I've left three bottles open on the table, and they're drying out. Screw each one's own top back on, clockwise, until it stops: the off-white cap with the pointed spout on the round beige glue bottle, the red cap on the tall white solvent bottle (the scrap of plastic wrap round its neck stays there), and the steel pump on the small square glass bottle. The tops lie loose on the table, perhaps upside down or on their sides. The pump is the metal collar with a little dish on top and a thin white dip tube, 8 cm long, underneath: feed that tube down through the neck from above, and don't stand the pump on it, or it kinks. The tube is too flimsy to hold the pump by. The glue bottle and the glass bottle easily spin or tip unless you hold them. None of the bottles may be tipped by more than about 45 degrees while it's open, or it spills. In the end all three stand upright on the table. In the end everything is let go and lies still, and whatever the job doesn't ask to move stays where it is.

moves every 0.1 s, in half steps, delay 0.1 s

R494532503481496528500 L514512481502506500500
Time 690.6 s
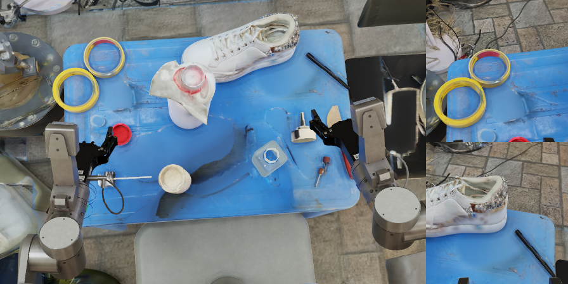C579 R558742313478556580596499527070e587696185 L444745303502558581600502497070e441693167

R487562507461490557500 L529522462504510502500
R505556514439486551500 L539538441506520503500
R509538517424480537500 L542540436510528501500
R508510525438480517500 L535546427512534499500
R508502525452482502500 L533546427514536497500
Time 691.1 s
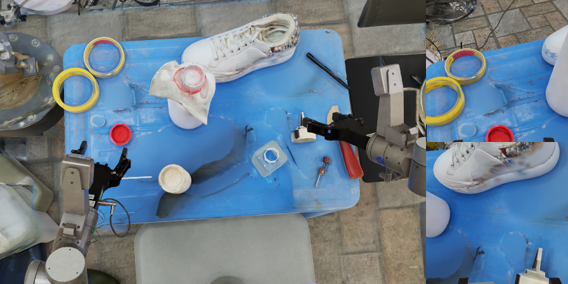C579 R556755312445575537584549523070e597699207 L453750291518548586597503477070e436687161

R495500512460482494500 L529548426514534495500
R508510501463480485500e633410632 L528548430517532491500
R509516493458478474500e609394650 L534548433515528489500
R515520491455478466500e575382671 L536548435515524489500
R519522494458480452500e529394671 L541540445515520487500
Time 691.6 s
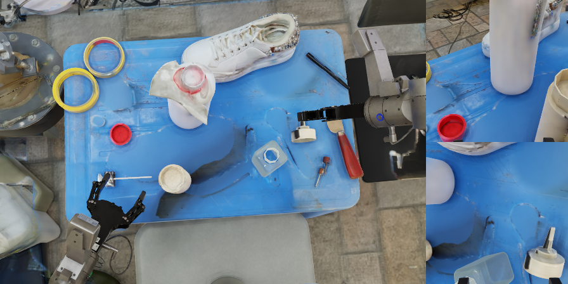C579 R551756312446584507583552520070e614689234 L461759276542533584589502454070e430683160

R522524500461484440500e483414663 L541540451513516489500
R512534505474496435500e450446634 L541532468511512491500
R499544508484504432500e426474610 L540530478507510493500
R494554499491512443500e423494575 L536520497507506493500
R488556497496518459500 L534516507505504494500
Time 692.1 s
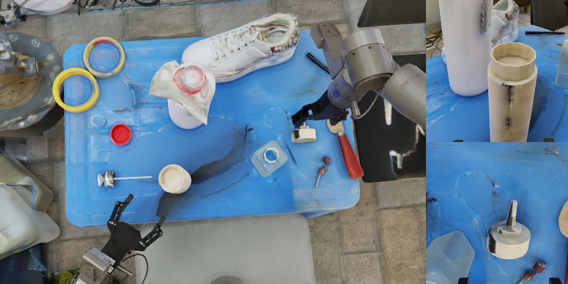C579 R552767310493598483599509510070e609676264 L471767267555519581583500444070e432689165

R498534498498512480500 L521508508
R494510495499504494500 L508502505
hold
hold
hold
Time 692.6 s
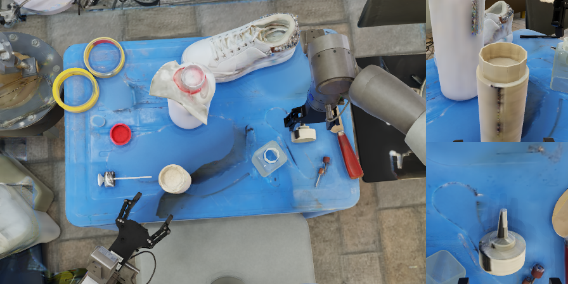C579 R552771310501598483600499504070e602677268 L474768268556518581582500443070e434691168

hold
R496520500 L514502517502500502500
R494538499 L525504534
R499550492498502500500 L532504549504500502500
R499552490 L533506553
R503546490 L530506547
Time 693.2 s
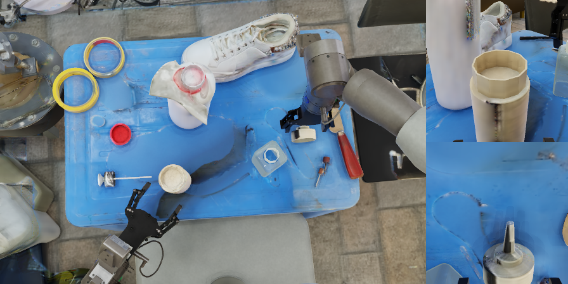C579 R551778310500599483600500504070e599679268 L479769275556518581582502443070e436694171

R501538490 L525504538
R503530490 L518506528
R503524492 L514504523
R503514494500500500460 L507502513500500500460
R502506496500500500460 L501500506500500500460
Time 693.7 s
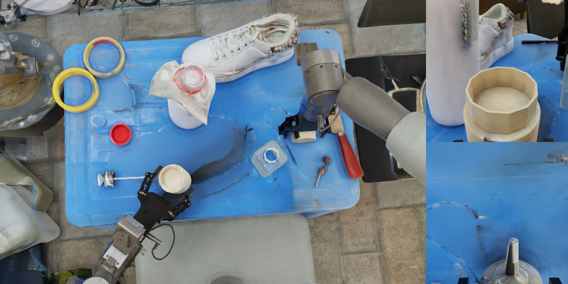C579 R551786309500598483600500503058e595682267 L484770283556517581582502443059e440698176

R502504498500500500460 L500502502500500500460
R502502498500500500460 L500502500500500500460
R502502498500500500460 L500502500500498500460
R504502498500500498460 L500502500498498500460
R502482498
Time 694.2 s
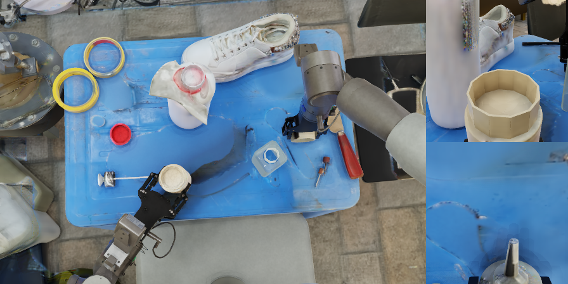C579 R551786308500599483600500504053e597681267 L484770283556517581582502443051e440698176

R502462498
R488426505518496502490
R479398512536492503490e576464483
R446394501555480513490e586466464
R424402493568470520490
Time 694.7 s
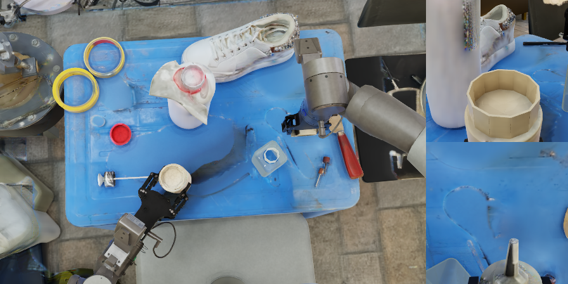C579 R548771310500600501600500507053e606678264 L484770283556517581582502443051e440698176

R395424464567462532490
R388444452563458536490
R385462439557458537490
R385470435553458537490
R388476430547458534490e500532458
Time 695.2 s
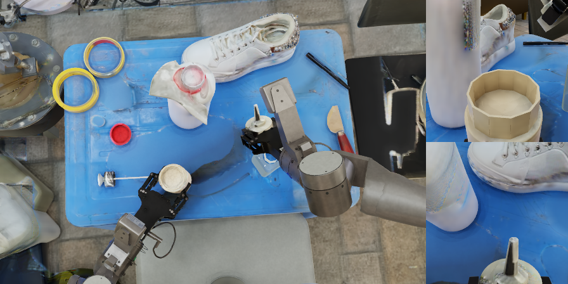C579 R518752304458572555587513548053e618678251 L484770283556517581582502443051e440698176

R390480430543458532490e485538465
R392482430541460530490
R394482430542462526490
R399484435540462524490
R407488439538460522490
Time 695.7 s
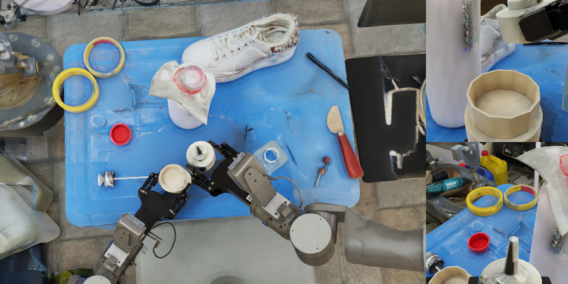C579 R490744287423532555559506580053e612686246 L484770283556517581582502443051e440698176

R438510458533466515490
R458526472529472511490e460528498
R483522490516484503490e476518494
R494510501
R499500506
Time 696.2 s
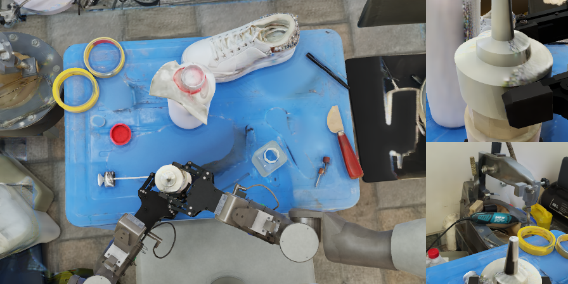C579 R480747280410516542541494591053e605691247 L484770283556517581582502443051e440698176

R500500504
hold
R500498504
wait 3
R502502500
R504506498498500500490
R504508498
R504510498
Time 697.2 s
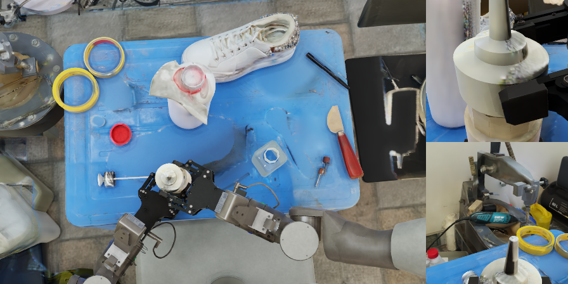C579 R480747281411516542542495591053e605691246 L484770283556517581582502443051e440698176

R502510498
R500510498
R500508498
R500510498
R500512496
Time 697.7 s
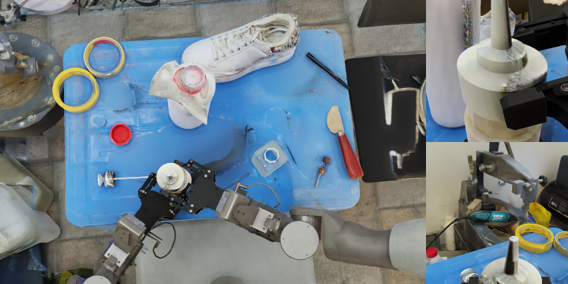C579 R481749281411516542542495591053e604692246 L484770283556517581582502443051e440698176

R500510496
R498508496
R498508496
R500508496
R501510494
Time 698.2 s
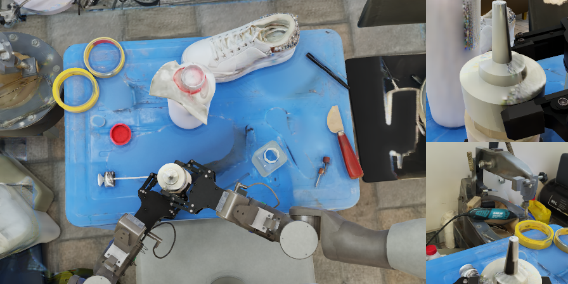C579 R481751281411516542542495591053e603693246 L484770283556517581582502443051e440698176

R500510496
R498510496
R498510496
R500500500
R500500500500500500490
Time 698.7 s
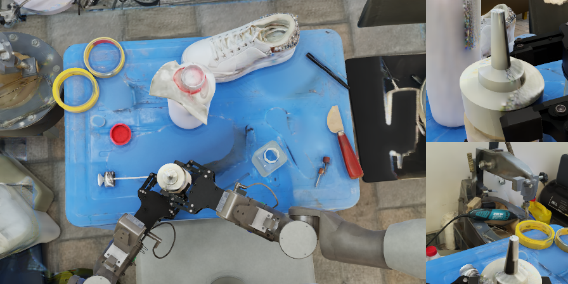C579 R481752281411515542542495591053e602693246 L484770283556517581582502443051e440698176

hold
hold
hold
hold
R500500500500500500518
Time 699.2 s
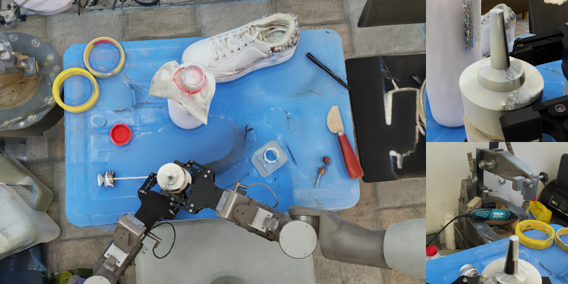C579 R481752281411515542542495591053e602693246 L484770283556517581582502443051e440698176

R500500500500500500518
R500500500500500500515
hold
hold
hold
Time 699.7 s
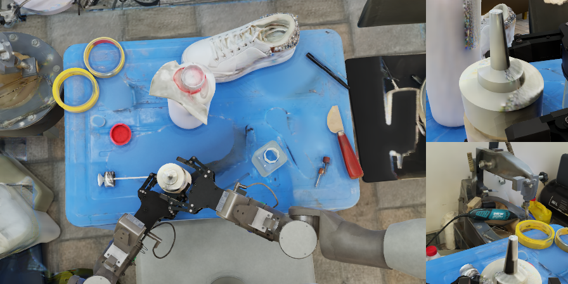C579 R481752281411515542542495591068e603691249 L484770283556517581582502443051e440698176

hold
R500498498495482486500
R498494496491464469500
R501480508492452457500
R499474506494444451500
R499468508501438448500
R499470508505434444500
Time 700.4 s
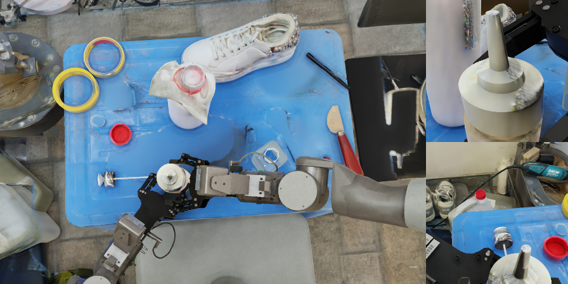C579 R481752279416554499497496600069e604678263 L484770283556518581582502443051e440698176

R495470508513434445500e431436594
R493472507521434448500e406436590
R493480509527434450500
R495488512531434451500
R499494512538434455500
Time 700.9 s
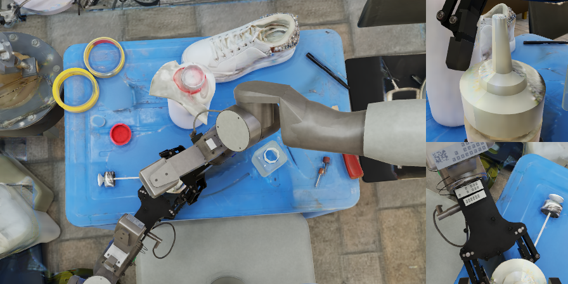C579 R482748278462588473439497579069e583661283 L484770283556518581582502443051e440698176

R499496510544432460500
R501498506545432464500
R497496508549432468500e394452500
R499498506540440478500e426468495
R498498496525446486500
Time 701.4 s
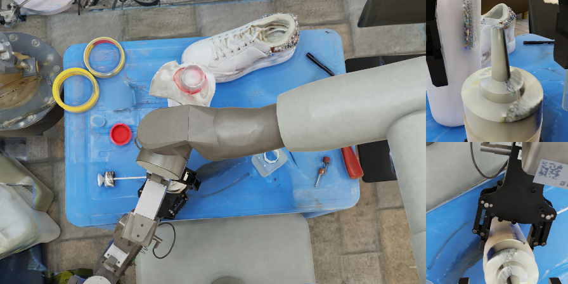C579 R482748280499600500405498530069e557647289 L484770283556518581582502443051e440698176

R504500500513468493500
R502498502504490498500
hold
hold
hold
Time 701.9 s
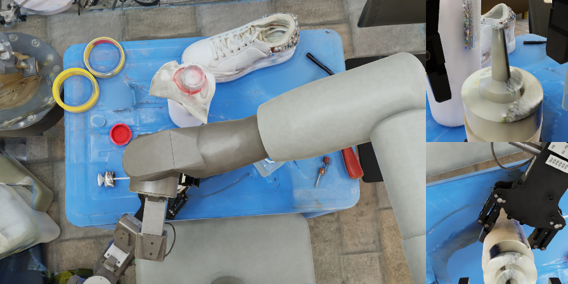C579 R482748280501600506401500517069e552645288 L484770283556518581582502443051e440698176

R502506500
R500516502
R500522502
R498524500
R498524500e503532494
R500520500e505532494
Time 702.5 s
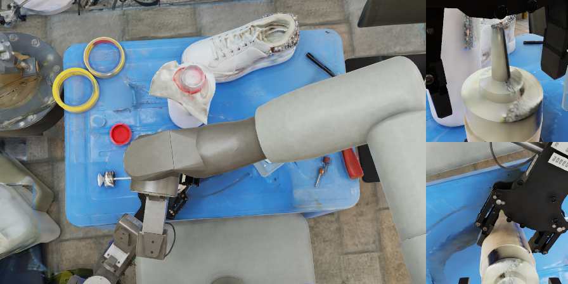C579 R482752282501600507401500516069e552647288 L484770283556518581582502443051e440698176

R501514494
R500510498
R500508500500502500460
R500506500500502500460
R502504498500500500460
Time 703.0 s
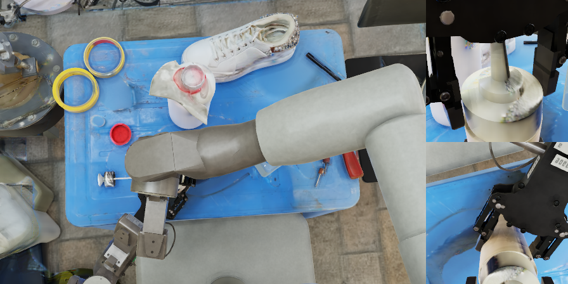C579 R482754281501600506401500517054e552650287 L484770283555518581582502443051e440698176

R502504498500500500460
R502504498500500500460
R502506498500500500460
R502502498500526500490
R502500498500550502490
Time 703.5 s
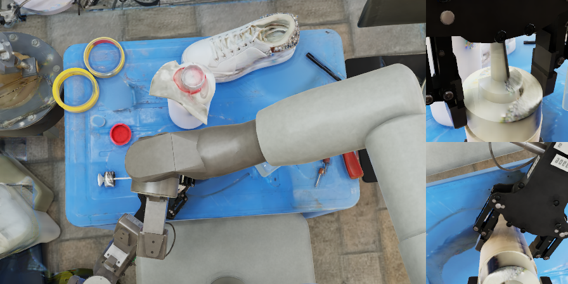C579 R482754281501600507403499524054e553652287 L484770283555518581582502443051e440698176

R500498498500560504490
R500498498500560504490
R500504498498560504490
R500506498498560504490e517550486
R500508498500560504490
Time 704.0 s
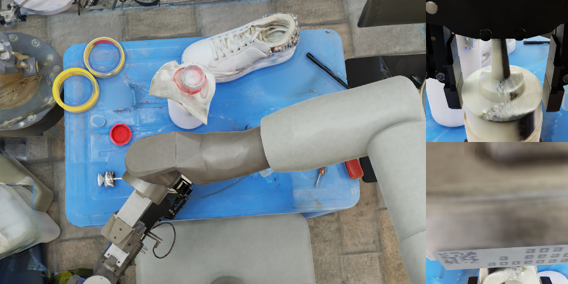C579 R482754281502600507429496570054e555658286 L484770283556518581582502443051e440698176

R500508496499560506490
R500500500500500500490
R500500500500500500490
R502498502502510500490
R500500500500510502490
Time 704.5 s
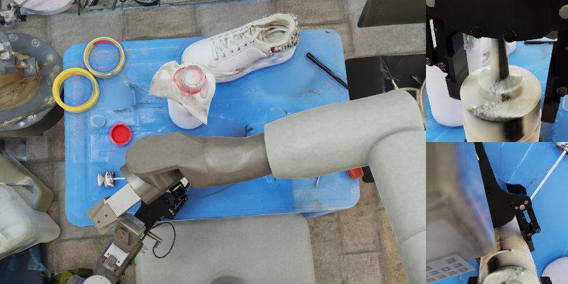C579 R482754281501600507444494582054e557664284 L483770283555518581582502443051e440698176

hold
hold
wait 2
R500500500500526502490
R502502502498548504490
R500504500500536502490
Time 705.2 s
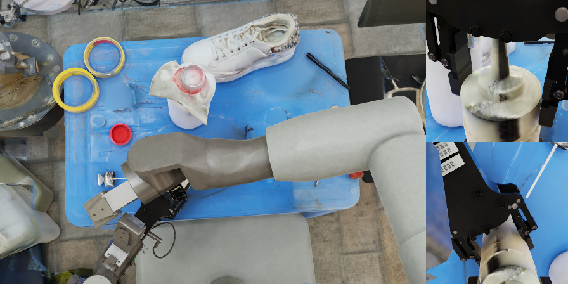C579 R482754281500600507456494590054e558666283 L484770283555518581582502443051e440698176

R500500500500500500490
R500500500500500500490
R500500500498506502490
hold
hold
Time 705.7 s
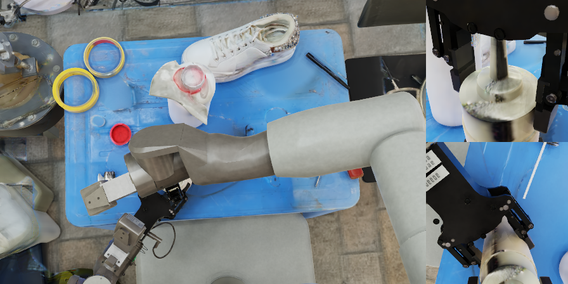C579 R481754281499600505465495593054e558664284 L484770283555518581582502443051e440698176

Re503512494
Re503512494
Re501512494
Re500510496
Re500510496
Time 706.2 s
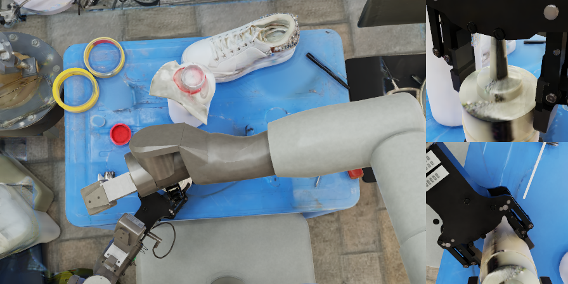C579 R481754281499600504465496593054e558664284 L484770283555518581582502443051e440698176

hold
hold
R498500500500526500490
R498502500500552502490
R500500500500500500490
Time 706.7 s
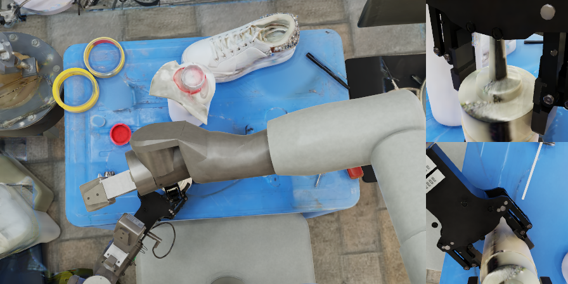C579 R481754281498600504474496596054e557663284 L483770283555518581583502444051e440698176

R500500500500500500490
hold
hold
hold
Re504514496
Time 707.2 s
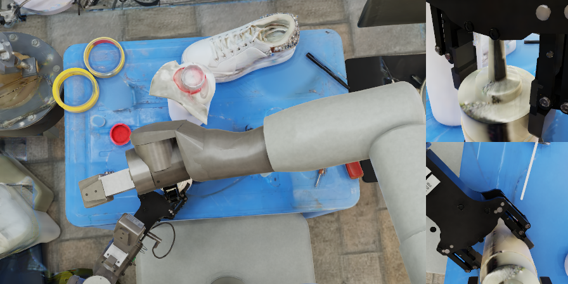C579 R481754281498600504473496596053e556660285 L483770283555518581582502443051e440698176

R498500498500500500517 L502498500502502500520
R498500498500500500517 L502498500502502500520
R498500500500500500515 L502498500500500500517
L493496505
L493496505
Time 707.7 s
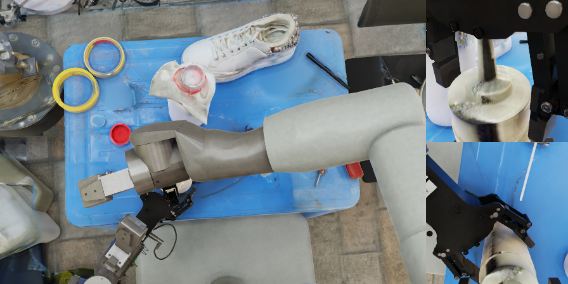C579 R480754281498600504474496596069e556660285 L485770282556518581582502442069e440698176

L494498503
L496500504
R502490498 L487496489
R502478498 L480494474
R500462502 L468492453
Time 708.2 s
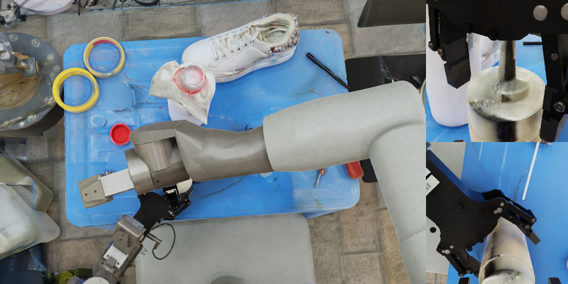C579 R481752280498600503474497597069e560659286 L482769281555517581582502444069e439697174

R498454504 L463490444
R504438502503504536500 L450496453496498502500
R510426501502512570500 L443500469494494503500
R547428492494524584500e751538458 L434506502489490507500
R561430487494530586500e747526412 L429514528485488507500
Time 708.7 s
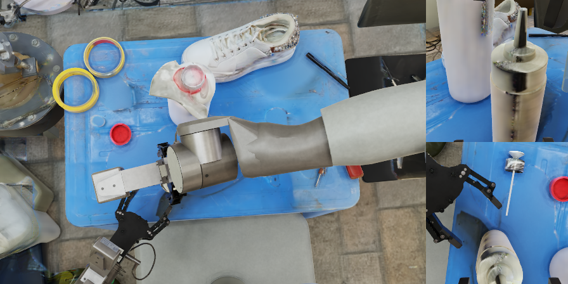C579 R482736280458591505485487598069e585657282 L470769273551522583585501447069e433692169

R586440486502532585500 L431512550483492511500
R598450479509534581500 L437514557479496512500
R614468466514530572500 L440504563474500516500
R618476464522526564500 L442502565472504518500
R616484458534518563500 L446494565472508520500
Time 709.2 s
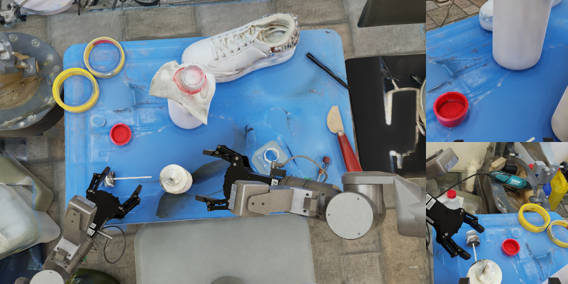C579 R502719277412535531523474594069e627660254 L453774286544546577587499451069e425691173

R615492454543514562500 L450494564470510521500
R592502454543504552500e493552465 L463494559474512518500
R566506458542496544500e476570480 L473496556480512516500
R524496484539496538500 L490508543485508513500
R490496495531496533500 L501514536489506509500
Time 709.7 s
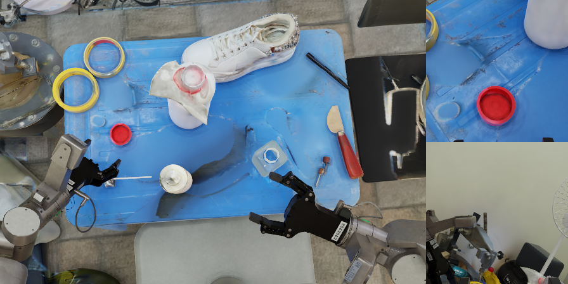C579 R522715268409476535542455579069e630667243 L444775299540568561583500444069e416692184

R484494503516498520500 L505512516494504503500
R492502501504500504500e491518493 L503504506
Re503504490 L502504498
L502504498
L502502498
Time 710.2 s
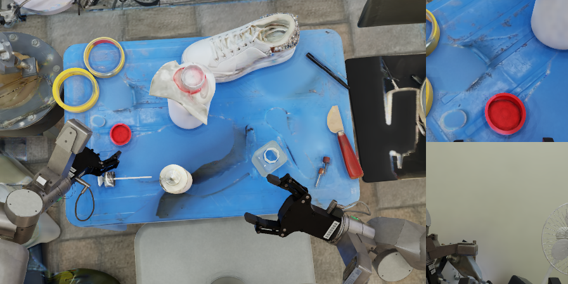C579 R520714269412466532545453576069e625674243 L445776301540570558582500443069e417694190

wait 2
L515520511
L528542527
L531546535
L525540536
L517530532
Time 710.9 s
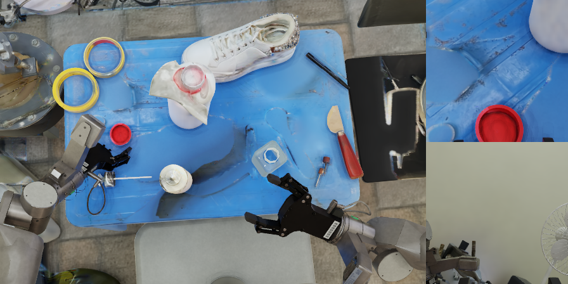C579 R520714269412466532545453576069e625674243 L450785306541571558582500443069e420698195

L514524525
L507512515502500500460
L501504506500500500460
L498500502500500502460
L498500502500500502460
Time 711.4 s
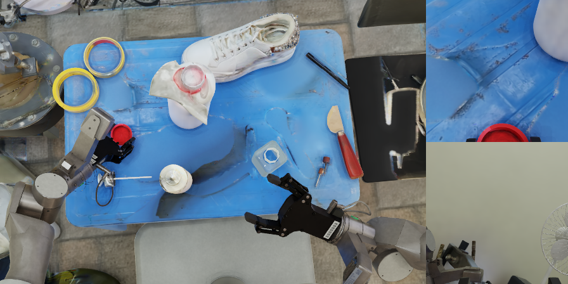C579 R520714269412466532545453576069e625674243 L452788310541571558582500442048e423700199

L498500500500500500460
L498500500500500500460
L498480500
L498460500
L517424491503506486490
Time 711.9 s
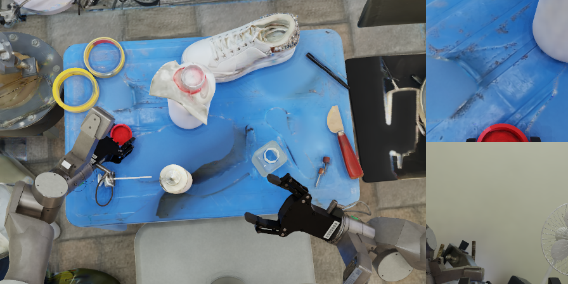C579 R520714269412466532545453576069e625674243 L452784309541571557582500442048e421699198

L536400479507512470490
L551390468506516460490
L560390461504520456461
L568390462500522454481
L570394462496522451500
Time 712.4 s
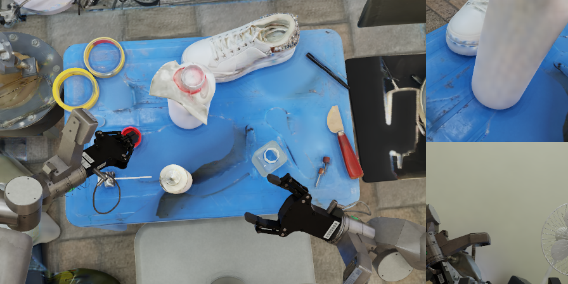C579 R520714269412466532545453576069e625674243 L467757301571549550567473431000e417695192

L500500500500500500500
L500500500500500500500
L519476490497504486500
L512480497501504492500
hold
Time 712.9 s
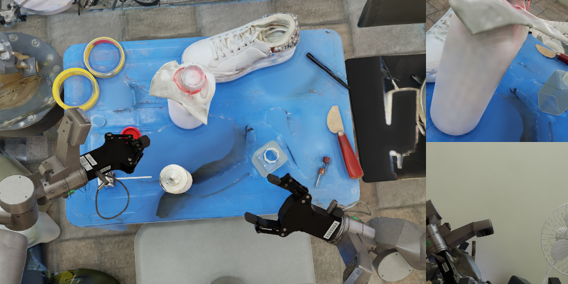C579 R520714269412466532545453576069e625674243 L472752299578542547561466428000e415694192

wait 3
R502502500502500498500 L472528501486498517540
R504504498504500496500 L444556503471498532540
R510504497 L424556495471496552540
R512504497500500500500 L415552486474492564540
R506502501498500502500e504506480 L438544494488490561529
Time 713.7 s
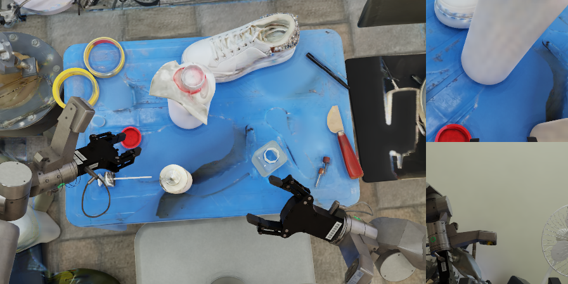C579 R521714268411466531545452575069e626674242 L456765297555575537575476438054e412693195

R498500502498500504500e502510478 L457544510501490554516
R494498503 L490542517503494534500
R490498503 L510538521502496520500
R494498503 L509522515501498508500
R498498504 L508508505
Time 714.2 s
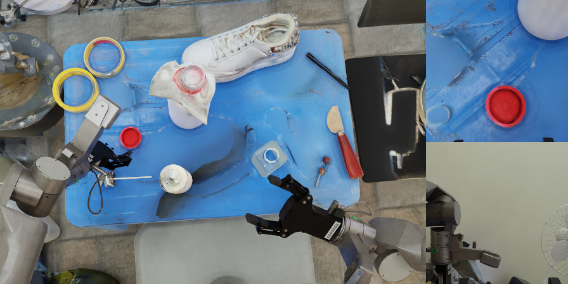C579 R520714268412465531545453576069e626675240 L451774301529587541582500443070e414695197

hold
hold
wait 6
L507518507
L515534513
L516546518
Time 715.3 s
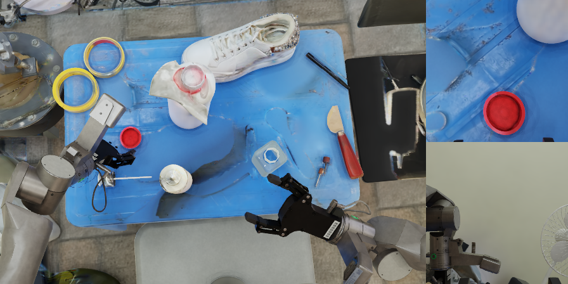C579 R520714269412465532546453576069e625675240 L453778302529587541582499442070e416696200

L516546522
L512540519
L509534517
L505526514
L505522510
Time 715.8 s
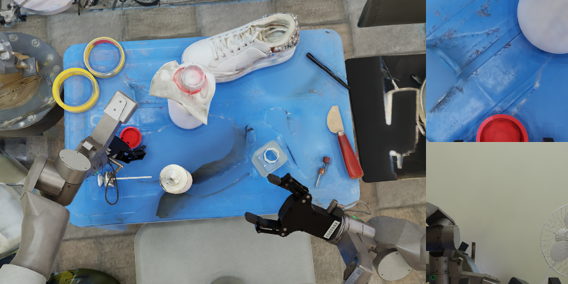C579 R520714269412465532546453576069e625675240 L457787307529587540582499442070e421699205

L501510506502498502460
L498504502500498502460
L498500500500500500460
L498500502500500500460
L496500502500500502460
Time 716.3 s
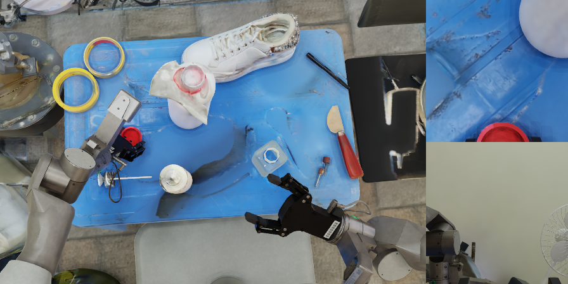C579 R520714269412465532546453576069e625675240 L457788307529587541582499443049e422700206

L496500500500500502460
L498480500
L498460500
L512422495497502484490
L525398488493504467490
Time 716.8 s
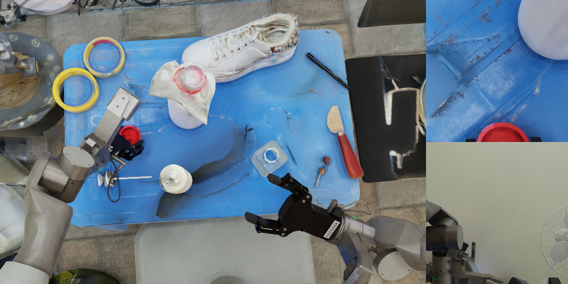C579 R520714269412465532546453576069e625675240 L459781306533586539581494442049e420699205

L533384485490506459490
L542382480488506455490
L552384475489508447490
L557388471489510443490
L561396465487512439490
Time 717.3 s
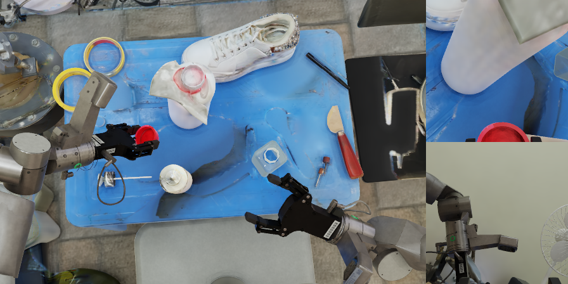C579 R520714269412465532546453576069e625675240 L473751299572565526564453440049e414695202

L568400460486514434490
L569416450487512439490
L575422445489510443490
L580426435490508453490
L582426435493504463490e514500459
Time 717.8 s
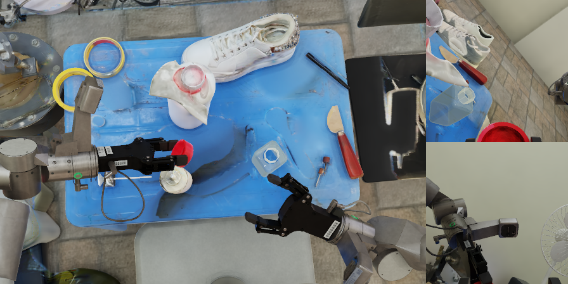C579 R520714269412465532546453576069e625675240 L492728286597521512524422442049e416696199

L576422439496504476490e506496456
L567430442497504486490
L556432455499502490490
L547438466501502492490
L526464482
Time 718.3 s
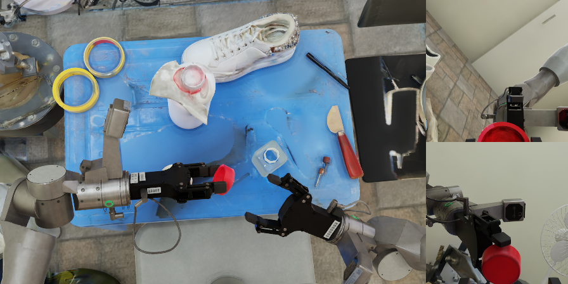C579 R520714269412465532546453576069e625675240 L508711274599507510511419443049e420696190

L509486495
hold
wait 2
R479490506
R459480512
R453474514500500502500
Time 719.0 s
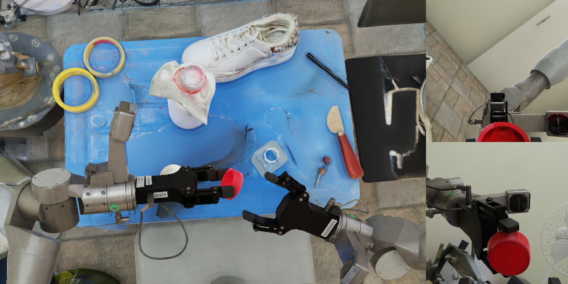C579 R516713270412466532545453576069e625676241 L509709273599506510511419443049e421697189

R457478514
R467482511
R473484508e494508499
R486492503500500500460e499506494
R496496500498500502460
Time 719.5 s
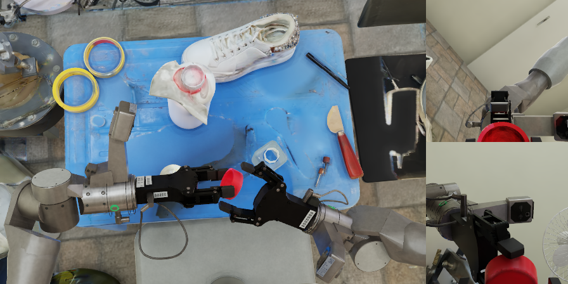C579 R508709273412466532546453575057e623678242 L509709274599506510511419443049e421697189

R500500498498500500460
R499500494500500500460
R499500494500500500460
R499500494500498500460
R498500496 L500500500500500500514
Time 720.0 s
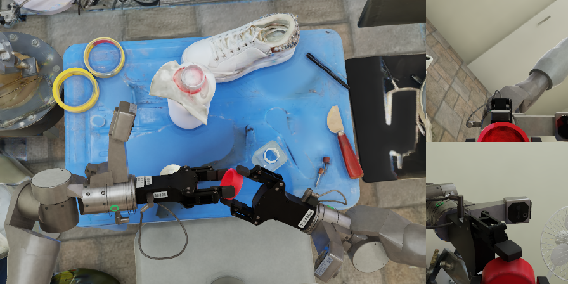C579 R508709273412466533547453575049e623678242 L509709273599506510511419443049e421697189

R498500496 L500500500500500500513
L500500500500500500511
hold
hold
hold
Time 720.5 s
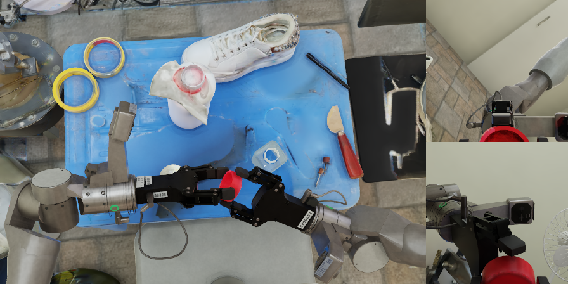C579 R508709273412466532546453576049e623678242 L509709274599506510511419443060e420696189

hold
L482500498
L466498497
L444500495
L432502494e447462491
R488506527527482490490 L434512502503494506500e451462486
R473512554554464481490 L441524507507490511500
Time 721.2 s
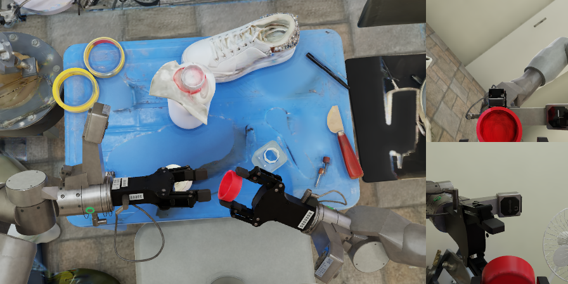C579 R507710272409466524540448576049e621677246 L497708273599506511512420441060e414691187

R473512576573458474490 L454536518511484511500
R474508570577456473490 L459550530515482515500
R478506564577456471490 L466554539519482516500e499496494
R478502562577456471490 L470552545521482516500
R480498560577456471490 L472554546521484516500
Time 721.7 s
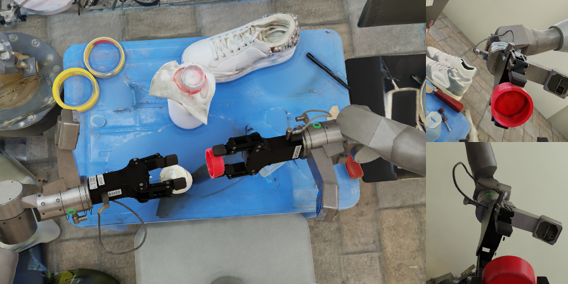C579 R501715285406493468495406533049e610672264 L487719281595515528530432433060e412689184

R480494562575456471490 L474548548523486516500
R480492564575454471490e433414592 L471546550525488516510
R482490565573452470490e426396590 L471542552527488516510
R486494563575452467490 L469542553529488517507
R486492565573452466490 L469542551529490515500
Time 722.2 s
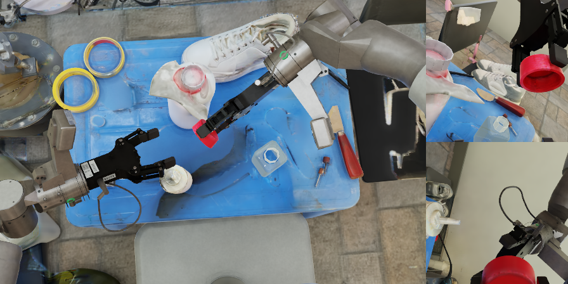C579 R498716298432548445469413462049e593654283 L480729294588520542547456423070e415692187

R484490565571450466490 L469542551531490515500
R484492569571448466490e397382533 L471540554533490517500
R484494571569446466490e390386518 L477538550529492515500
R489498573572446462490 L482534545527494510500
R486504565565448468490 L490532539523496508500
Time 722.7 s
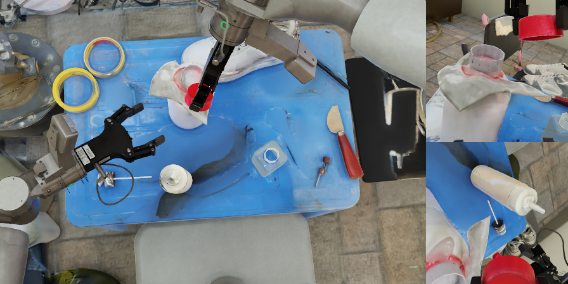C579 R495716315476592468481463409049e571631291 L474738306583517554556486418070e419697193

R483512557557450471490 L495530536519496508500
R488530539544460476490 L505524529515498507500
R490540523536468481490 L512522523512498505500
R497528508517484489490 L509514513506500503500
R496510496504494498490 L502506504
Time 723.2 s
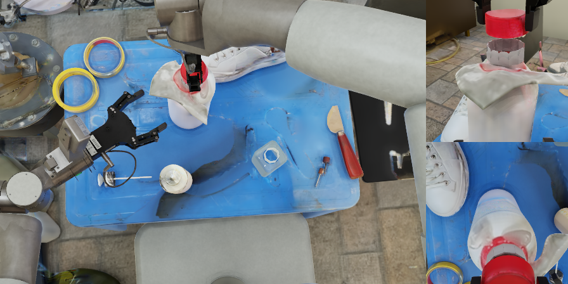C579 R493722323500600499509499400049e556624289 L475743313581514557558499418070e423700199

L500502500
hold
hold
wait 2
R498502504
R496506504
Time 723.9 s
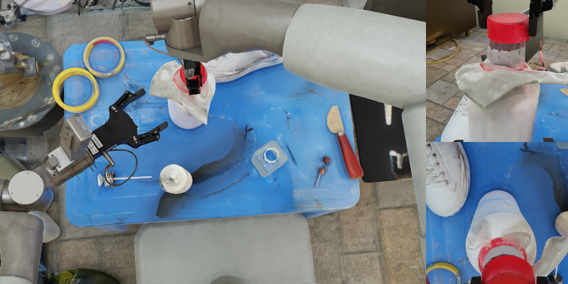C579 R493722324499600500509500400049e556625289 L475744313581514557558500418070e423700200

R496510502
R498512498
R500512500
R502512500
R502510500
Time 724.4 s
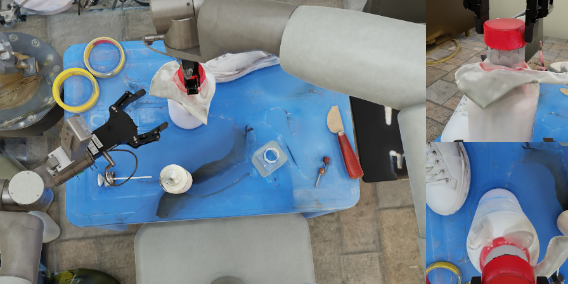C579 R492724324499600500509500400049e555626289 L475744313581515557558500418070e423700200

R502510500
R500510500
R500512500
R500512498
R502510498
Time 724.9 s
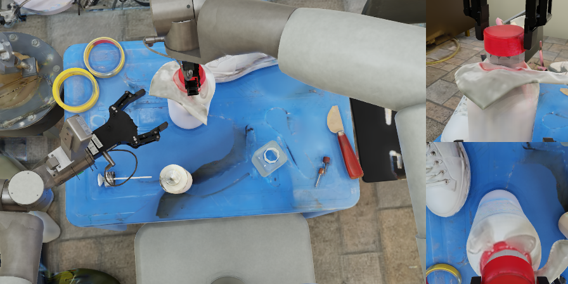C579 R492726324499600500509500400049e555627289 L475744313581515557558500418070e423700200

R502510498
R502510498
R502510500
R500510500
R502512498
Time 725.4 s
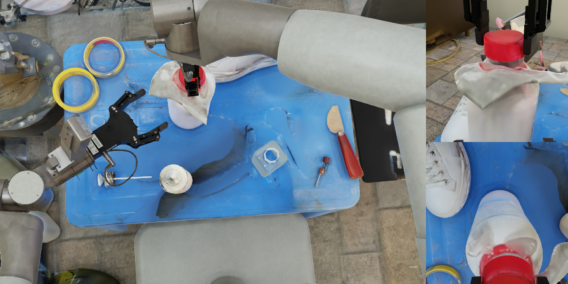C579 R492727324499600500509500400049e554628290 L475744313581515557558500418070e423700200

R500500500
hold
hold
hold
hold
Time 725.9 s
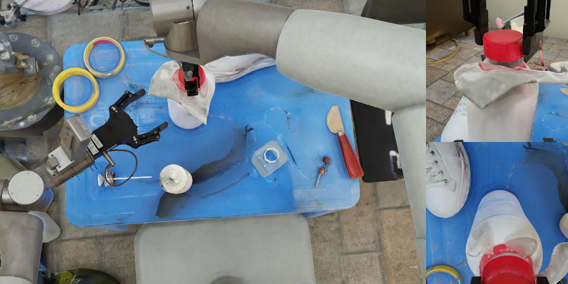C579 R492727324499600500509500400049e554628289 L475744313581515557558500418070e424701201

L507514507
L519526514
L525524516
L524516518
L522510518
L520506518
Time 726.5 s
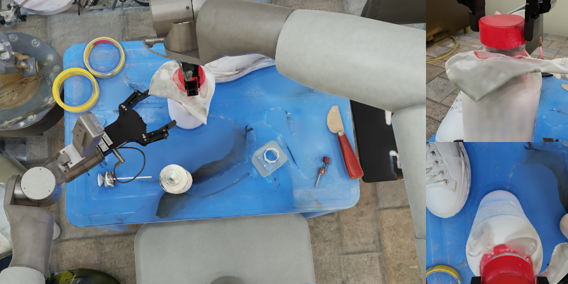C579 R492727324499600500509500400049e554628289 L479750316581515557557499418070e427702205

L519504516
L517504516
L519500516
L519498516
L519496514
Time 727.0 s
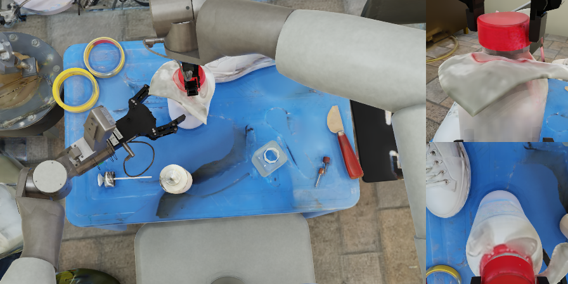C579 R492727324499600500509500400049e554628289 L484751319581515557557500418070e429703208

L513498509
L509496509
L507498509
L509498509
L508498505
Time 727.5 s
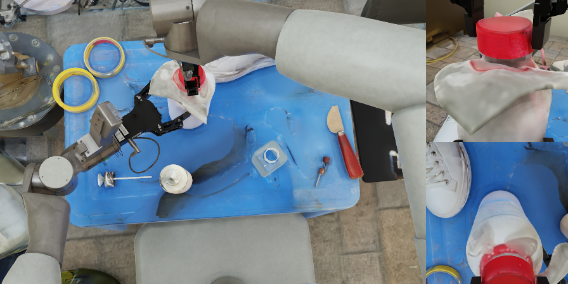C579 R492727324499600500509500400049e554629290 L485751320581515557557500418071e430704209

L506496505
L506496503
L506496503
L506496503
L504496502
L504496502
L504496502
L504498502
L504498502
L504496502
L502496500
R498502498500528502490 L502498500
R498502498500554502490 L502496500
R498502496498562502490 L504496502
R497504494496562502490 L504498502
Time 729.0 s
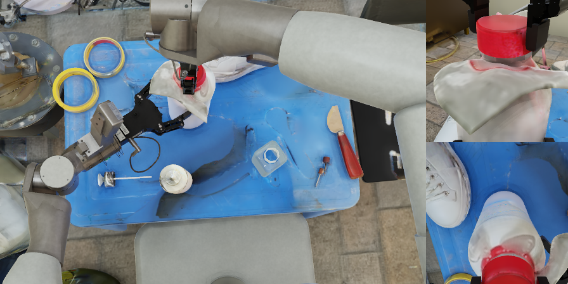C579 R492727325500600502478502402049e555631290 L486751320581515557558499418071e431704209

R497506494496562504490 L504498502
R498502496498568500490 L504498500
R498500496498576500490e482466494 L502498500
R501498494498584498490e485464493 L502498498
R501496494498592498490e488468495 L500498498
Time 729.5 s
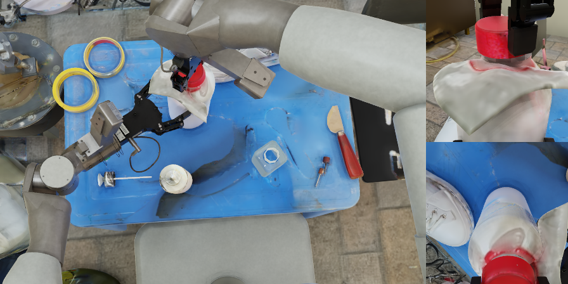C579 R491727325498600501440500420049e555629290 L485751321581515557558499419071e431704209

R503494492496598498490e496476498 L500498496
R507492491494600495490e506486501 L502498496
R509492489494598495490 L505498494
R509498489494590497490 L505498494
R507504493496572500490e524520506 L504498496
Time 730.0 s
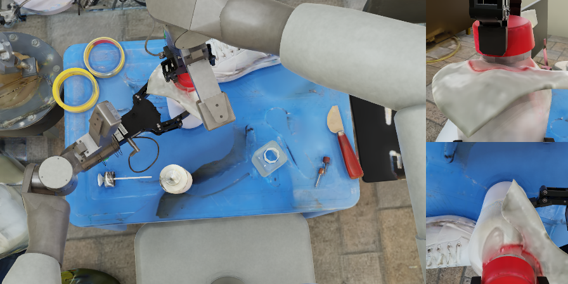C579 R491727325499600501404499472049e554626289 L485751320580515557558499419071e431704209

R502506496498564502490e527530508
R495506490496564504490 L502498502
R499506494496562502490 L504500498
R500500500500500500490 L506500497
R500500500500500500490 L508502497
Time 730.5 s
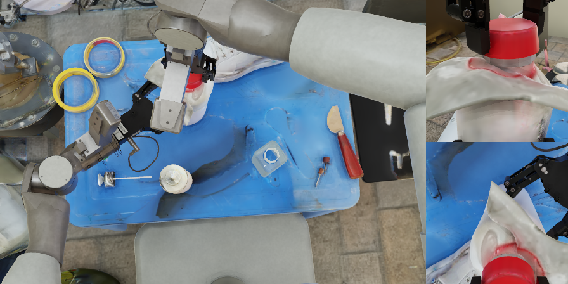C579 R492728325499600501402499520049e558629290 L485750321580515558558500419071e431704209

R498500500500514500490 L506502499
R496498498500508502490 L506502499
R496498498 L506504499
R496498500 L506504499
R496496500 L506502499
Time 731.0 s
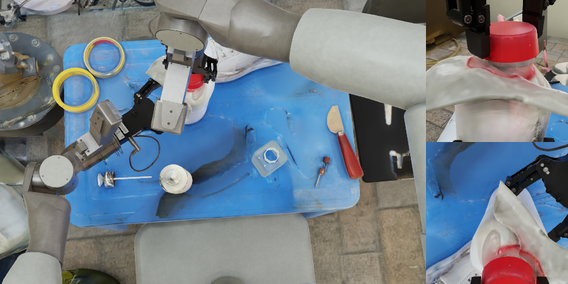C579 R492728325500600501403499526049e558629290 L485750321581514558558500419071e431704210

R496496500 L506502499
R496498500 L506502499
R496498500 L506502497
R496498500 L506502497
L506502497
L506502497
L506502497
R498500500498500500490 L506502497
R498502500496500500490 L506502497
R500506498496526500490 L506500497
R500508498498552500490 L506500497
R500508498498560500490 L506502497
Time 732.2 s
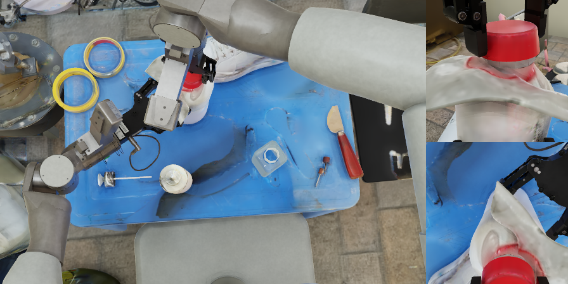C579 R491728325499600500410499543049e558630290 L485750322580515558559500419071e431704210

R500500500500500500490 L509502495
R500500500500500500490 L509502493
R500500500500514500490 L509502493
R500500500500508500490 L507502495
L507500493
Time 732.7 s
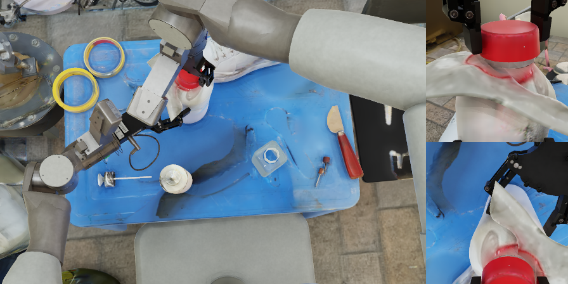C579 R491728325499600500415499552049e558630290 L485750322580515558559500419071e431704210

L509500495
R500500500500526500490 L509500495
R500504500500552500490 L509500495
R500500500500500500490 L507502495
R500500500500500500490 L507502495
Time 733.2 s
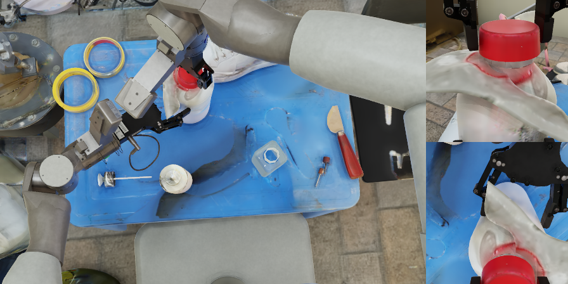C579 R492728325499600500424499565049e559631290 L485750321580515558559500419071e431704210

R502500498500514500490 L507502493
R502500500500508500490 L507500495
L505500494
L507500495
L507500495
R500500500500526500490 L505500494
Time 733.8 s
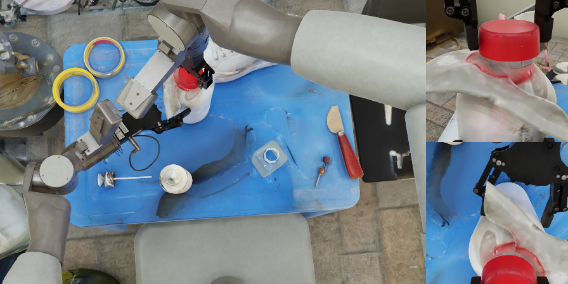C579 R492728325499600500426499567049e559631291 L485750321580515558559500419071e431704210

R500504500500552500490 L505502494
R500500500500500500490 L505502494
R500500500500500500490 L504502496
R502500500500514498490 L504500496
R500500500500508500490 L504500496
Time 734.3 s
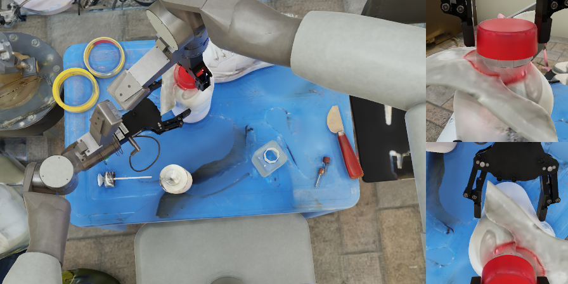C579 R492727325500600501438499579049e559631291 L485750321580515558558500419071e431704210

L504500496
L504500498
L504500498
L504500498
R500502500500526500490 L504500498
R500502500500554500490 L504500498
R500504502500562502490 L504500496
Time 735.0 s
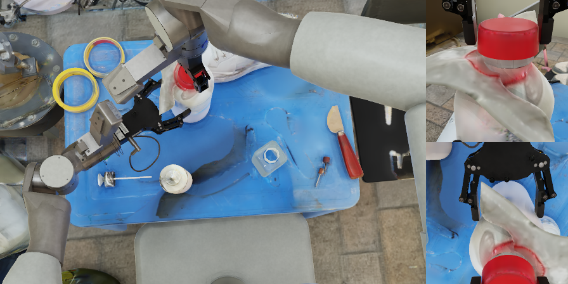C579 R492727325500600501451499587049e559632291 L485750321580515558558500419071e431704210

R500506500500562502490 L504500496
R500506500500562502490 L504500496
R498506500500562500490 L504500496
R498506500500562502490 L504500496
R498506500498562502490 L506500497
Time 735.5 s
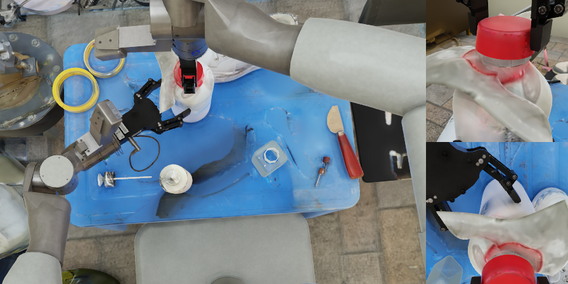C579 R492727325500600501508499600049e560637291 L485750321580515558558500419071e431704210

R500504498498560502490 L506500497
R504500502500568498490e472444495 L505500494
R506498505500580496490e478458496 L505500494
R508496503500592496490e480464496 L505500492
R510496503500574496490e486474497 L505500492
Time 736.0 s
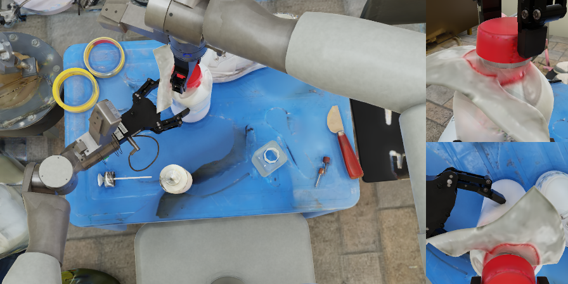C579 R491727325498600500549501587049e558633290 L484751321580515558559500419071e431704209

R512496503500556496490e490480497 L507500493
R514496503501536494490e494488497 L509500493
R508498505500514496490 L507500495
R500500500500500500490
R500500500500500500490 L502500500
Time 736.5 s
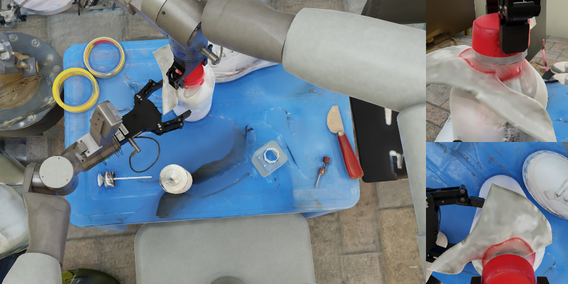C579 R492727325500600501568499573049e556630290 L485751320581515557558499418071e431704209

hold
hold
hold
hold
hold
L502500502
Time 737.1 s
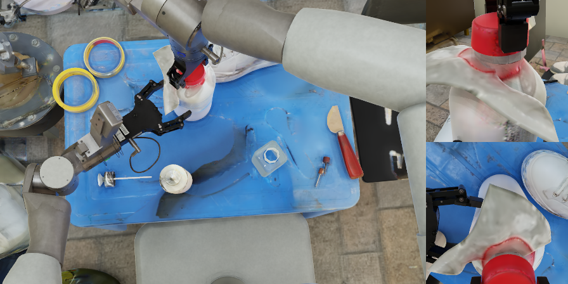C579 R492727325501600501568499573049e556630290 L485751320581515557558500418071e431704209

R498500500500500500521
R498500498500500500521
R498500498500500500519
R504502500 L494498503
R504502500 L494498503
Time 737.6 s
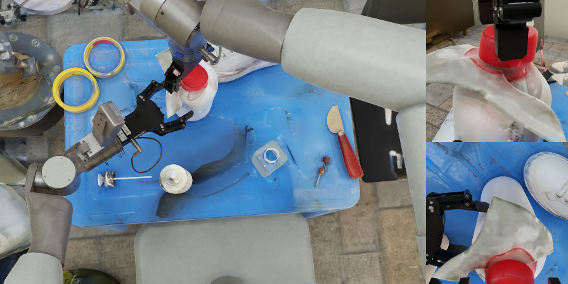C579 R491727325500600501568499573069e556630290 L486751320581515557557499418071e431704209

R504502500 L494498503
L494498501
R502500500500470500500 L490498499
R502500500500438500500 L488500495
R497500494496432500500 L487502493
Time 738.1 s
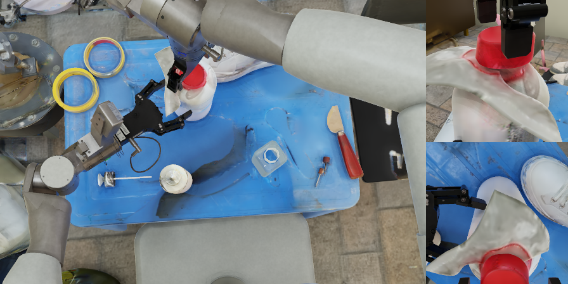C579 R491727326499600502555499583069e556630290 L485750320581515557558499418071e431704209

R505500494498410496500e473444490 L490500495
R506498497498388496500e469436487 L496500498
R516498497501368492500e475442488
R527498494499360488500e485460491
R531498493499364486500e494480495
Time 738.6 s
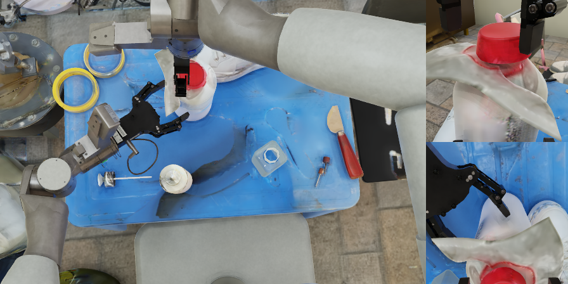C579 R489727325496600501477498597069e554624289 L484751319581515557558499418071e430703209

R522498496501382490500
R508500499500398496500
R504500500502400498500e514518505
R502500502502400498500e519530510
R496502496496402502500
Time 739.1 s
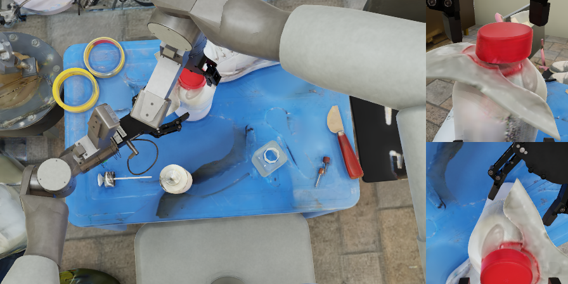C579 R492727326501600502405500531069e554623289 L484751319581515557558499418071e430703208

R496500498496402500500
R500500502500402498500
R500500500500444498500e508522505
R502500500500488500500e514522505
R496502498
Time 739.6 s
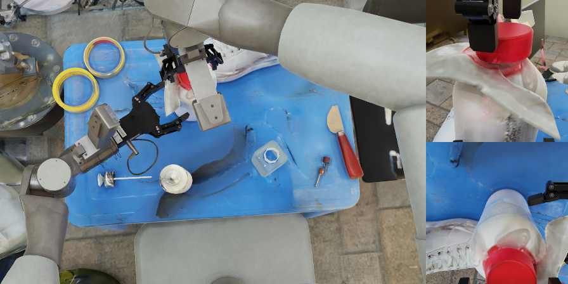C579 R492727325500600501404501471069e554626289 L484751319581515557558499418071e430703208

hold
hold
hold
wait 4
R498500500500498500460
R498500500500500500460
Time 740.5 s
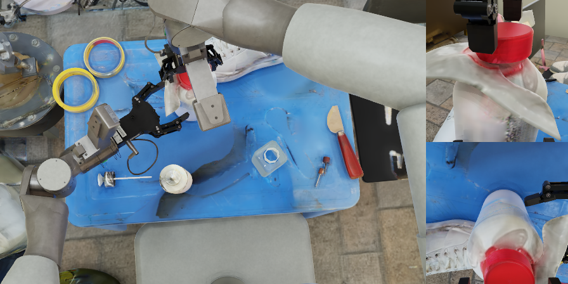C579 R492727325500600501404500471057e555627290 L484751319581515557558499418071e430703208

R500500500500500500460
R500500498500500500460
R500500498500500500460
R500500500500500500460
R500500500
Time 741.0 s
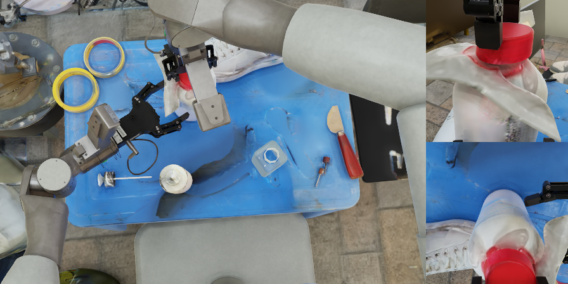C579 R492727325500600501404500471047e555627290 L484751319581515557558499418071e430703208

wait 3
L496498498
L496498498
L496500498
hold
L500500500502500498500
hold
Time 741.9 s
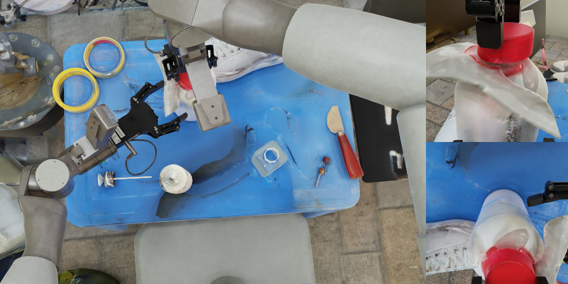C579 R492727325500600501404500471047e555627290 L483750319581514557558500418071e430703208

L506500503
L510498505
L510498505
L510500505
L508502503
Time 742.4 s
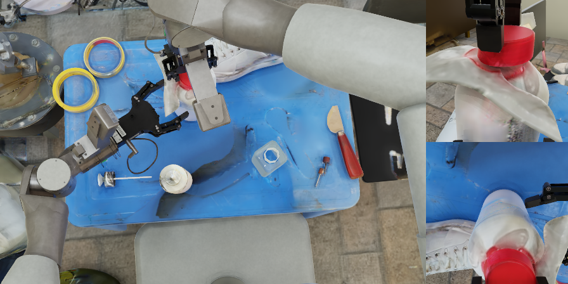C579 R492727325500600501404500471047e555627290 L484750320581514557558500418071e430704209

L508502503
L508502503
L510502505
L508502503
L506502503
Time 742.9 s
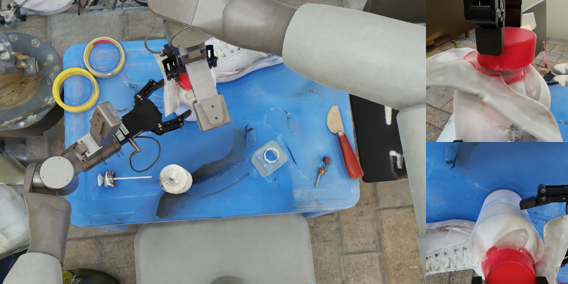C579 R492727325500600501404500471047e555627290 L486750321581514557558500418071e431704210

L506502501
L506502503
L506502501
L506500501e495498493
L506500501e495498493
L506502499
L506500499e499500492
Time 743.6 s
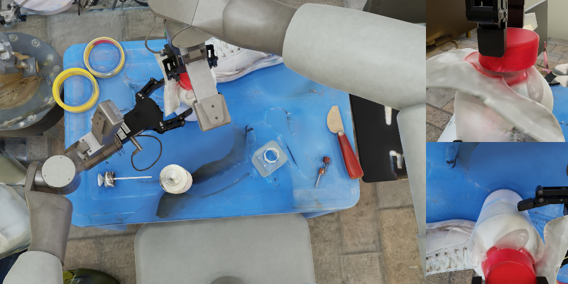C579 R492727325500600501404500471047e555627290 L486750321581514558558500419071e431704210

L506500499e499500490
L506500499
L506500499e499500490
R498498500500524500490 L504500498
R498500500500550500490 L504500498
R498502498500558500490 L504500498
R498500498500558502490e514516503 L504500498
R498502498500560502490e516518503 L504500496
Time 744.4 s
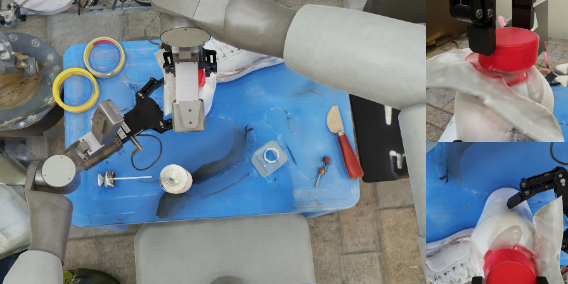C579 R492727326501600502400501505047e556628290 L486750322580514558558500419071e431704210

R498502498498560502490 L506500497
R498502498500558502490 L504500498
R496500498500558502490 L504500498
R496500498500560502490 L506500497
R500500500500500500490 L506500497
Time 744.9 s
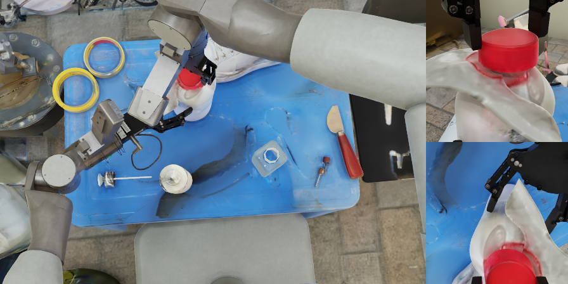C579 R492727325501600501418500557047e559630290 L486750322580514558558500419071e431704210

R500500500500500500490 L504500496
R500498498500514500490 L504500496
R500498498500508500490 L504500498
R500500500
hold
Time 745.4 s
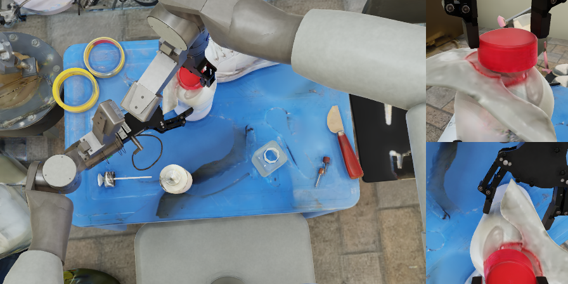C579 R493727325501600501421500562047e559630291 L486750322581514558558500419071e431704210

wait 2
R498502500498500502490
R498506500498526502490
R498506500500552502490
R500500500500500500490 L504500498
R500500500500500500490 L504500498
R500498500500514500490
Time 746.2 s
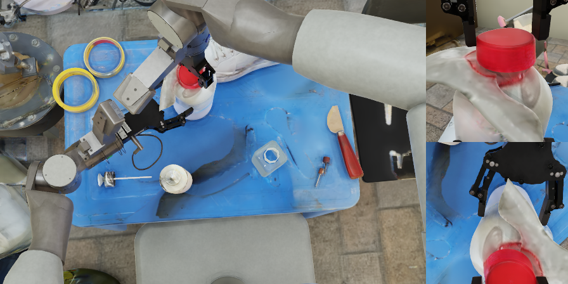C579 R493727325501600500432500573047e559631291 L487750322581514558558500419071e431704210

R500498500500508500490
R500498502
hold
R500500502500528500490
R498502502500554500490 L502500500
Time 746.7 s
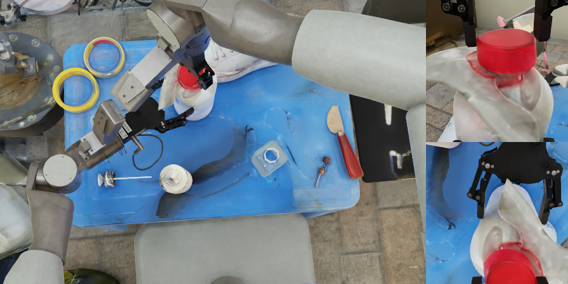C579 R493727325501600500441501580047e559631291 L487750321581514557558500418071e431704211

R500500500500500500490
R500500500500500500490 L502500500
R502500498500514498490
R498500500500508500490
hold
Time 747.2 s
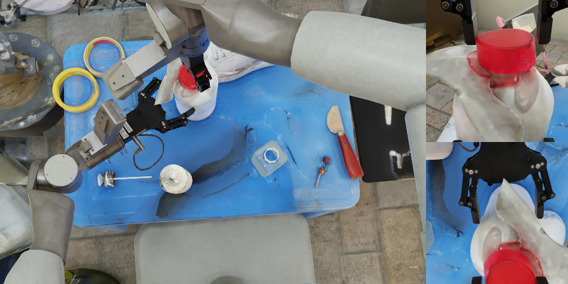C579 R493727325502600499450501587047e560632291 L487750322581514557558500418071e431704211

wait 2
R498502502502500504490
R498504502502526504490
R498504502502554502490 L500500502
R500500500500500500490
R500500500500500500490
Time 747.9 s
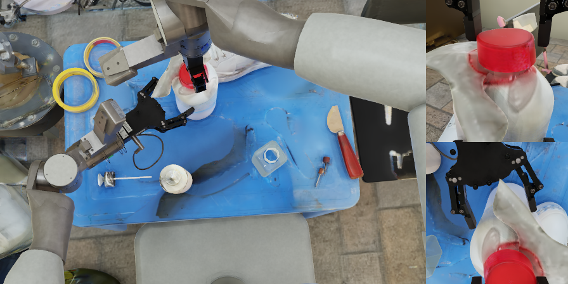C579 R493727325500600500462500593048e561633291 L487750322581514558558500419071e431704211

R504500500500514498490 L500500498
R500500500500508500490
hold
hold
R500500502500528500490 L498500500
R500502502502556500490
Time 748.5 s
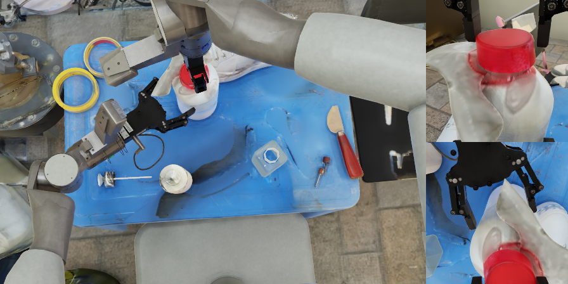C579 R493727325501600500476500597047e561634291 L487750321581514557558500418071e431704211

R500506502500566500490 L498500502
R502510500500566502490
R500512498500566502490 L497498506
R504510498498564500490 L500500504
R510508499498574496490e470442497 L502500502
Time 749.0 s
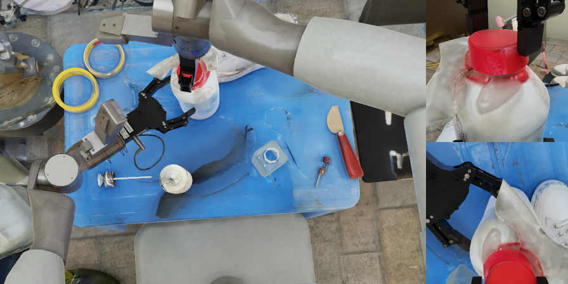C579 R492727325498600500526500596047e561638291 L487750322581514558558500419071e431704211

R514504501501588494490e474452496 L504500500
R500500500500500500490 L504500500
R500500500500500500490 L504500498
R500500498500508500490 L504500498
hold
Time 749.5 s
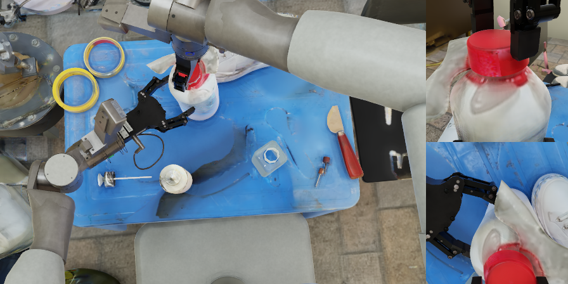C579 R491727325497600500540501592047e559632291 L487750322581514558558500419071e431704211

L504500500
hold
hold
hold
R498500500500500500523
R498500500500500500523
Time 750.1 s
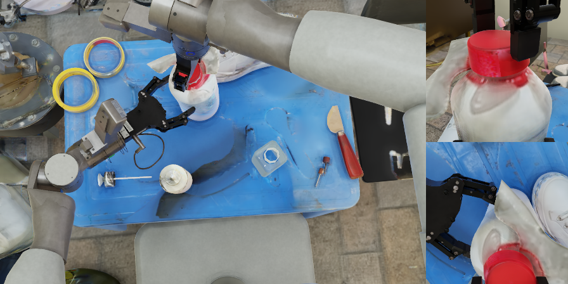C579 R491727325497600500540501592049e559633291 L487750322581514557558500419071e431704211

R498502500500500500520
R504502500
hold
hold
hold
R504470500 L475484486
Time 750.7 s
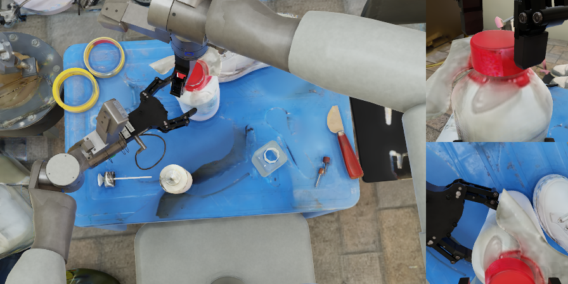C579 R491727325496600500540501592069e560632291 L488750322581513557557500418071e430703210

R504440500 L454470472
R502438500509494511500 L438494454514516527500
R504456498518490522500 L433524446525534552500
R510478479519486530500e597458497 L438542452537546562500
R509490469521484536500e603466489 L450546457543552562500
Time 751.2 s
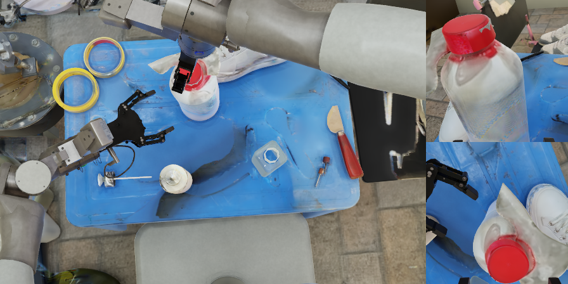C579 R490717324482598509535498594069e572625290 L475752311585530543535529411071e420699208

R524504462523482536500 L457546462547556558500
R526512454522482540500 L461536466549558555500
R527520444522484542500 L466528471550560547500
R528524438522486542500 L472520471552564543500
R530526434520486542500 L474514476549564537500
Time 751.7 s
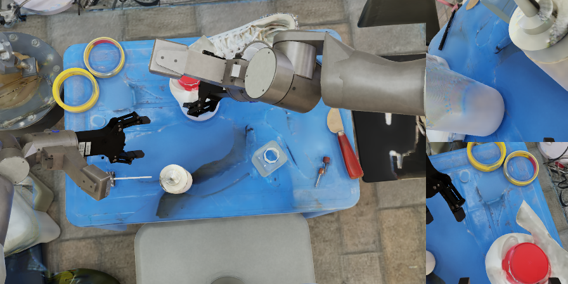C579 R494718314445580526522484596069e599628284 L466764300579559516464567435071e411693217

R530524436520488544500e597568447 L478504480545562530500e452456538
R532524439518492542500e588576440 L478502478542566528500
R532524437518494542500 L475508468543574532500e442434547
R529518440520494544488 L477504466543584534488e449430554
R531518441520496542488 L477500466543588534488e455426556
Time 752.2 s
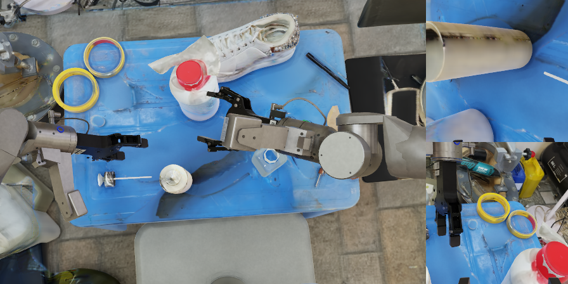C579 R499720300416543533521471593065e618644272 L461766294566575499425565495067e403683226

R531516447520498540492e531576449 L479496470539590532492
R527512446522498540500e518580451 L478494472533586531500
R524506456522500540500 L482492476529584533500
R516502455522500540500 L482492476527584535500
R505496462523500536500 L482492478525584536500e499436560
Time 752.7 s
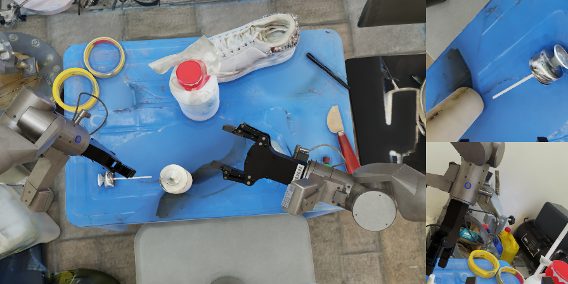C579 R505718289407500536533459585057e620660263 L455766287531594485436532570060e398667240

R499494468521500532500 L482496478522584540500e509420577
R492488481520500528500 L475504484520578546500
R487488489518500526500e472558481 L477510488518572546500
R480486496516500522500e472552481 L477528492513554535500
R478488502512502519500 L478544494510538525500
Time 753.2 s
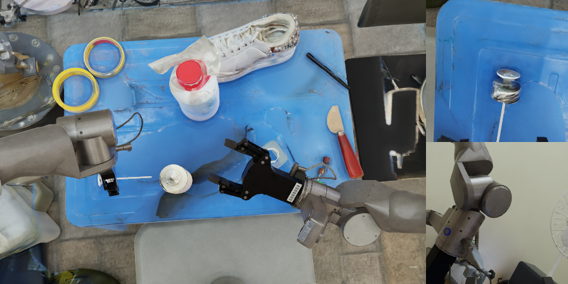C579 R503715284410471533543453577057e614674261 L450769284489599495486503599060e403654256

R484492503507502511500 L484532495505518512500
R492498501 L494512495500504504500
hold
hold
hold
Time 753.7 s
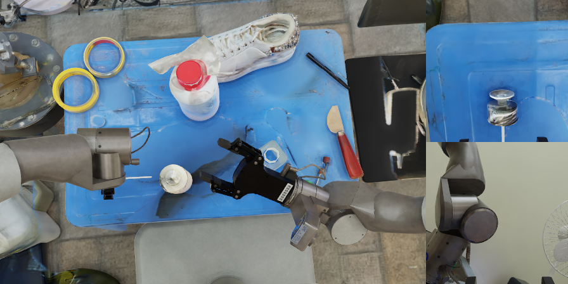C579 R501714284412466532546453576057e611678260 L448773283483599498493500600060e408654262

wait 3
L500520500
L500540502
L496552500
L494554499e530514519
L492548497e532506523
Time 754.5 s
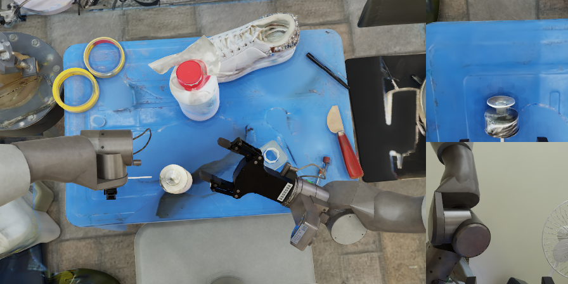C579 R501714285412466533546453575057e611678260 L448782283484599498492501600060e411657262

L486538501
L488530503
L492526497
L496514498500500500460e517496514
L496506498500500500460e513490513
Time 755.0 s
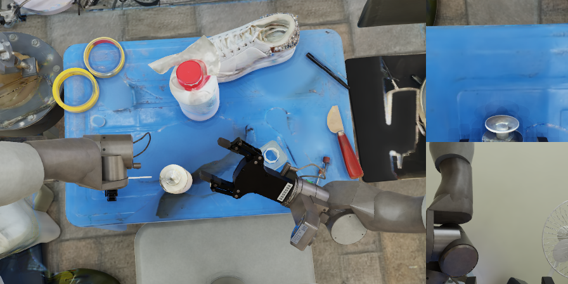C579 R501714285412466533546453575057e611678260 L447789283484599497492501600048e416659265

L493500505502502502460
L496500504502500502466
L498500500500500502466
L500500500500500500466
L498480500
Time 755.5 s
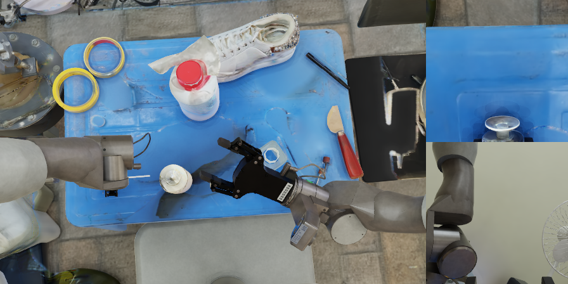C579 R501714285412466533546453575057e611678260 L446789284483599498493500600035e414657265

L498460500
L508428503503488472490
L518406502505478442490
L525388510505470424490e377422393
L541384514503468418490e400448383
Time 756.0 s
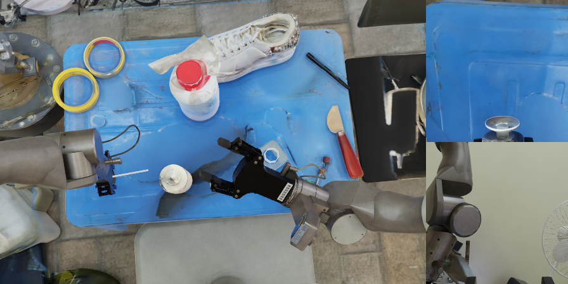C579 R501714285412466533546453575057e611678260 L452771283519598500481504598035e401648254

L543390518501466418490
L545398518500466416490
L545408518495466417490
L541418514491464421490
L543426510489462423490
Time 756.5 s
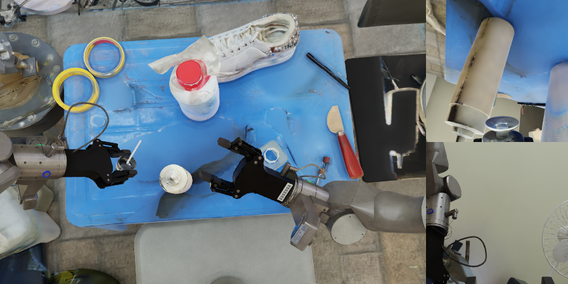C579 R501714285412466533546453575057e611678260 L466744288581557514464529589035e388646235

L546432506487462423490
L548438502485462422490
L554440499485462422490e519578488
L557444493485460422490e526588482
L557444493485458422490
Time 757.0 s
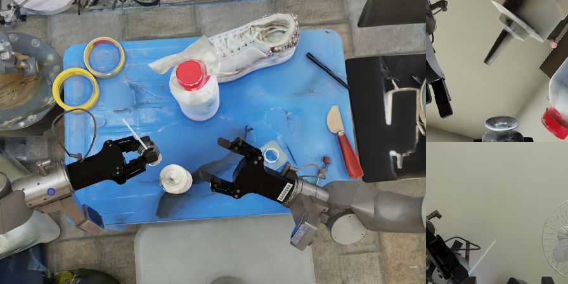C579 R501714285412466533546453575057e611678260 L478724291589495544469564570035e391661231

L559444489486460428490
L563438490488464433490
L555440491491472447490
L545444494493480461490e531556465
L522466498498490480490e515530471
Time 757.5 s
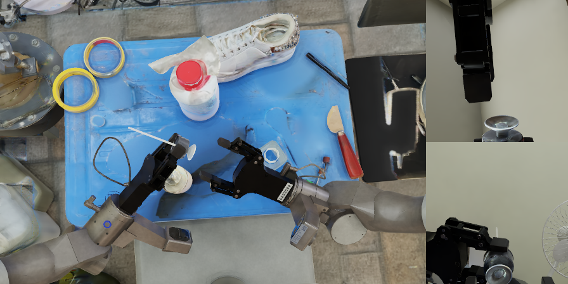C579 R501714285412466533546453575057e611678260 L491710290561460569488581557035e399678227

L506488501499496492490
hold
hold
hold
R485490511500492496500
R468478519503484490500
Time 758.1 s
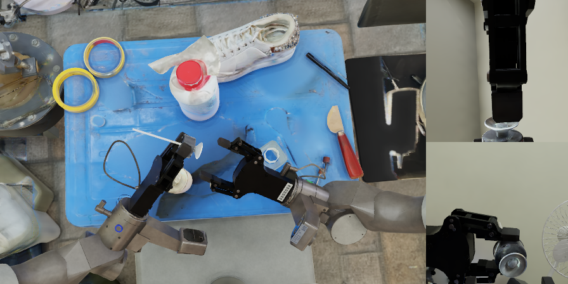C579 R499714285411468531544453577057e610677261 L492708290558459570489582557035e400681224

R462472523503490494500
R462478517
R465488505 Le500506482
R471490505 Le500508478
R484494505502498500460 L496502504
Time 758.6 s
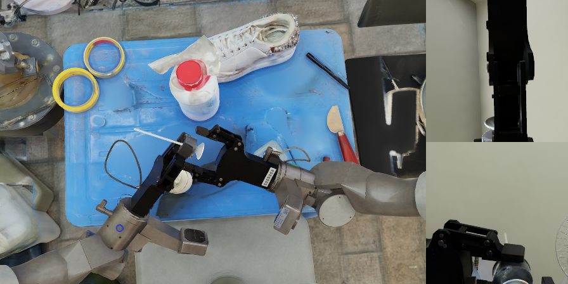C579 R491710288408470527539451578057e608675265 L492708290558458570490582557035e401682223

R494496503502498500460
R500500502500500500460e505502494
R500500498500500500465e505504492
R500500496500500500465
R500500496500498500465
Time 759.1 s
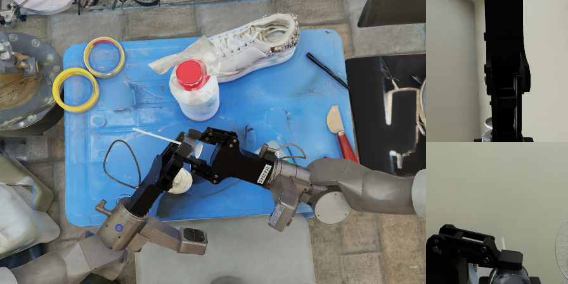C579 R490709289409469527539451578035e608676265 L492708290558459570490582557035e401682222

L500500500500500500514
L500500500500500500514
L500500500500500500513
hold
hold
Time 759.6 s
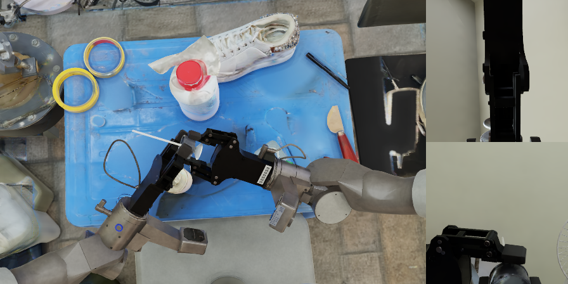C579 R490709289408469526538451578035e608675265 L492708290558459570490582557048e400682221

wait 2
L489508487
L480514476
L467526463
L462528456
R532508505527482494490 L470536457481510488500e492498455
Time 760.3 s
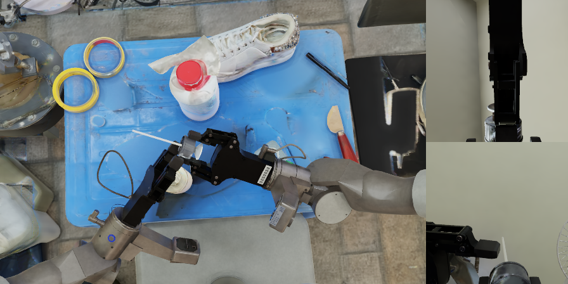C579 R490709289408469526538451578035e608674266 L486712284558458570490581557048e400682218

R564516508553464489490 L479540462464520477500e492496455
R578514531572460484490 L506542476452524472500
R567502532576458485490 L531544491448526471500
R555494535578458483490 L554548499447526469500
R547494530578458481490 L564552502445524469500
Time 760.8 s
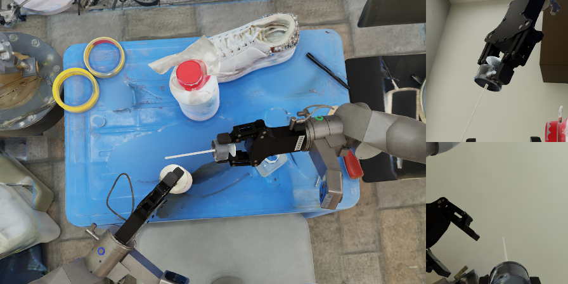C579 R506712289406483472503410544035e608667271 L490723279565473571521596517048e400683213

R541496530578458479490 L566560504444520471500e526528496
R542502528578460479490 L564564504442516473500e529530493
R538508524576458477490 L556570505442510473522
R538514520575458473490 L556574503444508473522
R533518515575456471490 L552582503442506473515
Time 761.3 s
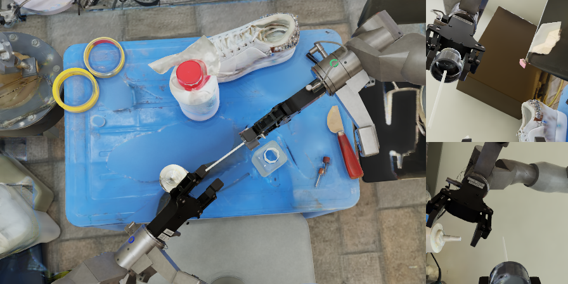C579 R518716293426534442478406473035e606651279 L505741280570494571544582464067e407690214

R533520513575456471490 L550584499442504473500
R531528509573454470490 L544588498444500473500
R532534503571454468490 L540590500444498471500
R532544497569452466490 L534592505444498471500
R533548493568452464490 L531590509446496471500
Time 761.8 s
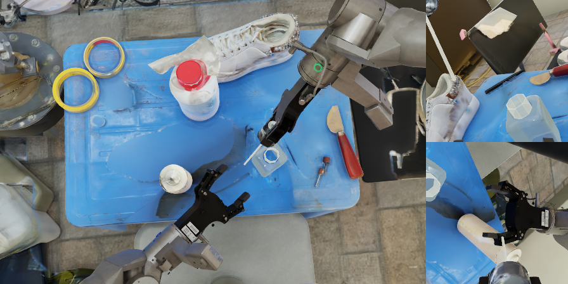C579 R527726296465585461480453414035e606637282 L516764280571513569561538430070e418698215

R525552486559454465490 L527576514456494474500e558530497
R520552482553454467490e462478521 L527562516464494477500e558526499
R514552483541462474490e456488522 L522546522470496481500
R509550485532468479490 L526530522475498484500
R505530490517482489490 L514512517489498491500
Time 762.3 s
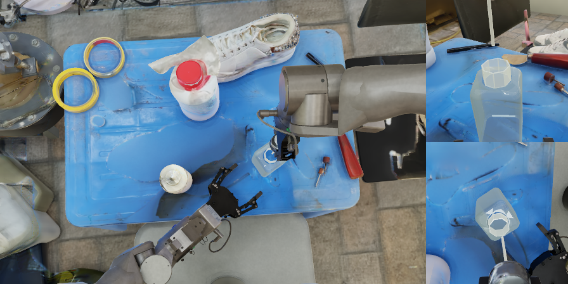C579 R532740296498600500506500400035e601632284 L522779284572521566567501426070e429703216

R499512484500494496490 L507502509
hold
hold
hold
hold
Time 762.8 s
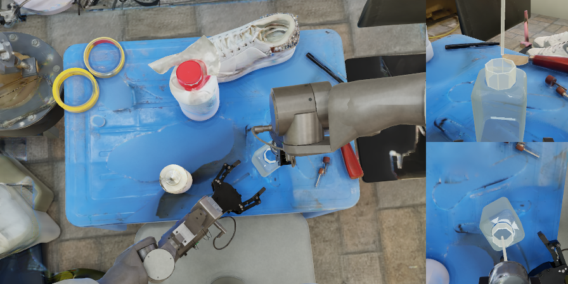C579 R532741294500600500509500400035e598634286 L523779285572521566567499426070e433704218

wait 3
R498510502 L513504513500504500500
R496518502500500502490 L526510526500506500500
R496528502 L535510537502506500500
R498534502e483502507 L537510537
R498546500e477506510 L531508533
R502552502 L528506527
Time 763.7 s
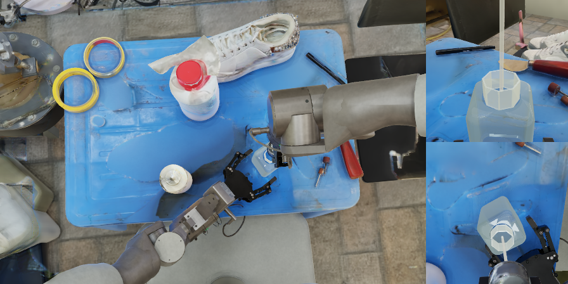C579 R531747294499600500508500400035e596636286 L530781292575521563564500423070e440705222

R502556500 L522506520
R502556498 L519504516
R500546498 L509502509
R500538498
R500522500 L498500500500500500460
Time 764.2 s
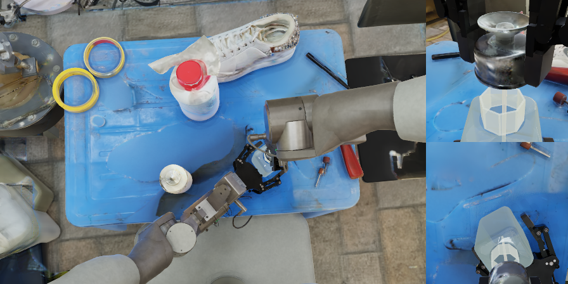C579 R531760294499600499508500400035e592642287 L534782296575521563564500424070e446705225

R500508500 L498500500500500500460
L500500500500500500460
L500500500500500500460
L500500500500500500460
L500500500500500500460
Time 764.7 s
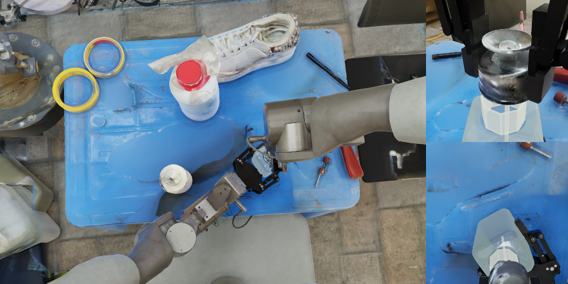C579 R531761294499600499508499400035e591644288 L534782296575521563564500424056e446705225

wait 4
R496504500
R494510499
R494512499
R498510500
R500510500
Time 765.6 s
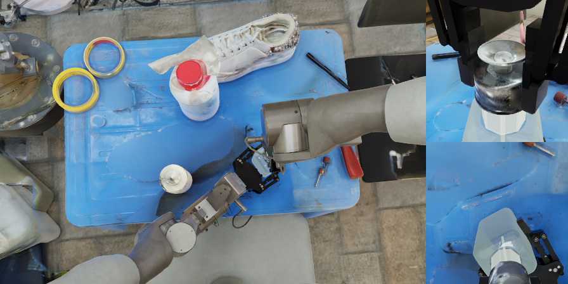C579 R531763294499600500509500400035e590645288 L534782296575521563564500424056e446705225

R500510500
R498508498
R498508498
R498508498
R498508498
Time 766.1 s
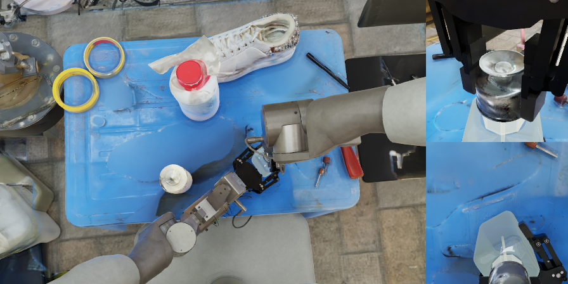C579 R531765295499600500508500400035e590646288 L534782296575521563565500424056e446705225

R498508498
R498508498
R498508498
R498508498
R500500500
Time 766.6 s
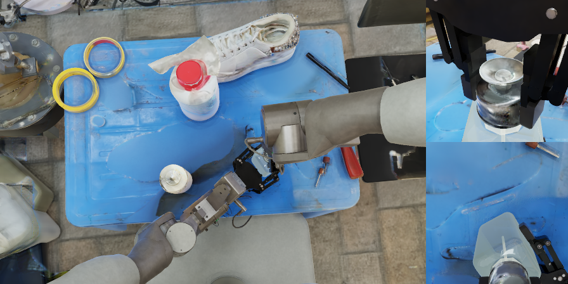C579 R531766295500600500508500400035e590649287 L534782296575521563565500424056e446705225

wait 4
R500500500500528500490
R500500500500554500490
R500504498498564500490
R500508496498564500490e527552472
R498510496498566502490e520542478
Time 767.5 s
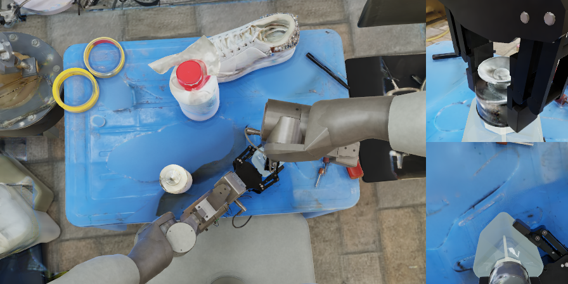C579 R531766295500600500473500404035e595656283 L534782296575521563564500424055e446705225

R498508498498564502490
R498504496498564502490
R498502496500564500490
R498500496500564500490e511510491
R499498494498564502490e511506491
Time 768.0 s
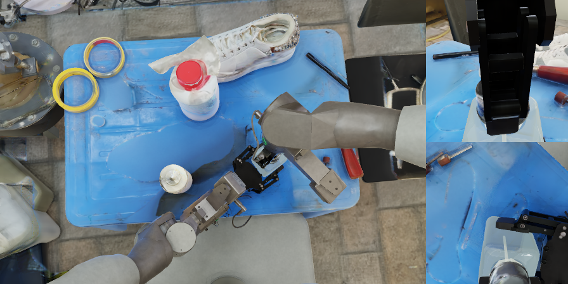C579 R531767295500600501420501440035e600664278 L534782296575521563565500424055e446705225

R499498494498562502490
R498502496498562502490
R497506494498562502490
R497506494498562502490
R497508494498562502490
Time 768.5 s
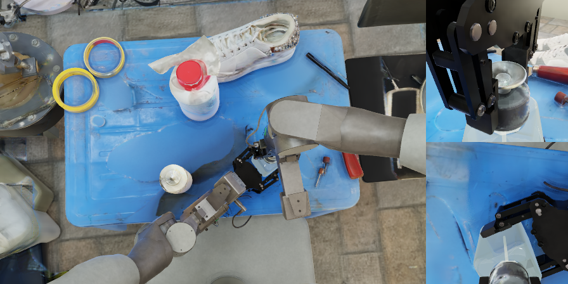C579 R532767296500600501401500488035e602667275 L534782296575521563565500424055e446705225

R500500500500500500490
R500500500500500500490
R500500500500514500490
R498500500500508500490
hold
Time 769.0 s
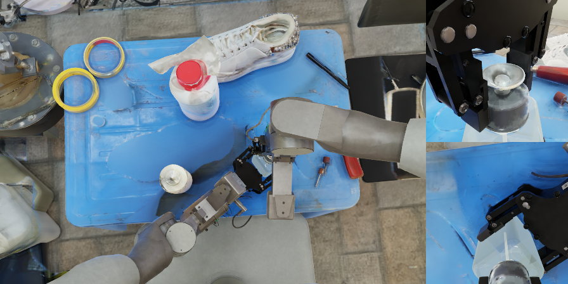C579 R532767296500600502400500506035e602669274 L534782296575521563564500423055e446705225

hold
R498498500500526502490
R498502500500550502490
R500500500500500500490
R500500500500500500490
R500500500500514500490
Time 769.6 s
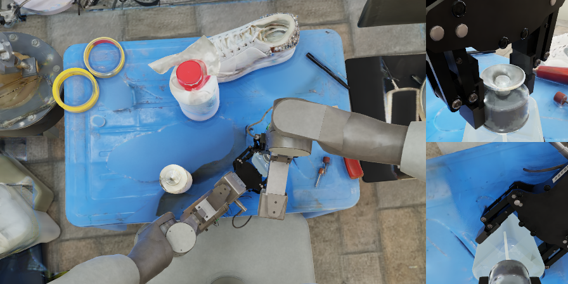C579 R532768296501600502402500520035e603670272 L534782296575521563564500424055e446705225

R500500500500508500490
hold
hold
R500500500500526502490
R500502500500554502490
R498506498500564502490
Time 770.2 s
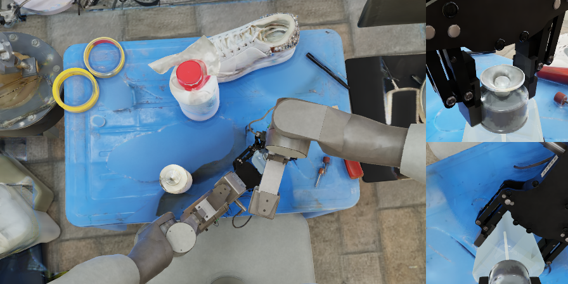C579 R532768296501600502409500541035e603671271 L534782296575520563564500424055e446705225

R498508498500562502490e499510494
R498506498500562502490e498506498
R498504500500560502490
R498502500502562502490
R498500500502562502490
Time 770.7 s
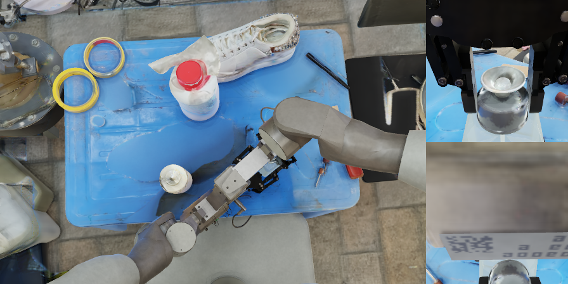C579 R533768296501600502447499585035e603674269 L534782296575521563565500424054e446705225

R500500500500500500490
R500500500500500500490
R500500500500512500490
R498500500500508500490
hold
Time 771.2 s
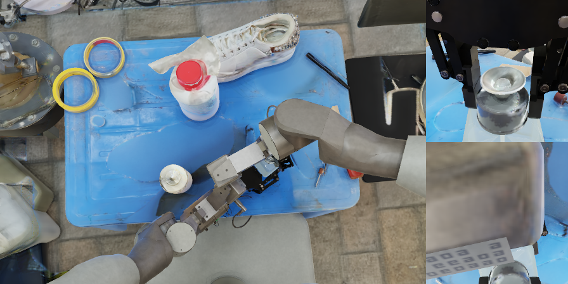C579 R533768295502600502456499590035e603677267 L534782296575521563564500423054e446705225

hold
R498500502502532502490
R498502502502564502490
R498504502502576502490
R500500500500500500490
R500500500500500500490
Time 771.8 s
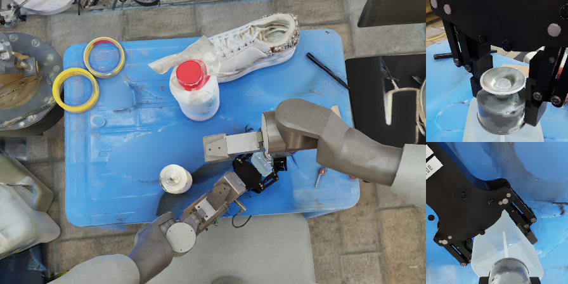C579 R533768296501600502486499599034e602681264 L534782296574520564565500424054e446705225

R506498501500516498490 L502500496
R502498500500512500490
hold
hold
R500500502502532500490
R500502502502564502490
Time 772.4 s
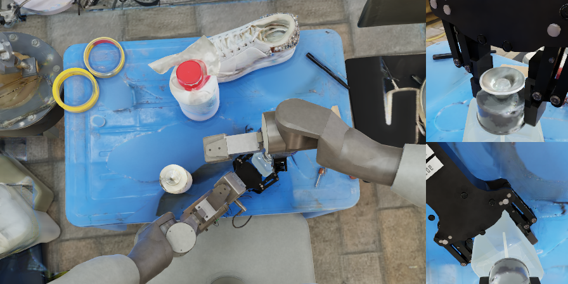C579 R534768295503600501501499600035e602682262 L534782296575520563564500423054e446705225

R500500500500500500490
R500500500500500500490
R504498502502508498490 L504500498
R500498504
R500498504
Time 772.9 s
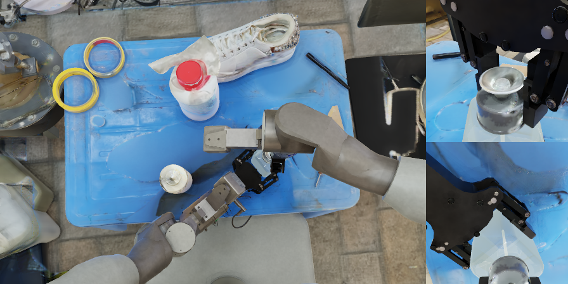C579 R534768295503600502508498600035e601687258 L534782296575520563564500424054e446705225

R498498504e503488514
R498498504e503488514
R500498504
hold
hold
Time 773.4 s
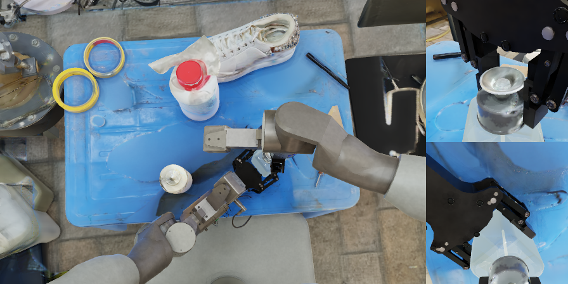C579 R534768295504600502508498600035e601686259 L534782296575520563565500424054e446705225

hold
hold
hold
hold
hold
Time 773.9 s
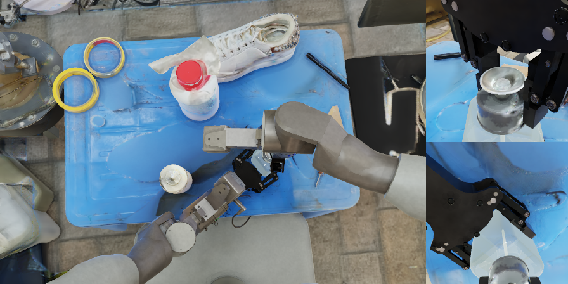C579 R534768295504600502508498600035e601686259 L534782296575520563565500424054e446705225

R500500502500500500523 L502500498500502500517
R500500502500500500523 L500500498500500500517
R500500500500500500520 L500500500500500500515
R503504494498500500505 L498500504
R503504494 L498498504
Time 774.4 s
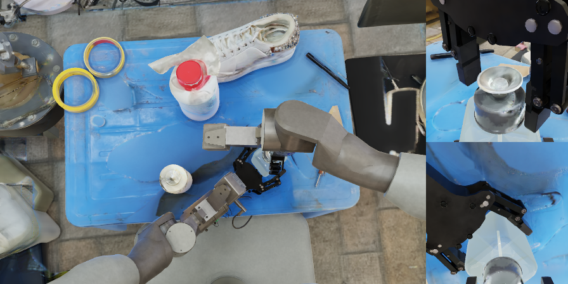C579 R533768296503600503508497600057e601686259 L534783295575521563564500423069e446705225

R502502496 L498498504
R502502496 L498500502
R502486498 L481498490
R500470498 L468494479
R498460504 L459492464
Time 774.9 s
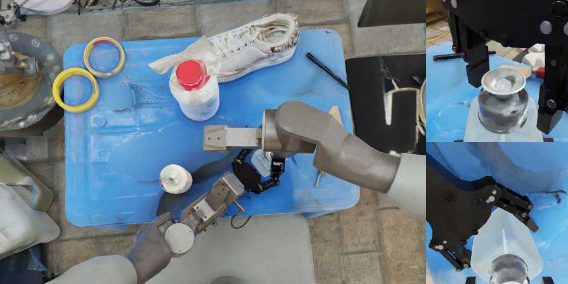C579 R534765295504600502508497600057e601686259 L531782294575520563564500424069e443705223

R494464499 L458488458
R494480497 L461490462
R496492500 L467492467
L482494480
L495498491
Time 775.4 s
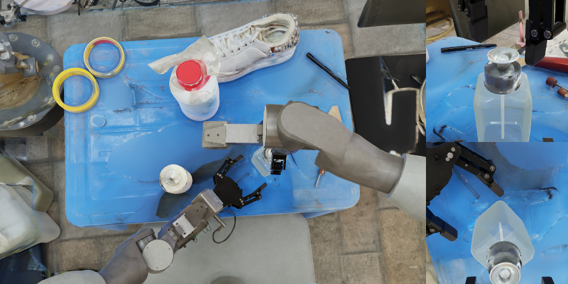C579 R533761295503600502508498600057e602686258 L523779287575521563564500423069e432703219

L502498498
hold
hold
hold
hold
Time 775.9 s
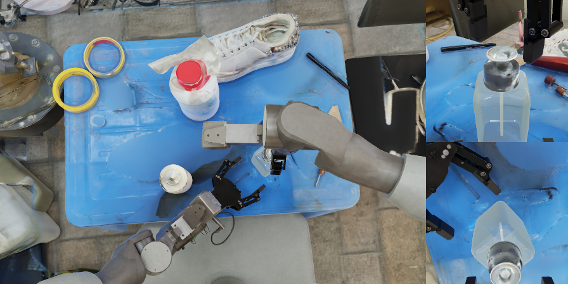C579 R533760295503600502508498600057e602686258 L523779287575520563564500423069e431703219

hold
hold
hold
hold
hold
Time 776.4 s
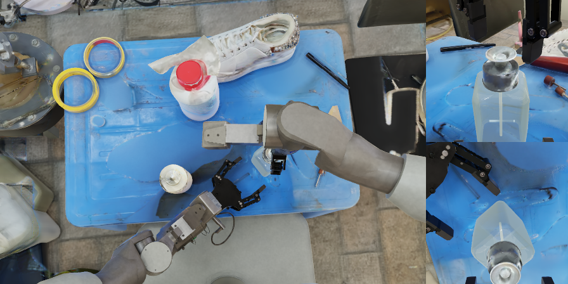C579 R533760295503600502508498600057e602686258 L523779286575520563564500423069e431703219

hold
hold
hold
hold
hold
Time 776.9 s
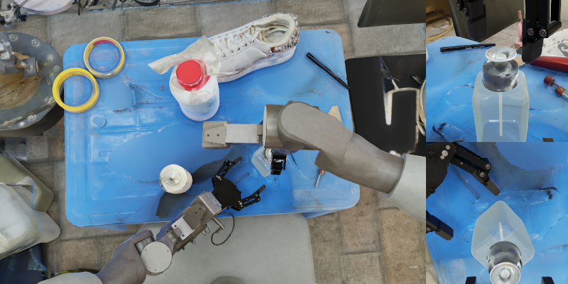C579 R533760295503600502508497600057e602686258 L523779286575520563564500423069e431703219

done
